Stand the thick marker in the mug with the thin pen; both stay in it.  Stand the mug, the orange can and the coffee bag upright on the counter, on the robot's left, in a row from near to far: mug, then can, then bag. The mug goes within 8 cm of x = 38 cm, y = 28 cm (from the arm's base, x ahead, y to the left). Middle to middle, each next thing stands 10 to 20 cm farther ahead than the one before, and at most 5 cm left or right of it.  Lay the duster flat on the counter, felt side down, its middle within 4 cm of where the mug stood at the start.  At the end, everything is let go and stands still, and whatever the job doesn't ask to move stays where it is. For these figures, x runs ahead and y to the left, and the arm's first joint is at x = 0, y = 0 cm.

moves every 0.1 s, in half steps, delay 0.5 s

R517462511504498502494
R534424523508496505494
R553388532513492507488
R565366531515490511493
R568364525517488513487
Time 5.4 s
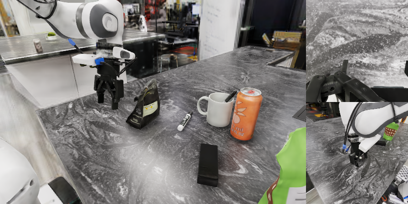C528 R455583399487596474429509570089e424474312

R568372519519486517492
R563396505526484520487
R560416495532480524493
R559446481534478525488
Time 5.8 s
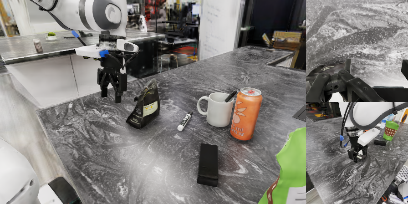C528 R460575402487597478428506569078e424474312

R556466471536476525493
R554484470534478523492
R552498472534478521500
R546508478532480520500
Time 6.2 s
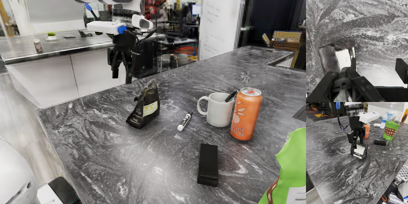C528 R471559405482598488424494565063e425474310

R541512487527484516500
R538512495525488512500
R526510504519492509500
R523510506515492507500
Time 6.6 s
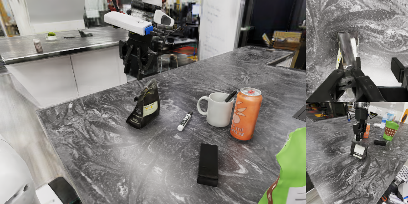C528 R481554402471596501420475554052e427474308

R521508508514492505500
R521508508514494505500
R523506508514494505500
R525506506512496505500
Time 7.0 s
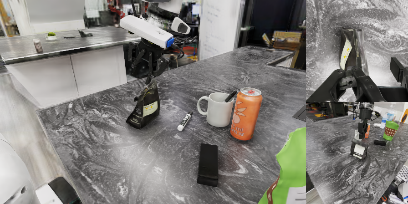C528 R488556398463593510419463545051e429474307

R525506506512496505500
R525504508512496503500
R519500511510496503500
R515496511508498501500
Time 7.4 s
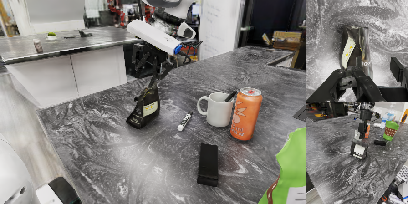C528 R490558398460591512418459540051e430474308

R511494511508498501500
R511492511506500500500
R511492511506500500500
R511492511506500500500
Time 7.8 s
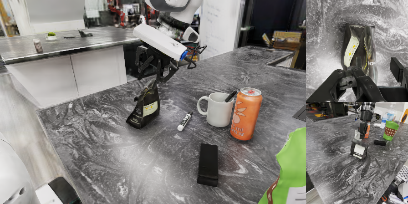C528 R492559397458590515418456537051e432474309

R509494509
R509496507
R504500504
hold
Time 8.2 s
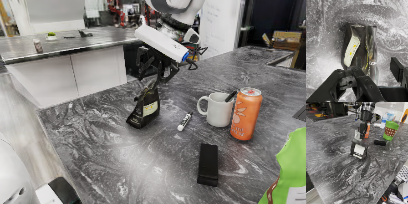C528 R492560397458589515418455537051e432474309

hold
hold
hold
hold
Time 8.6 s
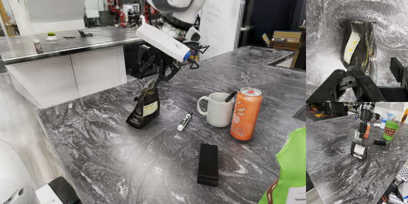C528 R493558399458589518418454536051e432474309

hold
R490518505500498500500
R481538510500494500500
R473554512
R465564513
R465556511
R468546507
R476528502500500500460
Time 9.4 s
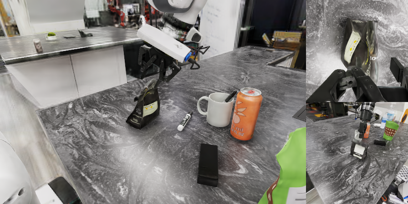C528 R494559399458589518418454535051e433474310

R482514499500500500460
R486508497500500498460
R488504499500500498465
R488504497500500498475
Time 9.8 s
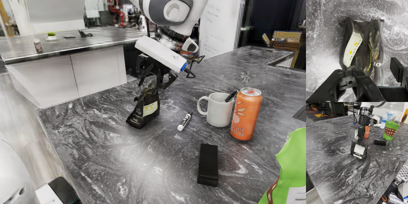C528 R491567401457589516418454534051e434475311

R488504497500500498485
R488504497500500498489
R488504497500500498489
R490504497500500500489
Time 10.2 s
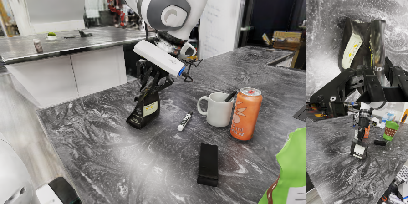C528 R490569401457589516418454534021e434475312

R492504495
R496506494
R498506496
R500506498
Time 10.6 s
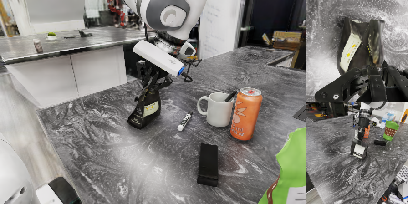C528 R490569402457589517418454533012e433475311

R500466498
R500424498
R500426498
R502432498
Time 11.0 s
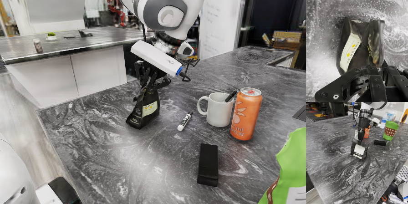C528 R488569401458589517417454533012e433474310

R506450496
R506466496
R508474495
R510480497
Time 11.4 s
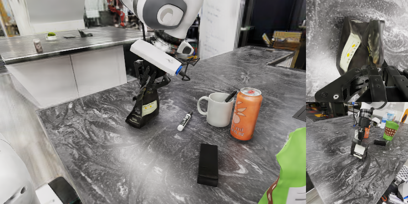C528 R488567401458589517417454533012e432474310

R510488497
R510496495
R510502497
R508506499
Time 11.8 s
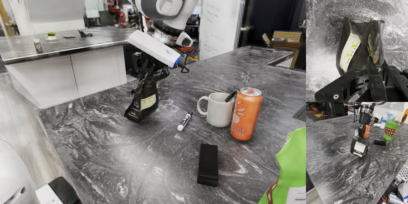C528 R487562402458589518417454532012e431474308

R504506500
R502504502
hold
hold
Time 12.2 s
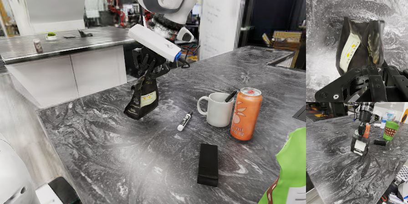C528 R488559401457589517418454533011e431474308

hold
hold
hold
hold
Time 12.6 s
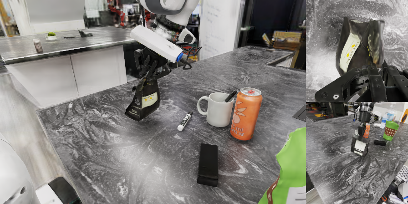C528 R489560401457589516418454534011e432474309

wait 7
R496500528
R497502558
R497504587500502500490
R501508586
R504512600500508502490
R509512612502510502490
R510510622502510502490
R508508606502510502490
R507508608502510502490
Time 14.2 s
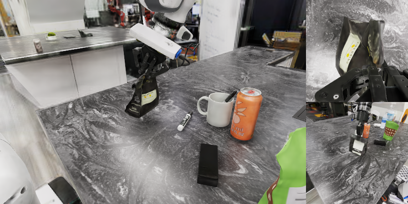C528 R487559406458589515417455532011e433475311

R507506612502512502490
R506502622502512502490
R504502606502510504490
R505504610502510504490
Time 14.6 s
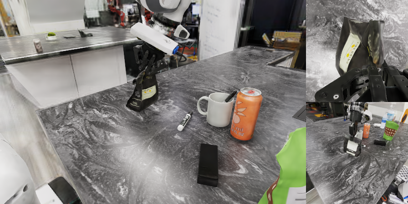C528 R487559417458590515417456533011e437476318

R507506614502510504490
R506504622502512504490
R504506606502510504490
R503508608502510504490
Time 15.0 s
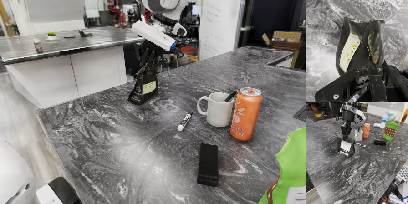C528 R487559429459590515417456534011e441478326

R503512612502510504490
R504512622502510504490
R502512606500510504490
R502516602500510504490
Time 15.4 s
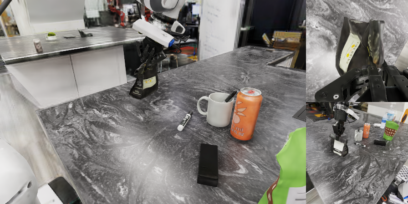C528 R487559440459590516417456535011e445481332

R503518594500510504490
R504516576500508504490
R501520568500508504490
R501524562498506504490
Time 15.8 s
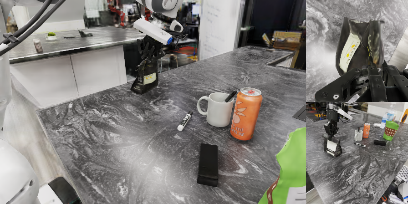C528 R487559454460590517418456536011e449486341

R498526556498506504490
R498522548498506504490
R497524536498506504490
R496524528498506504490
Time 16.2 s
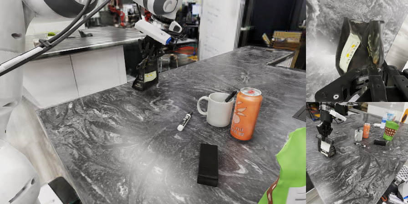C528 R488561464460590519418456537011e452491348

R496524522498506502490
R496524520498506502490
R496526520500506502490
R496528520500506502490
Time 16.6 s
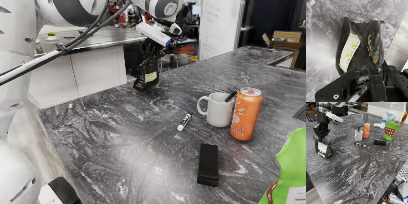C528 R488564469460589519418455537011e454495352

R498526520500506502490
R498522522502506502534
R498516522502506502534
R498514522502506500532
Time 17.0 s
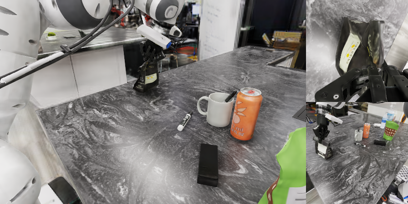C528 R488566470459589518419455537011e455496354

R498512522502506500522
R498512522502506500512
R498512520502506502500
R497510514
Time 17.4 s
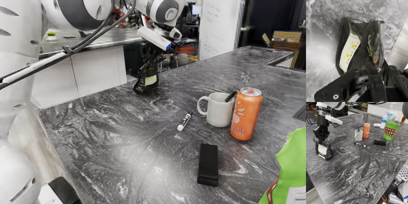C528 R488568469459589517419455538018e455497354

R499506510
R500502504
hold
hold
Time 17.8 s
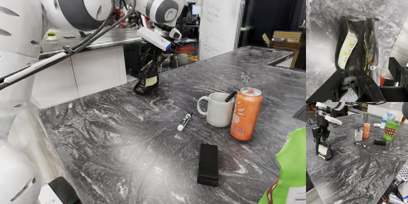C528 R488568471459589518419455538046e455497355

hold
hold
hold
hold
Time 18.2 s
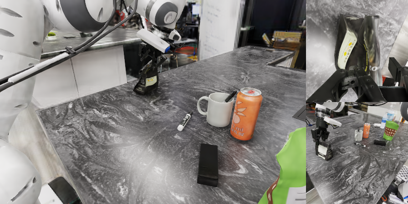C528 R488570472459589519420454539046e455498355

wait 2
R517464487
R532428477
R545422460496504498500
R550430444494508496500
R554454427489512493500
R555472415485516489500
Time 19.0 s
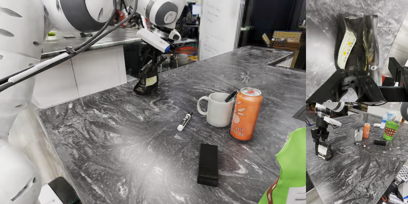C528 R488569473459589520420454539046e455498355

R557482405483518487500
R538492419483514489500
R537496413483514489494
R541500408483514489494
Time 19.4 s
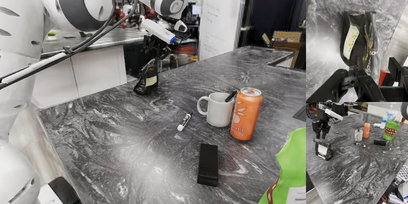C528 R495560470460589522421455542046e456497354

R548500400483516489500
R535500415487512491500
R537502413487514489500
R541506410485516487500
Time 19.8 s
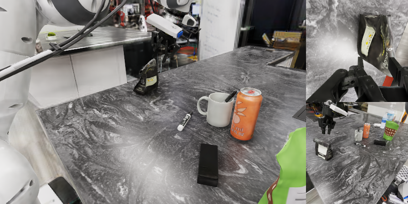C528 R505556462467592521423460551045e456494350

R549510406485518485500
R536508423489514489500
R538510421489514489500
R543512416487514487500
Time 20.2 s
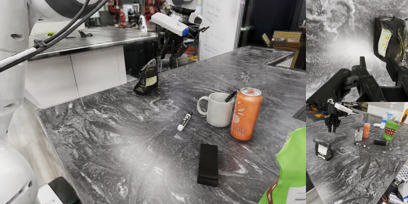C528 R512556452471594519426466558039e456491346

R551514410485518485500
R538512425489514489500
R538510423489514489495
R542512418489514487495
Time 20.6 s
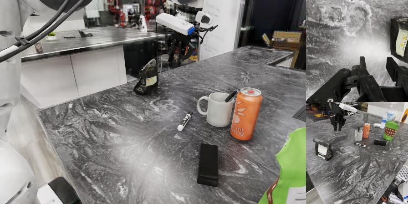C528 R520557443477596516430472566039e455489343

R551512410487516485500
R536510425489512489500
R536508423489514489500
R542510420487514487500
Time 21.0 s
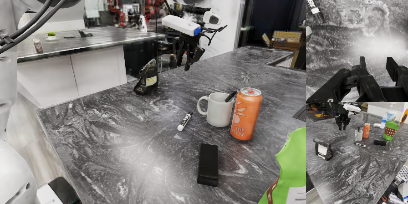C528 R527558434482598513435479573039e455487340

R545510416487516487500
R536508427489512489500
R531508433489510489500
R525506440491510491500
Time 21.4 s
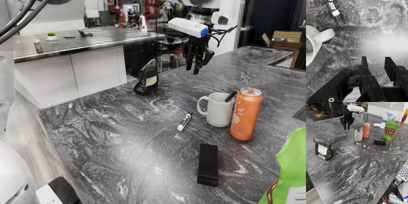C528 R535560426487599510439484578034e455486338

R522506444491508491500
R518504448491508491500
R514504453491506493500
R509502457493504493500
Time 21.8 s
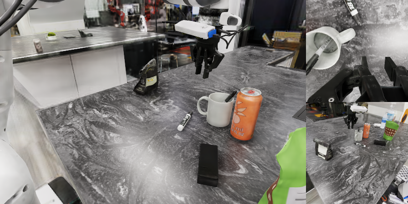C528 R543561417492600506446491584034e455486336

R507502461494502494500
R507502461494502494500
R507502463494502494500
R507504463494502494500
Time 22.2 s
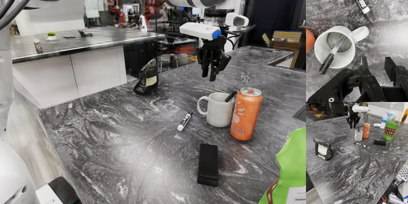C528 R547562412496600503450495587034e456485335

R503504468496502494500
R500504472496500494500
R496502474496500496500
R492500477496498496500
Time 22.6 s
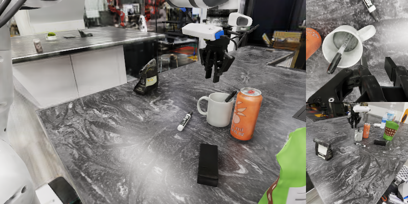C528 R550562409497600502452497588034e456485335

R492500477496498496500
R492500477496498496500
R492500481
R491500489
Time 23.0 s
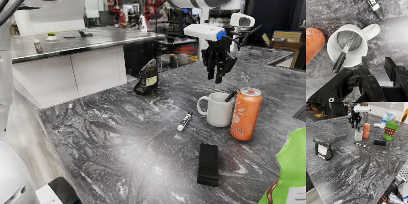C528 R551562408498600502454497589034e456485335

R494500496
hold
hold
R504502502
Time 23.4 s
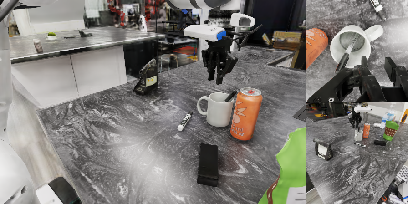C528 R551562406499600500453499588034e455485334

R504502502
R504500502
R504500502
hold
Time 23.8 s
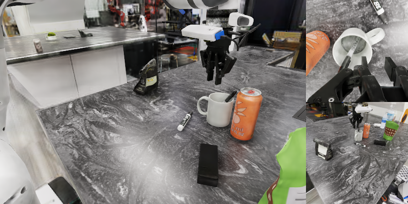C528 R550562404500600500453500588034e454484333

hold
hold
hold
hold
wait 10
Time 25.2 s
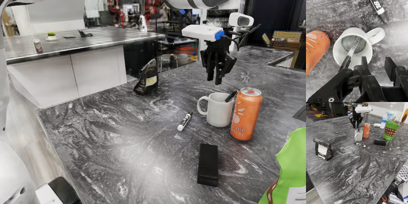C528 R550562404500600500453500588034e454484332

hold
hold
R496522496500492500500
R495544492500484500500
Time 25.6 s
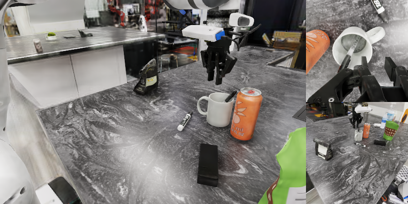C528 R550562405500600500453500588034e454484333

R495564492500484500500
R496578494500488500500
R496576494500492500500
R496572496502492500500
R496556496502492500500
R496544496504494500500
R494526496504494500467
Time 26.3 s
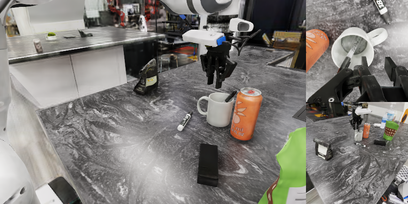C528 R551567404499600499450500587034e455484334

R494514496504494500467
R492506499504494500470
R492504499504494500481
R492504499504494500492
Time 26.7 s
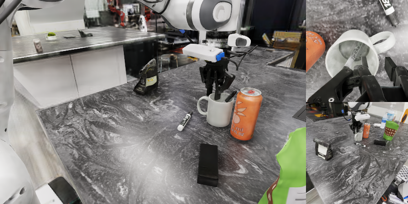C528 R551577404499600498449501586034e456486335

R492504499504496500495
R492504499504496500495
R492504499504496500495
R492504499
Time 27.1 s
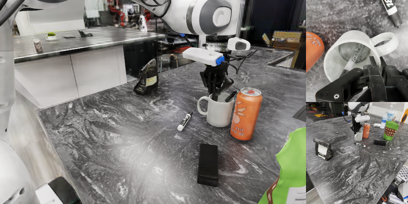C528 R551579404499600498449501586008e457486335

R494504498
R494504498
R494504498
R494464498
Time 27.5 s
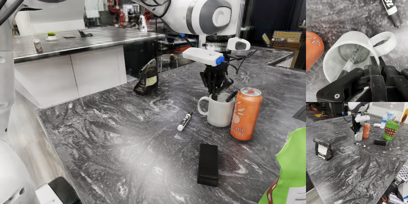C528 R551579404499600498449501586007e457486335

R496424500
R496426500
R496430500
R494446498
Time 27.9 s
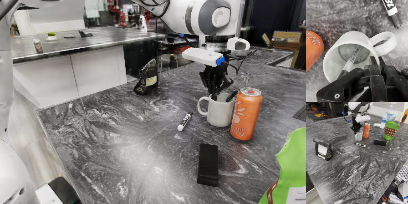C528 R551579404500600499447501585007e456485335

R496460498
R496468498
R498470498
R498472500
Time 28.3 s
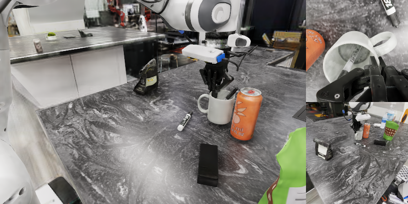C528 R551577404500600500447500585007e456485334

R500480500
R500490500
hold
hold
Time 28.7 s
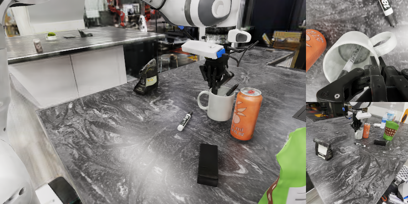C528 R550573404500600500447500585007e455484333

R500504500
R500504500
R500504500
R500504500
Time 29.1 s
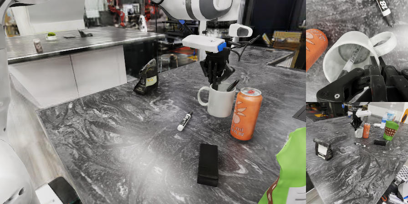C528 R550569404499600500447500585007e455484333

R500504500
R500504500
R500504500
R500504500
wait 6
R472500506500498498495
R443500513500496498495
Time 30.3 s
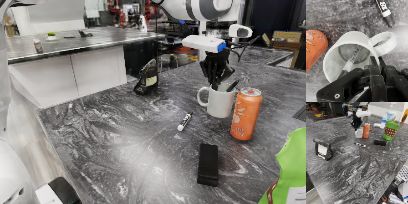C528 R550570404499600499447500585007e454484333

R415500517500494498495
R423496514502494496495
R417490511502494496495
R412490505502494494495
R404490502500494494495
R424492498499496492495
R422492498499496492495
R420492500499494492495
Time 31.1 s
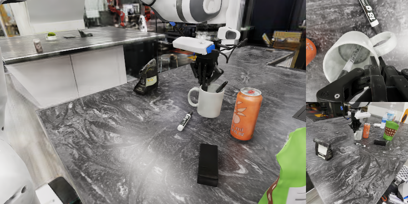C528 R542571407497600499445499583007e452483332

R412494501499494492495
R430494500497496490495
R426492500497494490495
R422492502499494490495
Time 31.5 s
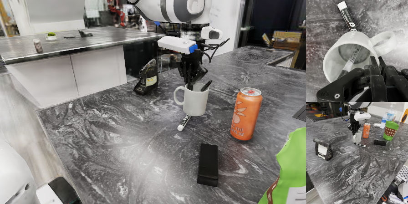C528 R528571410496600500442497582007e446480328

R414492505499494490495
R432492501499494490495
R430492502499494490495
R426492504501494492495
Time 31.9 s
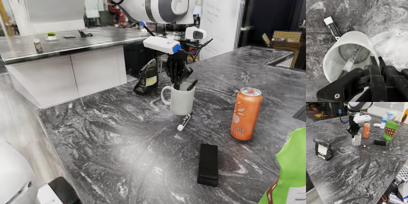C528 R517571412496600500440497580007e441478324

R418492507501494492495
R434492503501496492495
R428492506501496492495
R424492506501494492495
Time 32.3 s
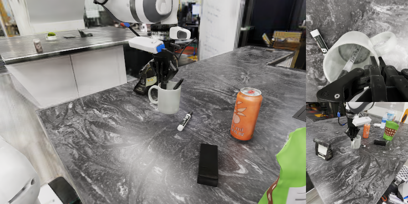C528 R505571414496600499437498578007e437476321

R415492511501494492495
R432492507501494492495
R430494508501494492495
R426494508501494492495
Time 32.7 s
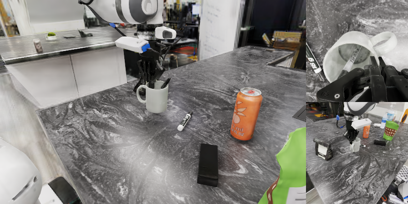C528 R493571416496600499435498576007e433475318

R417494511502494494495
R434494507504496494495
R428494508504496494495
R424494508504496494495
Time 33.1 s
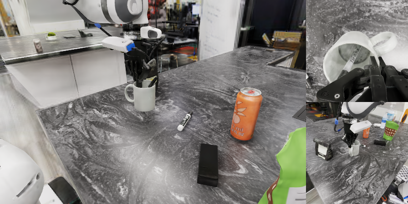C528 R482571419497600499432499574007e430475316

R413496511504496496495
R430496508504496496495
R427498510504496496495
R423500510504496498495
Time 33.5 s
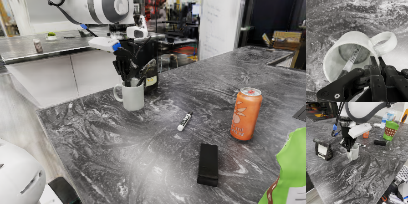C528 R471571421497600498430500571007e428475314

R411500513504494498495
R429500510504496498495
R432504507506496498495
R440508507506496498495
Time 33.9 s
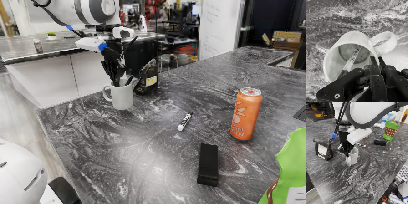C528 R459571423499600498428501569007e426474313

R456506503
R460514503
R466518503
R470520502
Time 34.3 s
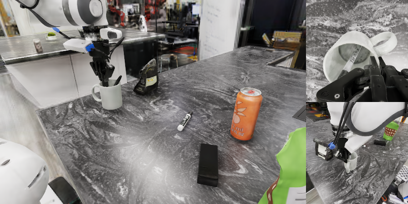C528 R448572425499600497426501567007e425474313

R476516502
R484516503
R490516503
R492518505
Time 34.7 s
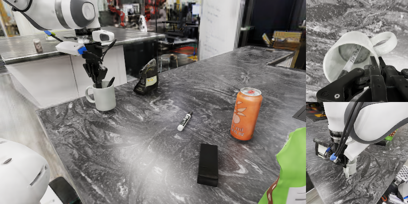C528 R441574426499600498424500565007e424474313

R492518505
R493520507
R493522507
R493516507
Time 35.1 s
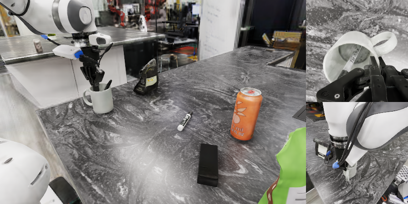C528 R439577426499600499424501565007e424474313

R492514505502502500524
R492514505502500500524
R492514505502500500522
R492514503502500500511
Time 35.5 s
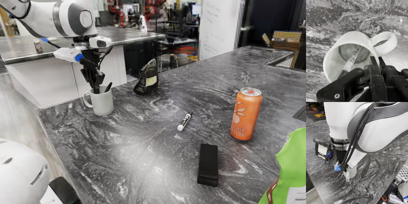C528 R439579426499600499424500565007e424474313

R492514503
R492514501
R494510500
R496504500
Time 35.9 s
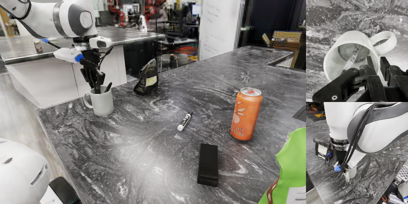C528 R439579426499600499424500565024e424474314

hold
hold
hold
hold
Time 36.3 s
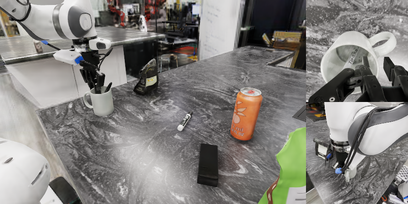C528 R438581426499600500424500565030e424475314

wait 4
R506450500
R510402497
R531378483
R552372468
R569396456496500500508
R578422452496498500508
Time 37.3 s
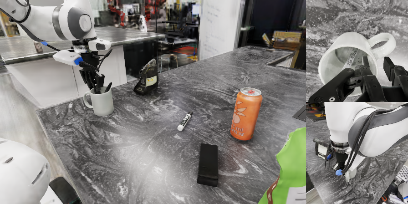C528 R438581427499600500424499565030e424474314

R581444453494496500510
R581456453494494500500
R581464453494494500508
R583466453494492500500
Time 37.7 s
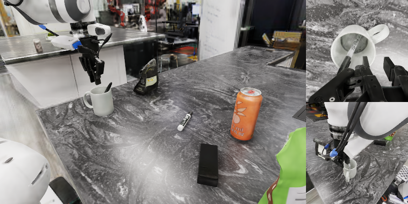C528 R441566426500600502426499567031e423474309

R583468453494492500507
R584468451494492498500
R590470449494494498511
R596472446494494496507
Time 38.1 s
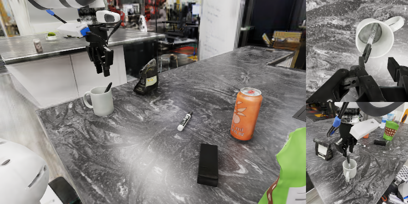C528 R452558421500600502427499568043e422474305

R600472444494492496505
R582476451494492496500
R582480451494492496508
R586482451494492496508
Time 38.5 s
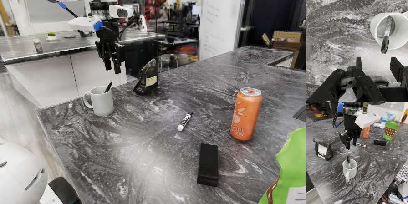C528 R462554417498600502427497568052e423474303

R596482446494492496505
R583486453494494496500
R585488453492494497507
R587492453492494499507
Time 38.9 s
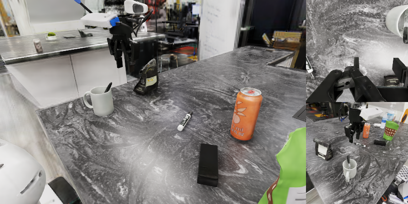C528 R474551412498600503427497568059e423474302

R597494452492492499506
R585498459492492499500
R589502459490492499508
R593504460490492499508
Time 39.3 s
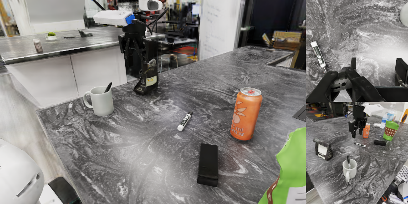C528 R486550407499600503427497568067e424474302

R601504458490494499507
R587502463490494499500
R591502461492494499507
R593502460492492497508
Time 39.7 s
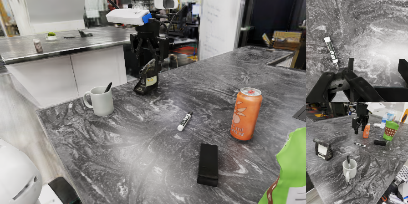C528 R496549402499600504427497568073e426474302

R603502456492492497507
R587502463492492497500
R591504463492494499500
R597504462492492499500
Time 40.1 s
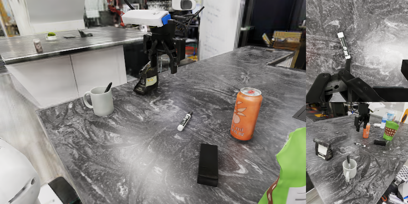C528 R506550398499600503427497568081e428474304

R607504459492492499500
R591504465492494499500
R591504463494494498500
R593504464494494500500
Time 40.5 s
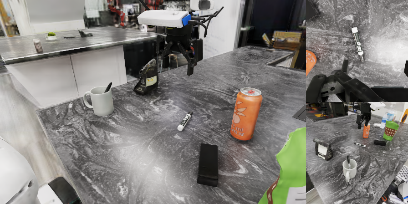C528 R518551393499600503427497568088e432474308

R601502460494492500500
R586502467494494500500
R586502467496494502500
R588502469496494502500
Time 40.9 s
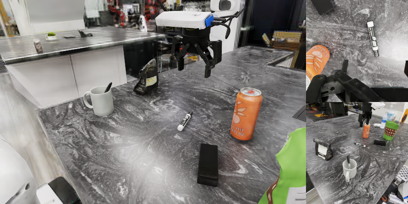C528 R530551389500600502427498568088e436475311

R593502464496494504500
R582502467496494504500
R574502470496494504500
R564502475496494504500
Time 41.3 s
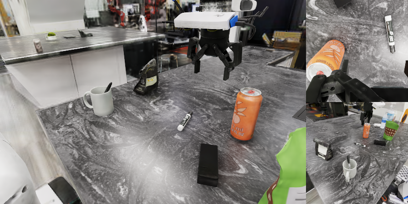C528 R542552384501600501427500568088e441476315

R556500477496492504500
R550500478496492504500
R542498479496494504500
R537498481496494506500
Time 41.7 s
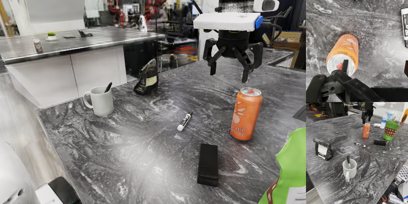C528 R553552380502600501427501568088e446478319

R531498482496494506500
R529498482496494504500
R529500482496494504500
R529500482498494504500
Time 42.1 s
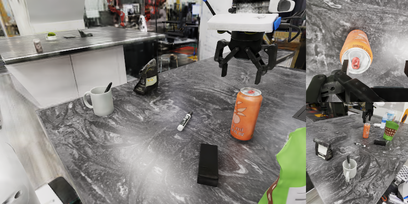C528 R560553377502600501426501568088e451480322

R523500482498494504500
R519500484498494504500
R513498487496494504500
R509498487496494504500
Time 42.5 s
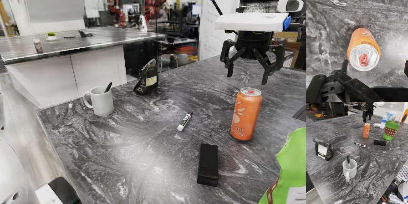C528 R564553376502600501426501568088e453481324

R507498487496494504500
R507498487498494504500
R507500489498496504500
R507500491
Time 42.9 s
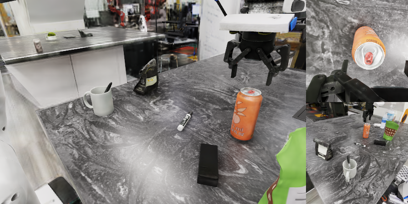C528 R566553376502600501426501568088e455481325

R504500496
R502500500
hold
hold
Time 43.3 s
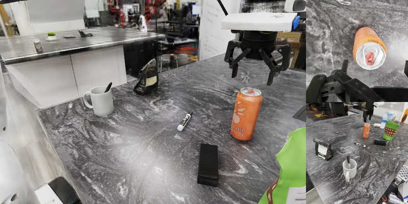C528 R566553375501600500425501567088e455482325

hold
hold
R496520500
R496538500
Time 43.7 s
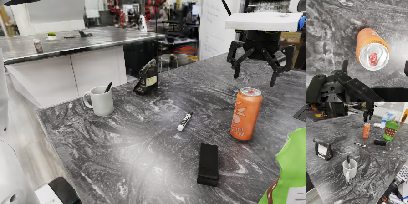C528 R567553374500600499425500566088e457483326

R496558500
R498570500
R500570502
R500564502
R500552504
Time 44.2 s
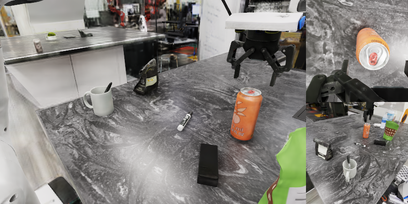C528 R567553374499600499425500566088e457483326

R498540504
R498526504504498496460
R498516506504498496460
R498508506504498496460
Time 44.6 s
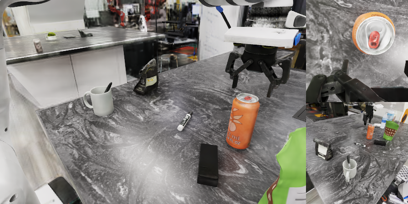C528 R567562373498600498425499566088e458483327

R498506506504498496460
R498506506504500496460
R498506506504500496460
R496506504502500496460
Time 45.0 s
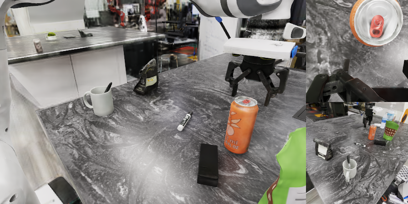C528 R567567373498600498425499566085e458484327

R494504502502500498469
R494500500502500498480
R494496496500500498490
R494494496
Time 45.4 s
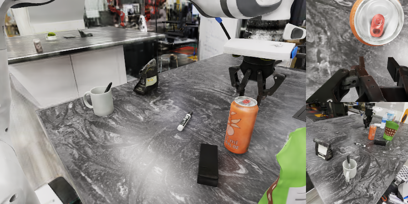C528 R567567373498600499425499566042e458484327

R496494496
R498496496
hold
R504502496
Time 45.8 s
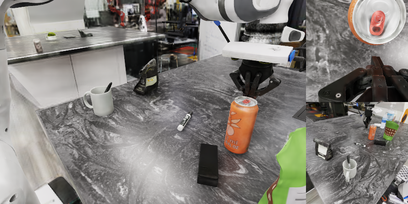C528 R567569374499600499425500566001e458484327

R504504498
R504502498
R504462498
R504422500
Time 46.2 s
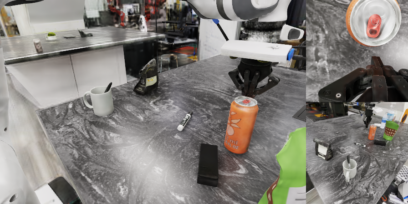C528 R566568374500600501424499566000e457483326

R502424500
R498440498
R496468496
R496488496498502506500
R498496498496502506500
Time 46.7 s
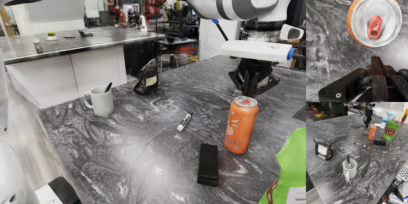C528 R567567374500600500424500565000e456483326

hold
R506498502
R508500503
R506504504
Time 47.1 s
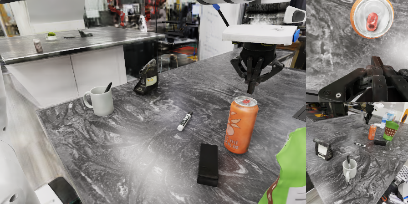C528 R567558374502600501424501565000e455482325

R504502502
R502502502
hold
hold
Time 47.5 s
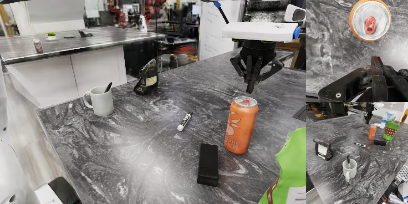C528 R566558374500600500424500565000e456482325

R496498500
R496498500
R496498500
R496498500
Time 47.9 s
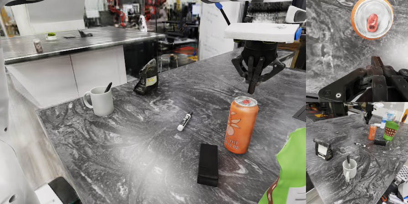C528 R567558374500600499424500566000e457483326

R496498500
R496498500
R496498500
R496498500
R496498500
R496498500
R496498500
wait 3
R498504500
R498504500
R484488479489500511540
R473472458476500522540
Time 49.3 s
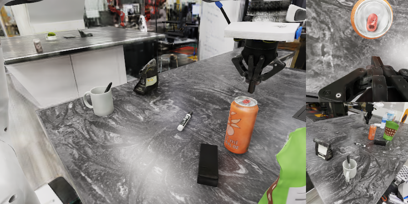C528 R567558374500600499425500566000e457483326

R470468448468500527540
R484470447464500523540
R498484456465498519540
R514498471471498512540
R518504474475498510540
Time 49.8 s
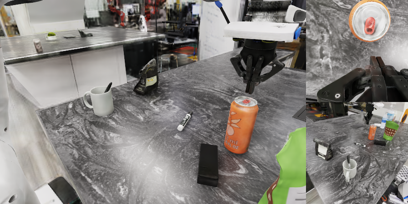C528 R566558373498600499425499566004e457483326

R520504476477498508535
R518502474478498506525
R516500475478496506515
R514498477480496506506
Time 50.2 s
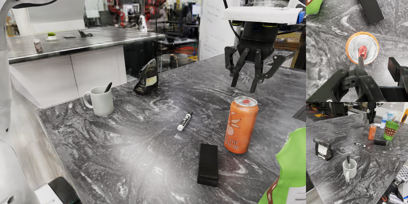C528 R556552366482597486425495566049e459484328

R514498477480496506500
R516500477480496506500
R520500480484496503500
R523500486488496501500
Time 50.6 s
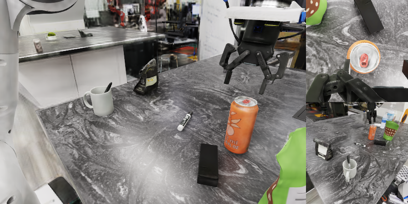C528 R555553363475595479426496567087e463487330

R525500490490494499500
R525498492490494497500
R525498492492494497500
R523498492492494497500
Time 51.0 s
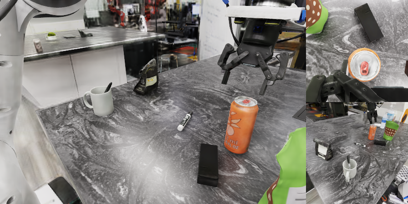C528 R553553361471592474426496567090e464488332

R520500494492496497500
R516500497494498498500
R510500499
R504498500
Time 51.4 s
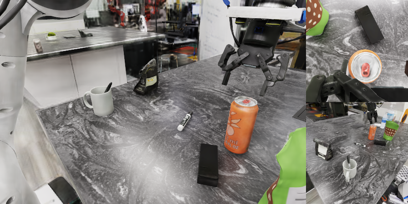C528 R553553360470591472426497567090e466489333

hold
R498496498
R496498500
R496500500
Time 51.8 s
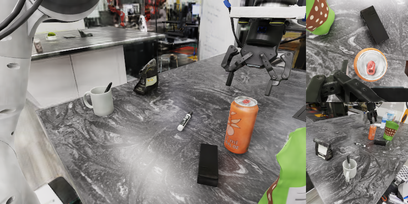C528 R556553359472590468425500566090e467491334

R494500500
R494500500
R496500500
R496500498
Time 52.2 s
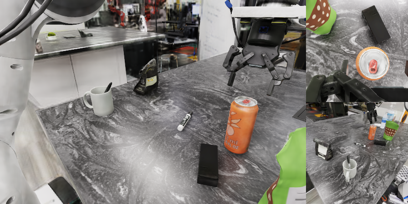C528 R557553359472590468425500566090e468492335

R496500498
R496502498
R496502498
R496502498
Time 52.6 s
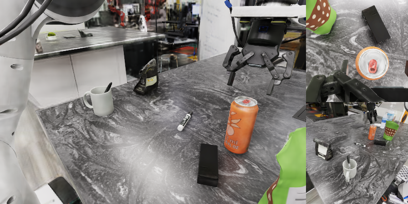C528 R557553359472590468425500566090e468492335

hold
hold
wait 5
R502502504
R502502504
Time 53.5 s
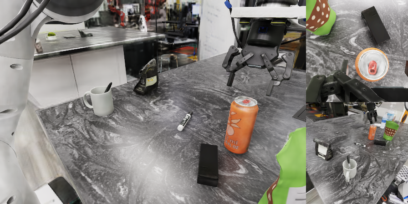C528 R556553359471590467425500566090e468491335

R502520502
R502540500
R500556498
R500564498
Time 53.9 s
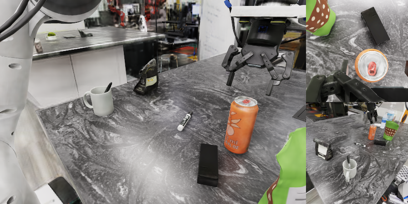C528 R556553359471590468425500566090e467491334

R498560500
R498554500
R498540502
R498530504
R498516504502502498460
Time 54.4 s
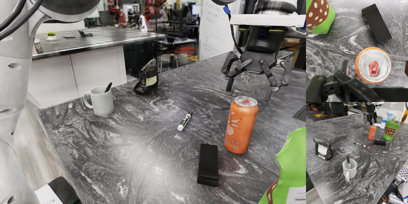C528 R556557359472590468424500566090e467491334

R498508504502504498460
R498502504502504498460
R498500506502504498460
R500500506502504498460
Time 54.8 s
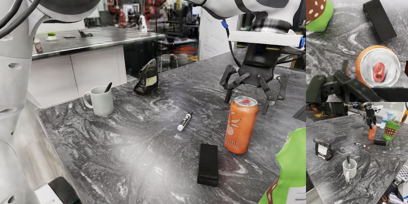C528 R556566358471590467424499565090e467491334

R500500506502504498460
R500500506502504498460
R500500504
hold
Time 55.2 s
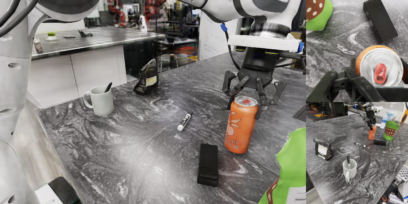C528 R556568358471590467424499565067e467491334

hold
hold
R500460500
R500420500
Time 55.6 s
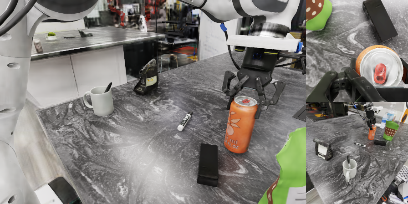C528 R556568358472590468424500565067e466491334

R500422500
R498436500
R498462500
R498482500496498504490
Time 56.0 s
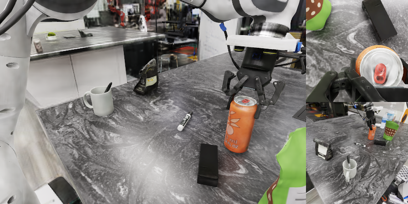C528 R556568359472591468425500566067e466490334

R500494500496498504490
hold
R508502499
R508504499
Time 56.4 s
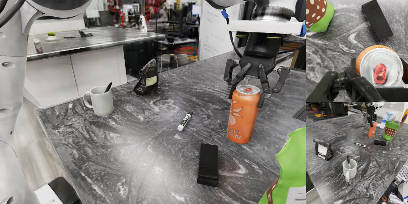C528 R556559359473592470425500566067e465489333

R506502498
R504500498
R502498498
R500496496
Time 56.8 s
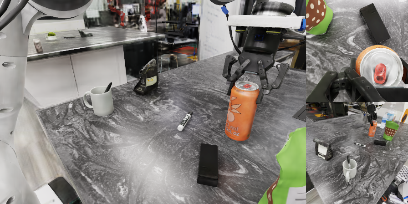C528 R555557359472591469425499567067e466489333

R500496496
hold
hold
hold
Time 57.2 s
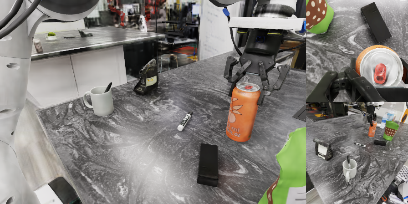C528 R556558359471590468425500566067e467491334

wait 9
R474500520
R451500542
R431502560
R434502555
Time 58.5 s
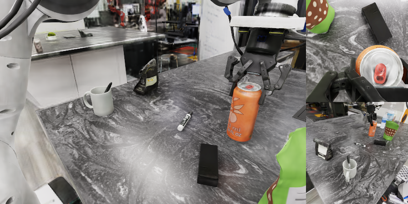C528 R556558359472591468425499566067e467491334

R430502558
R428504558500506498490
R423506562500508498490
R434506551500508498490
R432506556502508498490
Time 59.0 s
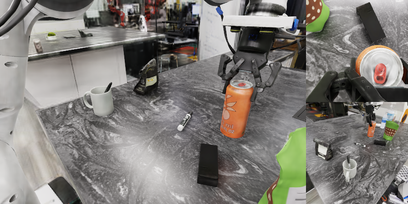C528 R552558364472590468423499564067e465489334

R428506558502508498490
R423506566502508498490
R432506558504508498490
R431506562504508500490
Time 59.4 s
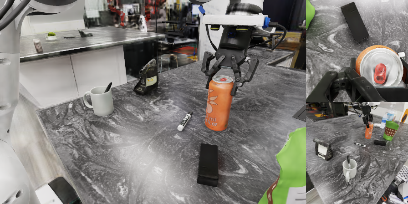C528 R543557372472590467423500563067e460487335

R427508564506508500490
R421508570506510500490
R433508562506510500490
R431506564506510500490
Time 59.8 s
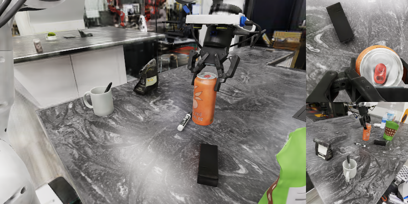C528 R534557379473590465422501563067e456486335

R429506568506510500490
R422506574504510500490
R433506564504510500490
R431506564504510500490
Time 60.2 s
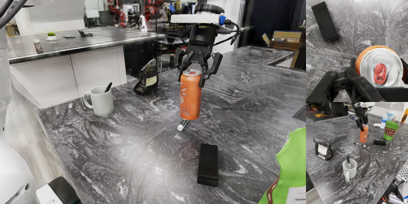C528 R525557387473590465422501563067e453485335

R427506566504510500490
R421504570504510502490
R433504562504510502490
R431502564504510502490
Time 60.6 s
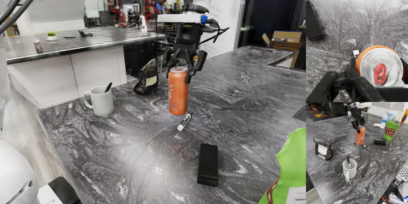C528 R516557396473590465422501563067e451484336

R429502568504510502490
R424502576504510502490
R437502567504510502490
R435502571504510500490
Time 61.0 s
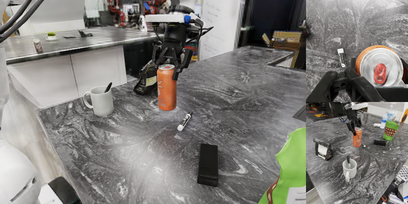C528 R507558404474590465422502563067e449484338

R436504577504510502490
R431506586504510502490
R442506577502510502490
R442510581502510502490
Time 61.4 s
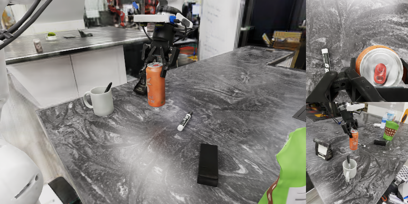C528 R498558410474590465422501563067e447484339

R439510585502510502490
R433510590502510504490
R442510579502510504490
R440514581500510504490
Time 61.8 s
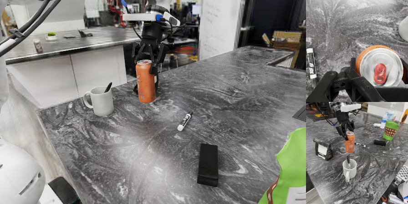C528 R488557419474590466422501562067e445485341

R438516581500512504490
R434518583500512504490
R440518575500510504490
R449524566500510504490
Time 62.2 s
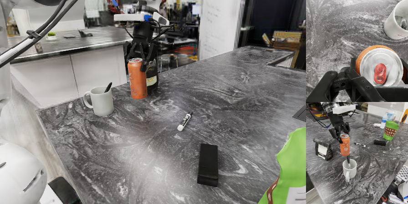C528 R479557427475591466422501562067e444486345

R458528557500510504490
R466528551500510504490
R475524544500510504490
R481524540502510504490
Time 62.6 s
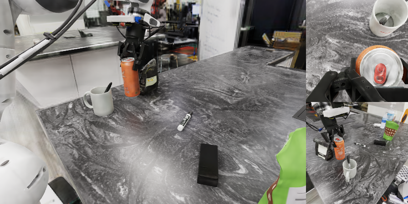C528 R471559436475591467422501563067e444489349

R487526535502512504490
R488526531504512504490
R488526531504512504490
R486528529504510504490
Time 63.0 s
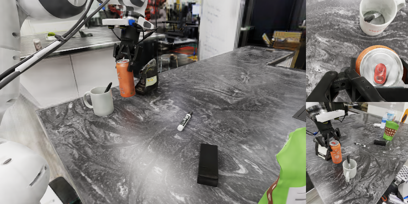C528 R466562440475591466422502562067e443491353

R486530525502510504490
R486528523502510504490
R486524523504510504523
R486520521504510504523
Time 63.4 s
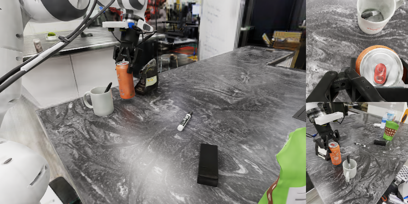C528 R466564442475590465422503562067e444492355

R484516521504510504523
R483514519504510504514
R483514519504510504500
R487514515502510504500
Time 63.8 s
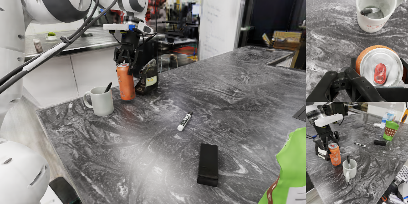C528 R466566442475590465422503562067e444493355

R493512509500506504500
R496508506
R500506504
R502502502
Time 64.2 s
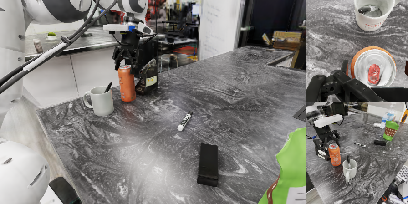C528 R465567444475591466422502563090e444493356

hold
hold
hold
hold
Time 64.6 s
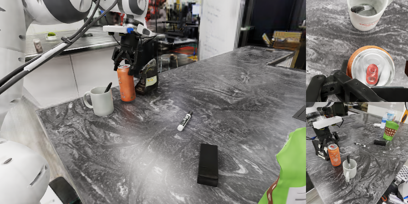C528 R464568445472590468424500565090e444494356

hold
hold
R515458507
R527416512
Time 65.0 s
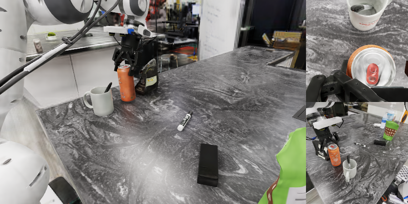C528 R464569445472590468425500566090e444494356

R541412491498498500500
R552426470496496500500
R560458445492490503500
R566480426488486503500
R569488414488482503500
R556490427490482501500
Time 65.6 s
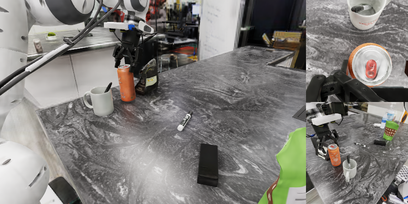C528 R465563446472591469425499566090e445494356

R554490421490482501500
R553492411490482501500
R558492399488482501500
R545492410490484501500
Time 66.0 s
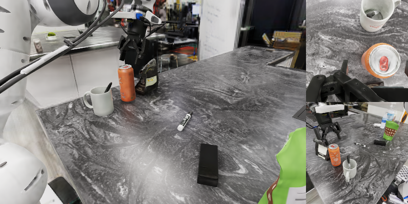C528 R473556441470590467424499565090e448494355

R547496406490484501495
R548500400490484501495
R554504391488482501500
R541502406490484501500
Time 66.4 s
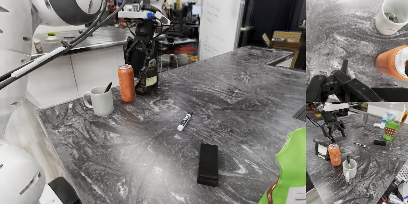C528 R480556435470588464421499562090e450494354

R543506406492484501500
R545510404492484501500
R552516398492482501500
R543514414494484500500
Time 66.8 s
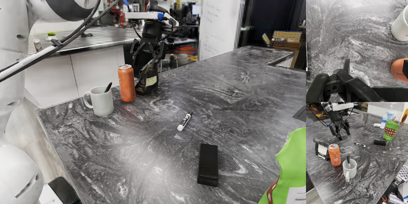C528 R489557424471587460418500558084e451492350

R543518414494484500500
R545520412494484500500
R552524404494482500500
R542518418496484498500
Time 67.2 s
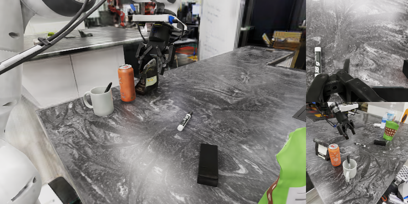C528 R495558414471585455416500554084e452490347

R543520414496484500500
R545520412494482500500
R551522404494482500500
R542516418496484500500
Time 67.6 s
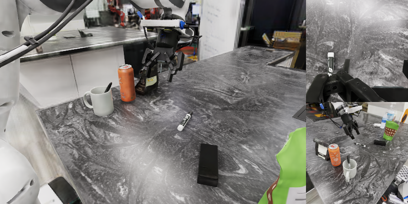C528 R502562404472583451414501551084e452489344

R541518414496484500500
R545518412494482500500
R551520404494480500500
R540514419496484500500
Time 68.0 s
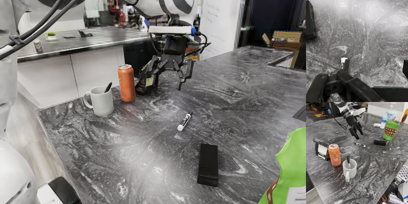C528 R508566395473581448412501547084e453487342

R541514416496484502500
R543514412494482502500
R549518404494480502500
R538514419494484502500
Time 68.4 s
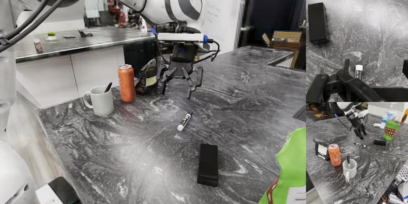C528 R515570386475580445410501543084e454487340

R537514417494484502500
R538510421494484502500
R540510423496482500500
R536508427496484502500
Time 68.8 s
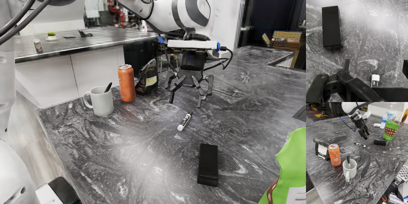C528 R522573376476578442408501539084e455486338

R529506435496484502500
R522502444496486502500
R518502450496486500500
R517500457496488500500
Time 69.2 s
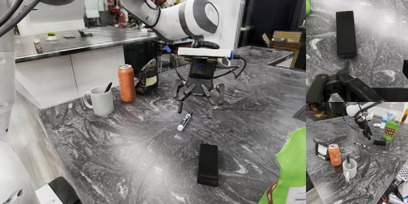C528 R527576368477576440407500536084e456486337

R515498459498488500500
R515498459498488502500
R515498459498488502500
R515498459498488502500
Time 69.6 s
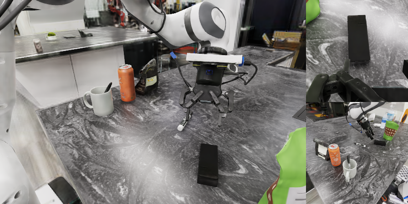C528 R532579361478575438406500533084e458486335

R511496465498488500500
R508494469498490500500
R504492474498490500500
R504492476498490500500
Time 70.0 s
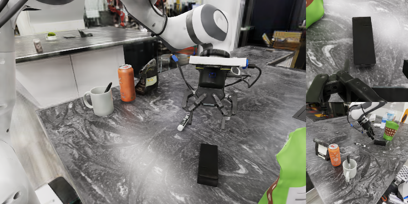C528 R533580358479575437405500532084e458486335

R504490476498490500500
R504490476498490500500
R500492480498492500500
R499494486
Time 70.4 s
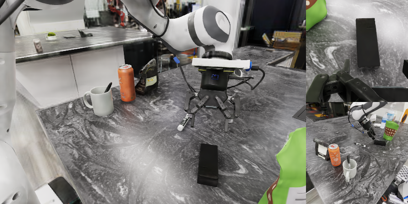C528 R535580356479575437405500531084e458486335

R498496494
hold
hold
hold
hold
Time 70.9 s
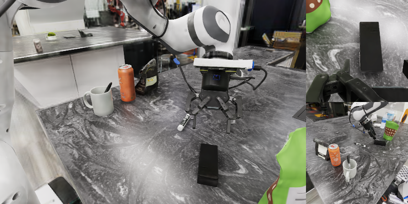C528 R536580354481574436404500528084e457486334

hold
hold
hold
hold
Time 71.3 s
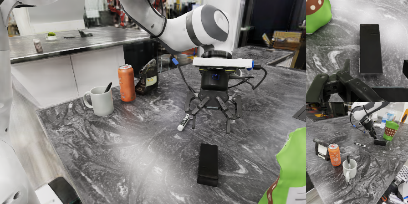C528 R535579353482574435404500527084e456485333

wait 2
R499518490
R498534480
R496550470
R493558464
R491556469
R492552475
R495542482
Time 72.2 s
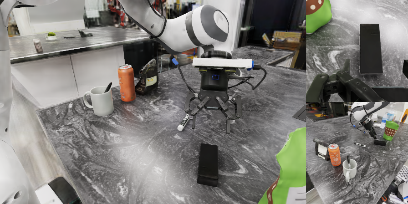C528 R535580353482574435404500526084e456485333

R497534488
R497526492
R500522494
R500516494500504498460
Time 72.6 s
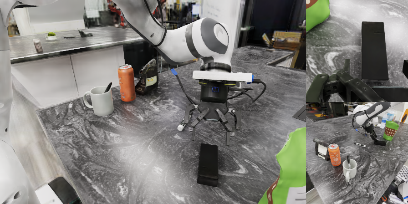C528 R534587349482574435403499525084e457485333

R500512494500504498460
R500508494500504498460
R500506496500504498460
R502504496500504498460
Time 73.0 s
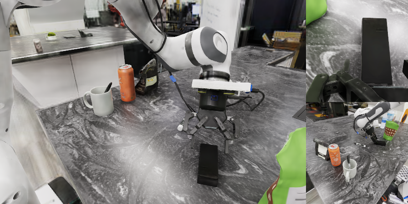C528 R534592347482574435403499525084e457485333

R502504496500504498460
R500504496500504498460
R500504498500504498460
R500504498500504498460
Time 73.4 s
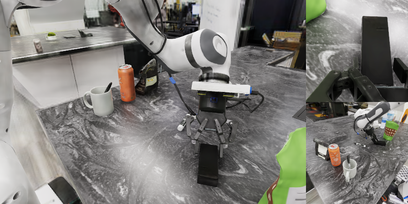C528 R534593347482574435403499525054e457485333

R498504500
R498504500
R498504502
R498504502
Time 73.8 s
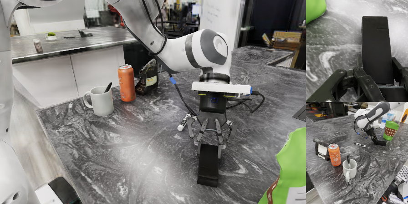C528 R534593347482574435403499526048e457485333

R498464502
R498424502
R498426502
R494434502
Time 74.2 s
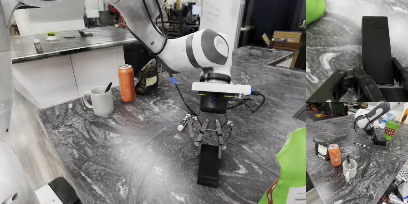C528 R534593346482574435404500527048e457485332

R490454501
R490468499
R490476499496498506490
R492480501498496504490
R498486500
R500490500
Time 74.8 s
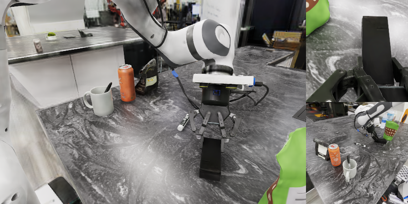C528 R535587347483575436404502528048e456484331

R500494500
hold
hold
hold
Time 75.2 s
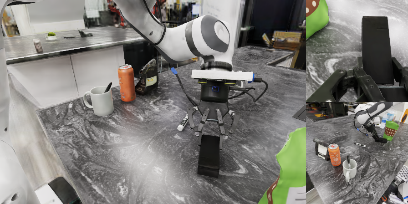C528 R534585347482574435404501528048e455483330

hold
R501494510516502497490
R502484522529502492490
R501476532545502486490
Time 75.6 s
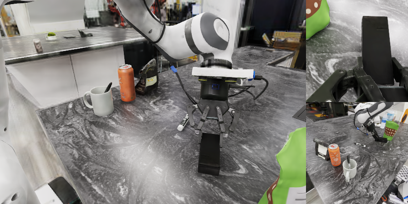C528 R534583347482574435404500526048e455483330

R495472539555502486490
R489474539561502485490
R485476537561502485490
R485482537561502485490
R485486537561504485490
R485488539561504483490
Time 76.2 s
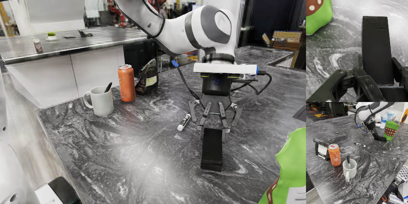C528 R536580349485581443403501526048e452481326

R485490539561504483490
R485492539561502485490
R485492539561502485490
R487494537559504485490
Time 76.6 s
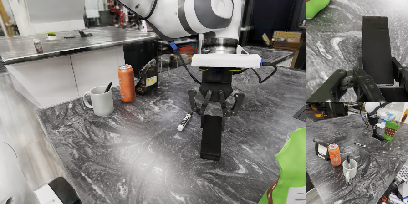C528 R536575355492594467404501526048e443477317

R489496537559504483490
R489498537559504483490
R489500539559504483490
R489504541561504485490
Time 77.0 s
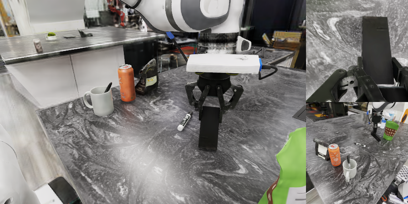C528 R536572361499600494404501527048e434475308

R487506541559504485490
R489508539559504485490
R491510537559506485490
R490512531557506485490
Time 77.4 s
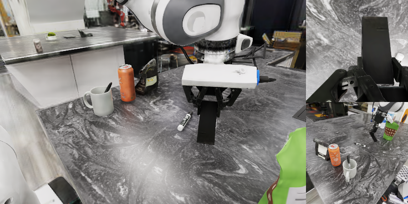C528 R536570366507598521404501527048e428474300

R492514525557506485490
R491520519543506489490
R491526515530506494490
R493528511516506497490
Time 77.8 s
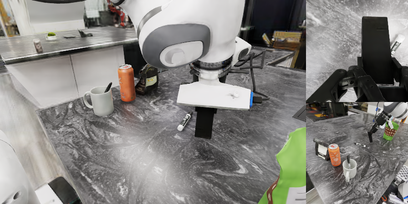C528 R536570372514587547404501527048e425475293

R496528506508506497490
R500526502504506500490
R502526496502508500490
R506522494502508500529
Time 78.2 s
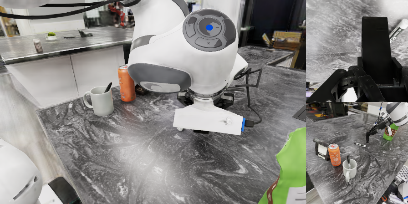C528 R535572377519572567404500527048e428477286

R505520492502508500529
R506518494502508500529
R506518494500508502520
R506516494500508502510
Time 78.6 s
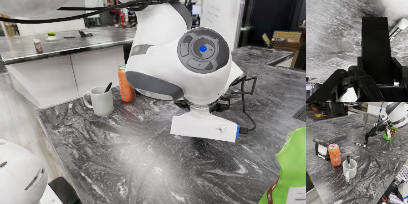C528 R534574378519568570403500526048e431477284

R506516494500508502500
R504516494500508502500
R502512496
R502508498
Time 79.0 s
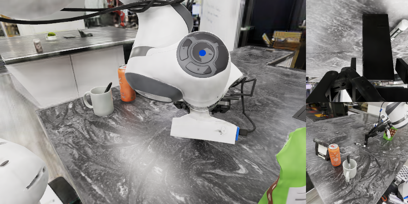C528 R534575378519568571403500526066e431477283

hold
hold
hold
R500500500484500503500
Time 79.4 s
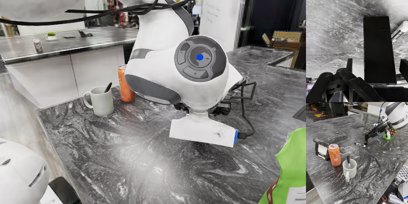C528 R535576378521568571404500529077e432478283

R500500498467500509500
R500500498453500514505
R498502498445502520505
R502510496442504523506
R505514490440506525500
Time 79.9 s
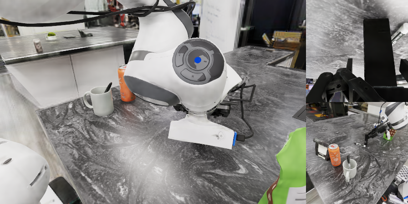C528 R535577378521568570405499530077e432477284

R507514485438506525500
R509512483438508525500
R511510481438508523505
R513508481435510521505
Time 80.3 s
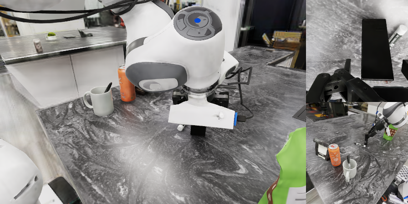C528 R534575378519578559404503528082e429476289

R514508479435510519500
R516506479433510519500
R518506478433510517500
R520504476433512517500
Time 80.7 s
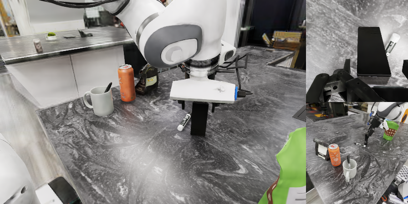C528 R532575379509594533403500526084e430474299

R522502478433512515500
R522500478433512515500
R522498480431510514500
R521496482431510514500
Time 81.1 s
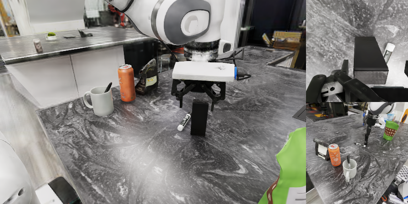C528 R531576379501600510403499525089e434475308

R521494484431510512500
R523492486431510510500
R523490486431510510495
R523488486432510507495
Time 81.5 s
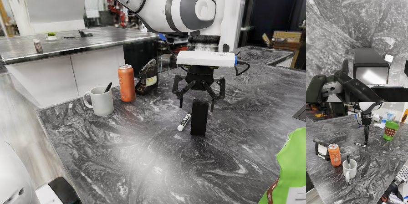C528 R530577378491597479403496525089e444478321

R525486488448510502500
R525486488464510497500
R523482486477510494500
R519474480483510493500
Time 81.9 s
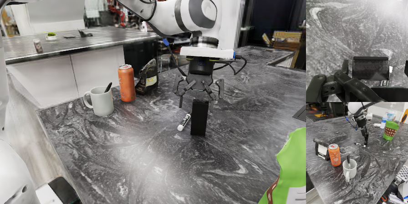C528 R529577377483586452403495525088e454485335

R516470479485510493500
R514472477487510491500
R513482481489508493500
R507494487494506496500
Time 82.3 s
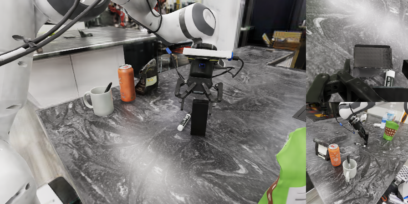C528 R530579378479574436403495525083e460493346

R504502494
R500506498
R498504500
hold
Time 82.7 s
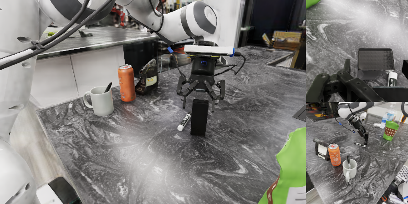C528 R532576377479572433404498528083e461495347

hold
hold
hold
hold
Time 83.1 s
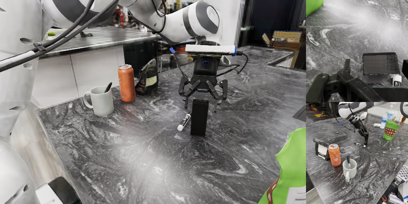C528 R533576376479570432405500530083e462495347

hold
hold
hold
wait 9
R500500502
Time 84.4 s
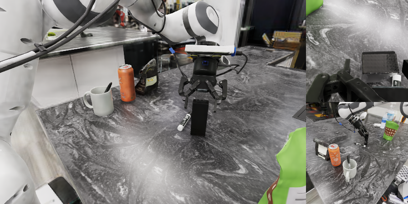C528 R533576376479570432405500530083e462495347

R502500506500496500500
R505498508
R505496510500494500500
R505496510500494500460
R505496510500494500460
R507498509500494500460
R507498507500496500460
R507498507500496500460
R505498508500498500460
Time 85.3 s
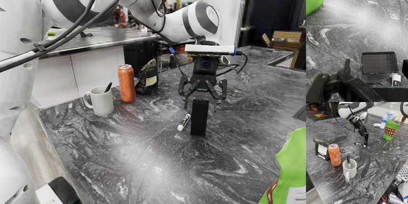C528 R533576376479570432404500530082e462495347

R504500506500498500460
R504502504500500500460
R504502502
R504504502
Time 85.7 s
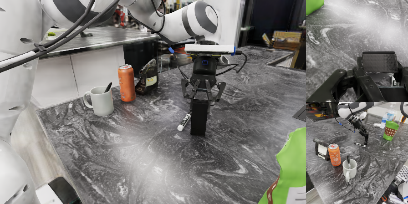C528 R533575376480570432404500529048e462495347

R502504502
R502504500
R508488505508500497490
R515470509518500497490
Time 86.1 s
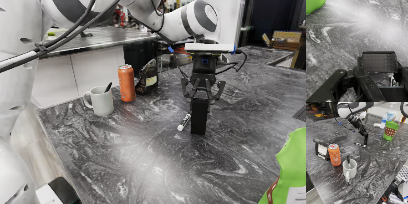C528 R533575377481571432404500527048e462495348

R519468513533498491490
R519472513547498490490
R513482511557500489490
R502488506559502491490
R496496504561502491490
R493502507561500491490
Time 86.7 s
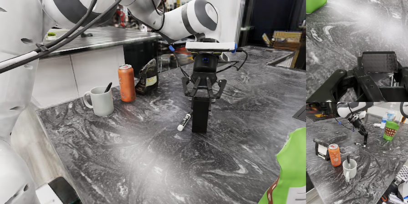C528 R535574378482572433404500526048e462495347

R491508509561500489490
R489512509559500489490
R489514509559500489490
R489516509559500489490
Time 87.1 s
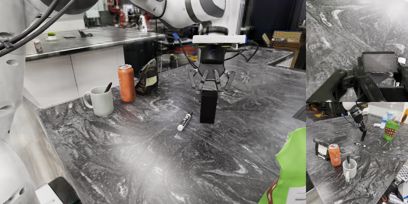C528 R541570382488587452403500525048e459489339

R491518507561500489490
R491518507561502489490
R491520507559502489490
R493522507559502489490
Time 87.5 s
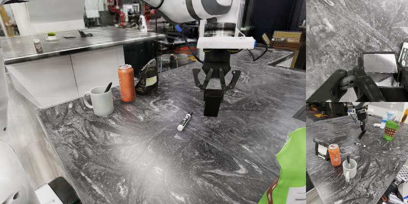C528 R544570384493596474403500523048e454483331

R494526506559502487490
R496530506559502487490
R498534502557504487490
R502538500555504488490
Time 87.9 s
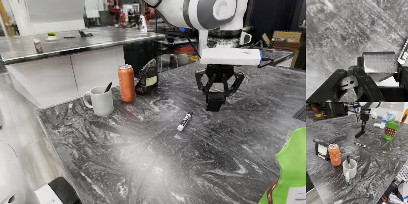C528 R548573387500600504402499521048e448479322

R504540498555504486490
R508540495553506486490
R509542493551506486490
R513544491549506486490
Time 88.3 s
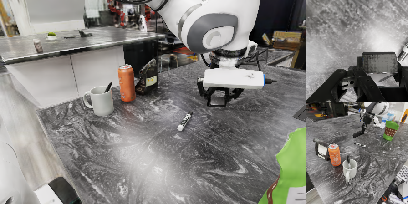C528 R550578391504595532402498519048e446477318

R513546487533508489490
R509542485518506495490
R503534490508506499490
R499520492506506502490
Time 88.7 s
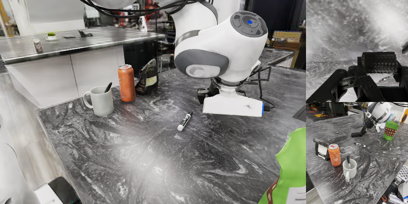C528 R551583394508581558401497516048e447478318

R500516494506506502490
R500516494504506502490
R501518492504506502490
R501520492504506502490
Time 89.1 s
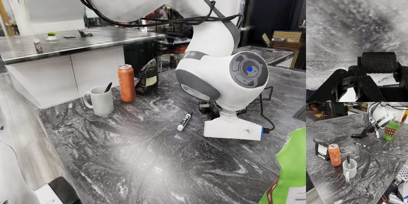C528 R553589394512570570401500517048e450479320

R501520492504508502490
R501516492504508502526
R501510492504508502526
R501506492504508502526
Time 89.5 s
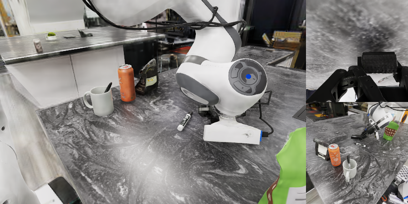C528 R553591394512570571401501516048e452480321

R499504492504506502518
R499504490502506502508
R497506490502506502500
R497506490
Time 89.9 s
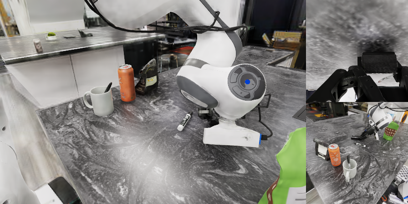C528 R553594394512570571401501516052e453480322

R495506490
R494504494
R496500496
R496498500
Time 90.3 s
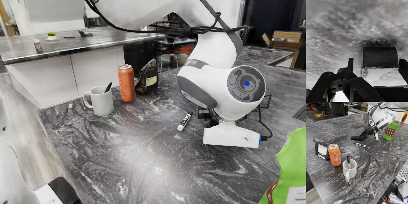C528 R553594395513569572402500518074e453480322

R498496500
R498496500
R500496498
R500496498
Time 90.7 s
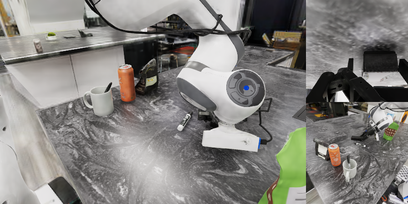C528 R553595393514568572402499519074e453480322

R500496498
R500496498
R498496498
hold
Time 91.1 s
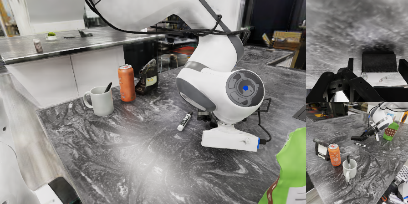C528 R553595394513568572402499519074e453480322

hold
hold
hold
hold
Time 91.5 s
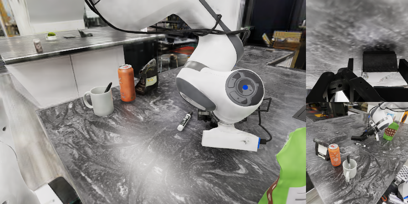C528 R553595393514568572402500519074e453480322

hold
R498456498
R494410494
R486406497485502507500
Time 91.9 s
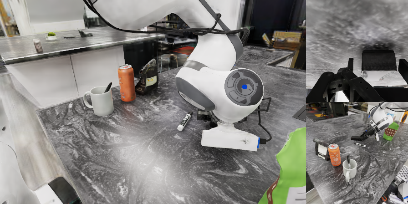C528 R553594393514568572402500519074e452480321

R480418500471506512500
R472446506459510517493
R467472517453512520493
R468488523451514520491
R474496524449516520500
R480498522449516520494
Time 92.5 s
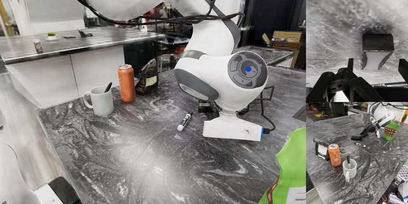C528 R553585393513571569402500519074e448478318

R480500520450516522500
R483502517450516522494
R487508517448516522500
R491514517446516522493
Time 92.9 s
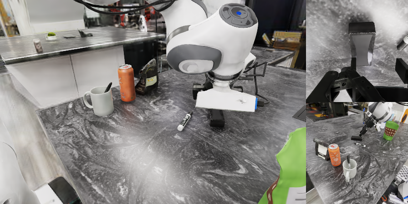C528 R548579394510584554402497521066e442476315

R493518519444518523500
R495520518441518521495
R497520518439518519500
R499520518439518519500
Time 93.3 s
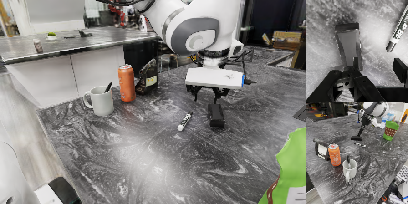C528 R541577397504595530404496528057e442477317

R499518518439518517500
R511516511453514512500
R513514511455514510500
R510512505456514507500
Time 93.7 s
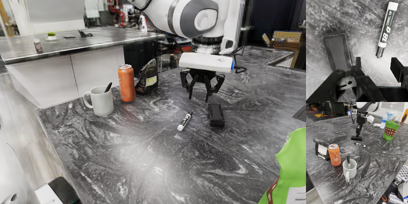C528 R536577400495600507406493534051e447479324

R508508503456514507500
R507508507458512507500
R505508508458512505500
R505508508458512505500
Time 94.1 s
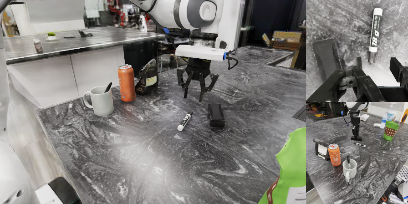C528 R532578403486598485408493539050e454484334

R509508507460510503500
R512506505468508501500
R518506501476508496500
R518504497482508495500
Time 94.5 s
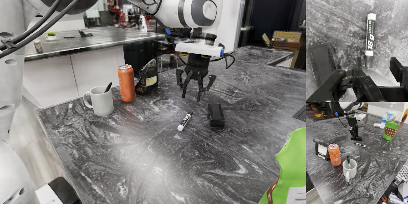C528 R530579404479594472410493543050e459490342

R515500493484508495500
R513498491486506495500
R513498489486506495500
R511502493488506495500
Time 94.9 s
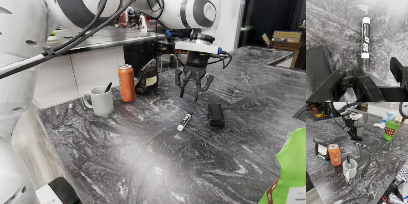C528 R529579405475589462411494545050e463496348

R510502499492504495500
R506500502
R502496502
R500494500
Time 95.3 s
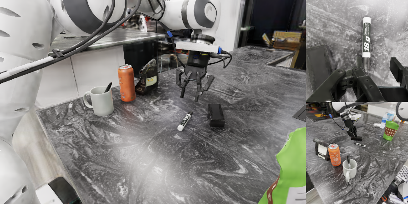C528 R529580405475588459411496546050e465499350

R500494498
hold
hold
R498500496
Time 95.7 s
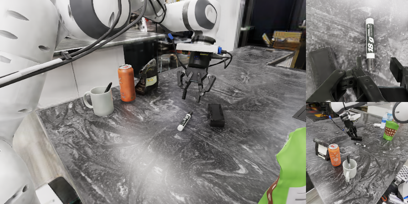C528 R531580405475586455412500548050e466501352

R496500498
R496500498
R496500498
R496500498
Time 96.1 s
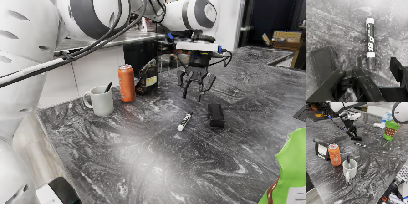C528 R531580405476586455412501548050e465502353

R496500498
R496500498
R496500498
R496500498
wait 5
R502502504
R502504504
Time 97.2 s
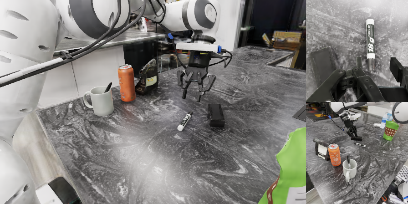C528 R531580405476586455412500548050e465501353

R504504502
R504504502
R504502502
hold
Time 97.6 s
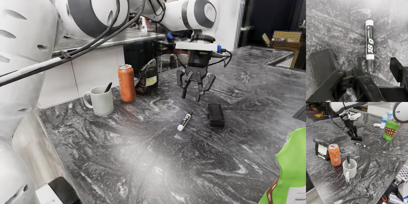C528 R530579405476586455412500548050e465501352

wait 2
R497518492
R493536485
R488552479500498502500
R486558473
R486554475
R488546477
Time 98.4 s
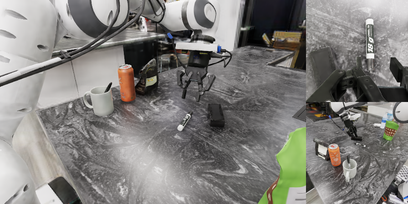C528 R531580405476586455412500548050e465501352

R490534481
R493526485
R495516488
R495512490
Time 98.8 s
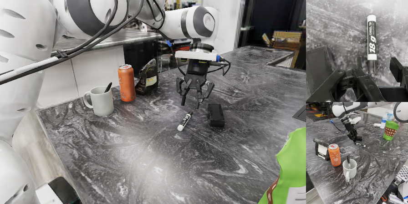C528 R530588403476586455412500547050e465500352

R497504492502500500460
R498500494500500500460
R498496496500500500460
R498498496500500500466
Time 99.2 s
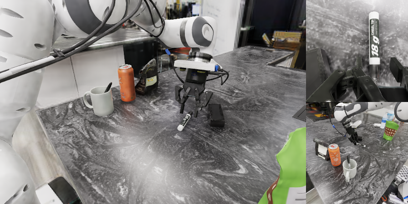C528 R529594401476586455412499547050e464500351

R500498496500500500476
R500498494500500500484
R500498496500500500484
R500498496500500500484
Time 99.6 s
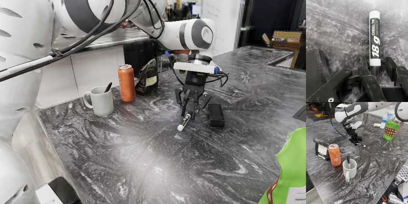C528 R528595401476586455411499546030e464499351

hold
hold
hold
hold
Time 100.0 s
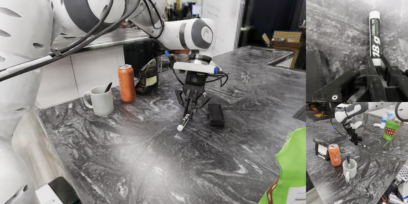C528 R528595401476586455411499546017e464499351

R502460500
R502420500
R500424500
R498440500
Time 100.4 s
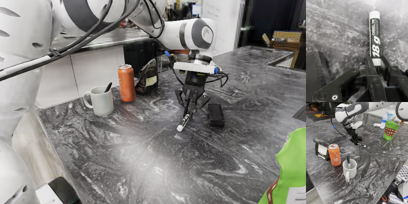C528 R528595400475586456412499547017e464499350

R498468498
R498490498
R498498498494500502490
hold
R504500504
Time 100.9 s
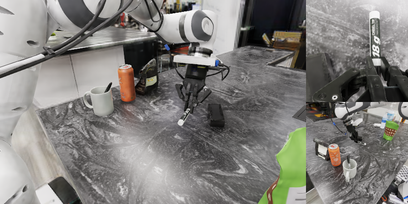C528 R529588400477587457411500546017e463497349

R506502506
R506502506
R504502504
hold
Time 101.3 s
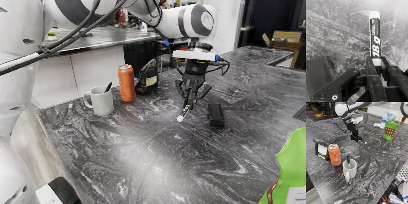C528 R528585400477587456411499546017e462496348

hold
hold
hold
hold
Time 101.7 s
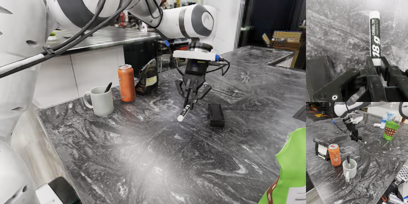C528 R528585400476586455411500546017e463497349

hold
R474484504512492503490
R452468508522484504490
R429452514535478505490
R409444515543474507490
R399442512547474508490
R394444508547474508490
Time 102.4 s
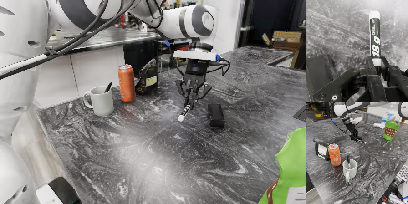C528 R529585401476586455411500546017e463497349

R394450506547474508490
R396456504547474508490
R396460506547474508490
R398462506547474508490
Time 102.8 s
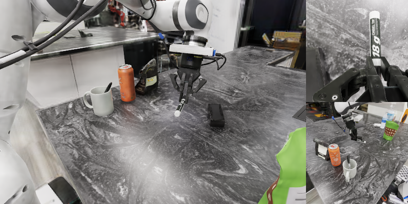C528 R523579404479590463407492535017e458491344

R400462506547474508490
R402462508547474508490
R402462508547474506490
R404462510547474506490
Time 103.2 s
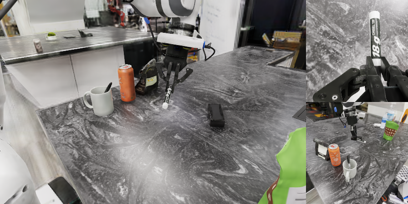C528 R510570407479595478403483519017e448482332

R402464510547474506490
R403466512547474506490
R405470512549474506490
R407474511549474506490
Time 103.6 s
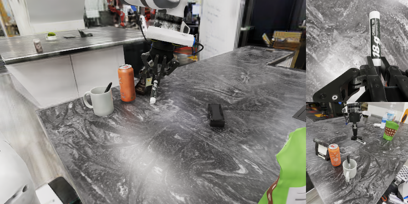C528 R499564408476597491403476503017e440477323

R407478511549476506490
R409480511547476508490
R411484511547476508490
R413486511547476508490
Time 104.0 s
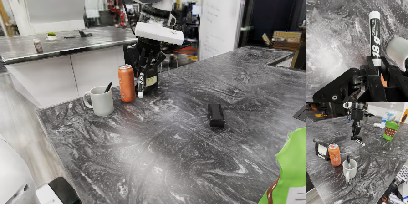C528 R487557411472596506405473484017e431475313

R415490511547478508490
R415492511547478508490
R415494511547478508490
R414496509547478508490
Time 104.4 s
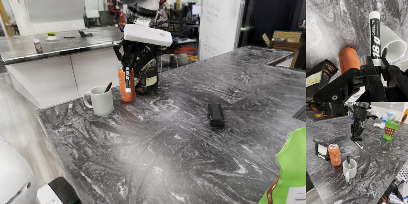C528 R472551414465591522411475462017e424474303

R440498505537488505490
R446500504535490505490
R450500504533490505490
R450500506531490506490
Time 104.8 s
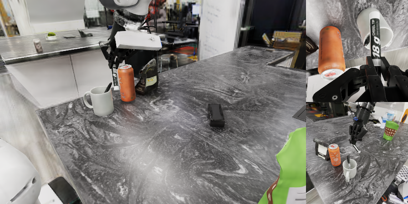C528 R460549416457584533419480445017e421475296

R464502503524496504490
R470502504522498504490
R472502504520498504490
R474502504520498504490
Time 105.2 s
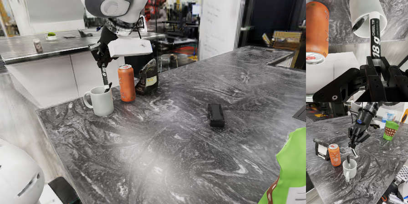C528 R450548418450577540426487433017e420476290

R476504504518500505490
R478504502518500505490
R478504502516500505490
R478502502516500505490
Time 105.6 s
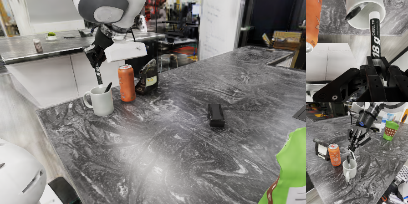C528 R445548419447572543431492428017e419476288

R484502501514502505490
R490504501512506503490
R496504500510506503490
R498504500508508503490
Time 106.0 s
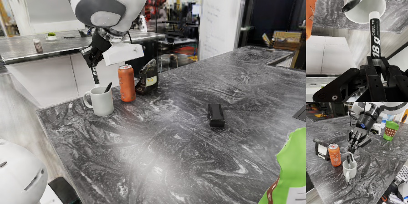C528 R441547419443569545435496424017e420477287

R498504500508508503490
R498504500508508503490
R498504498506506502490
R498502496
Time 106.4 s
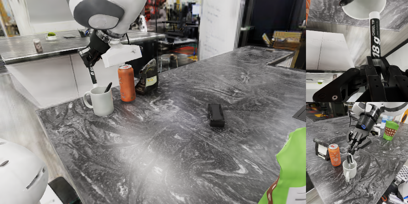C528 R439547420441567546437498423017e420477286

hold
hold
hold
hold
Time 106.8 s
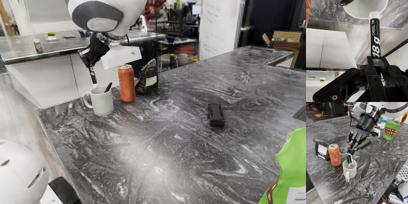C528 R439548420442565549435499424017e420477285

hold
hold
hold
hold
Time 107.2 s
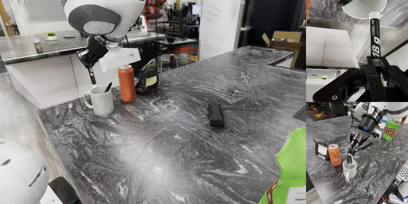C528 R439548419442564551434500425017e420478283

hold
hold
hold
hold
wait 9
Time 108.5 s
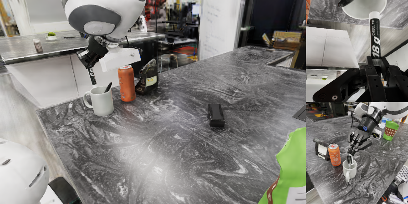C528 R439548419442564550434500425017e420478283

R500514498
R502526500
R506544498
R508560495
R509570493
R511574489
R511572489
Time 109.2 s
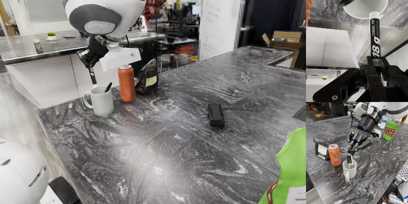C528 R439548420442564550434500425017e420477284

R509568487
R507558489
R505548490
R503538492
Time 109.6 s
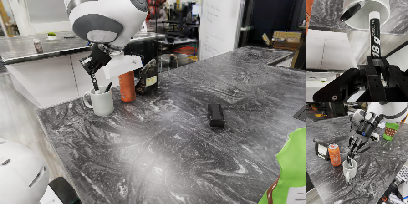C528 R440555420442565549435500424017e422477287

R503530492
R502520494502502502524
R502512494502502502524
R500508494502502502524
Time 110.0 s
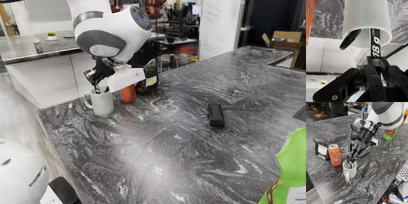C528 R442565419442565549435499424017e423476290

R500504494502502500513
R498504494
R498504494
R498504494
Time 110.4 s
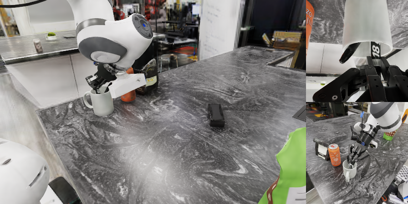C528 R442569418442565549435499424017e424475292

R500502494
R500498494
R500496496
R498494498
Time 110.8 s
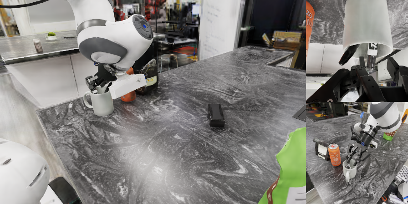C528 R442569418442565549435499424041e425475292

R498494498
R513456485
R528418474
R528380472
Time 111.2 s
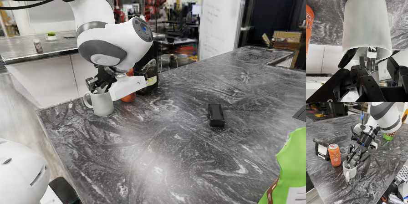C528 R442570418442565549434499424041e425475292

R524354472
R514388477494500502500
R509434481492500501500
R507480483488498501500
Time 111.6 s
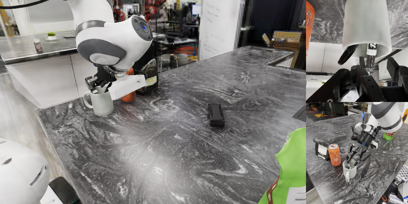C528 R443568418443564551434501425041e424476290

R507504487486498501500
R509512489486498501500
R509510489486498501500
R510508495488500501500
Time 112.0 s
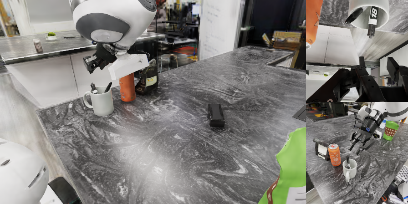C528 R445549416443562554434504425041e421478282

R510504499492500501500
R506502504
R502500504
R498500504
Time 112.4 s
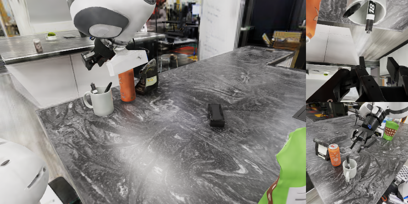C528 R445548414443562553434503425041e420479280

hold
hold
hold
hold
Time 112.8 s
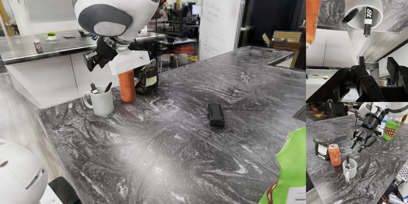C528 R446548414442564550434500425041e420478282

hold
hold
hold
hold
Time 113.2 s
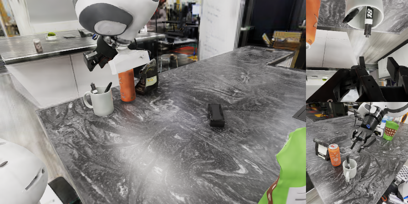C528 R446549414442565550434499425041e420478283

hold
hold
hold
hold
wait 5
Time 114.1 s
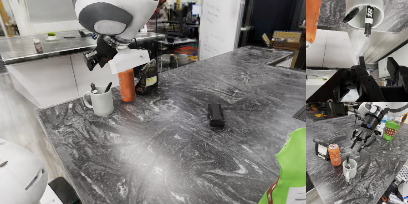C528 R446548414442564550434500425041e420478282

done
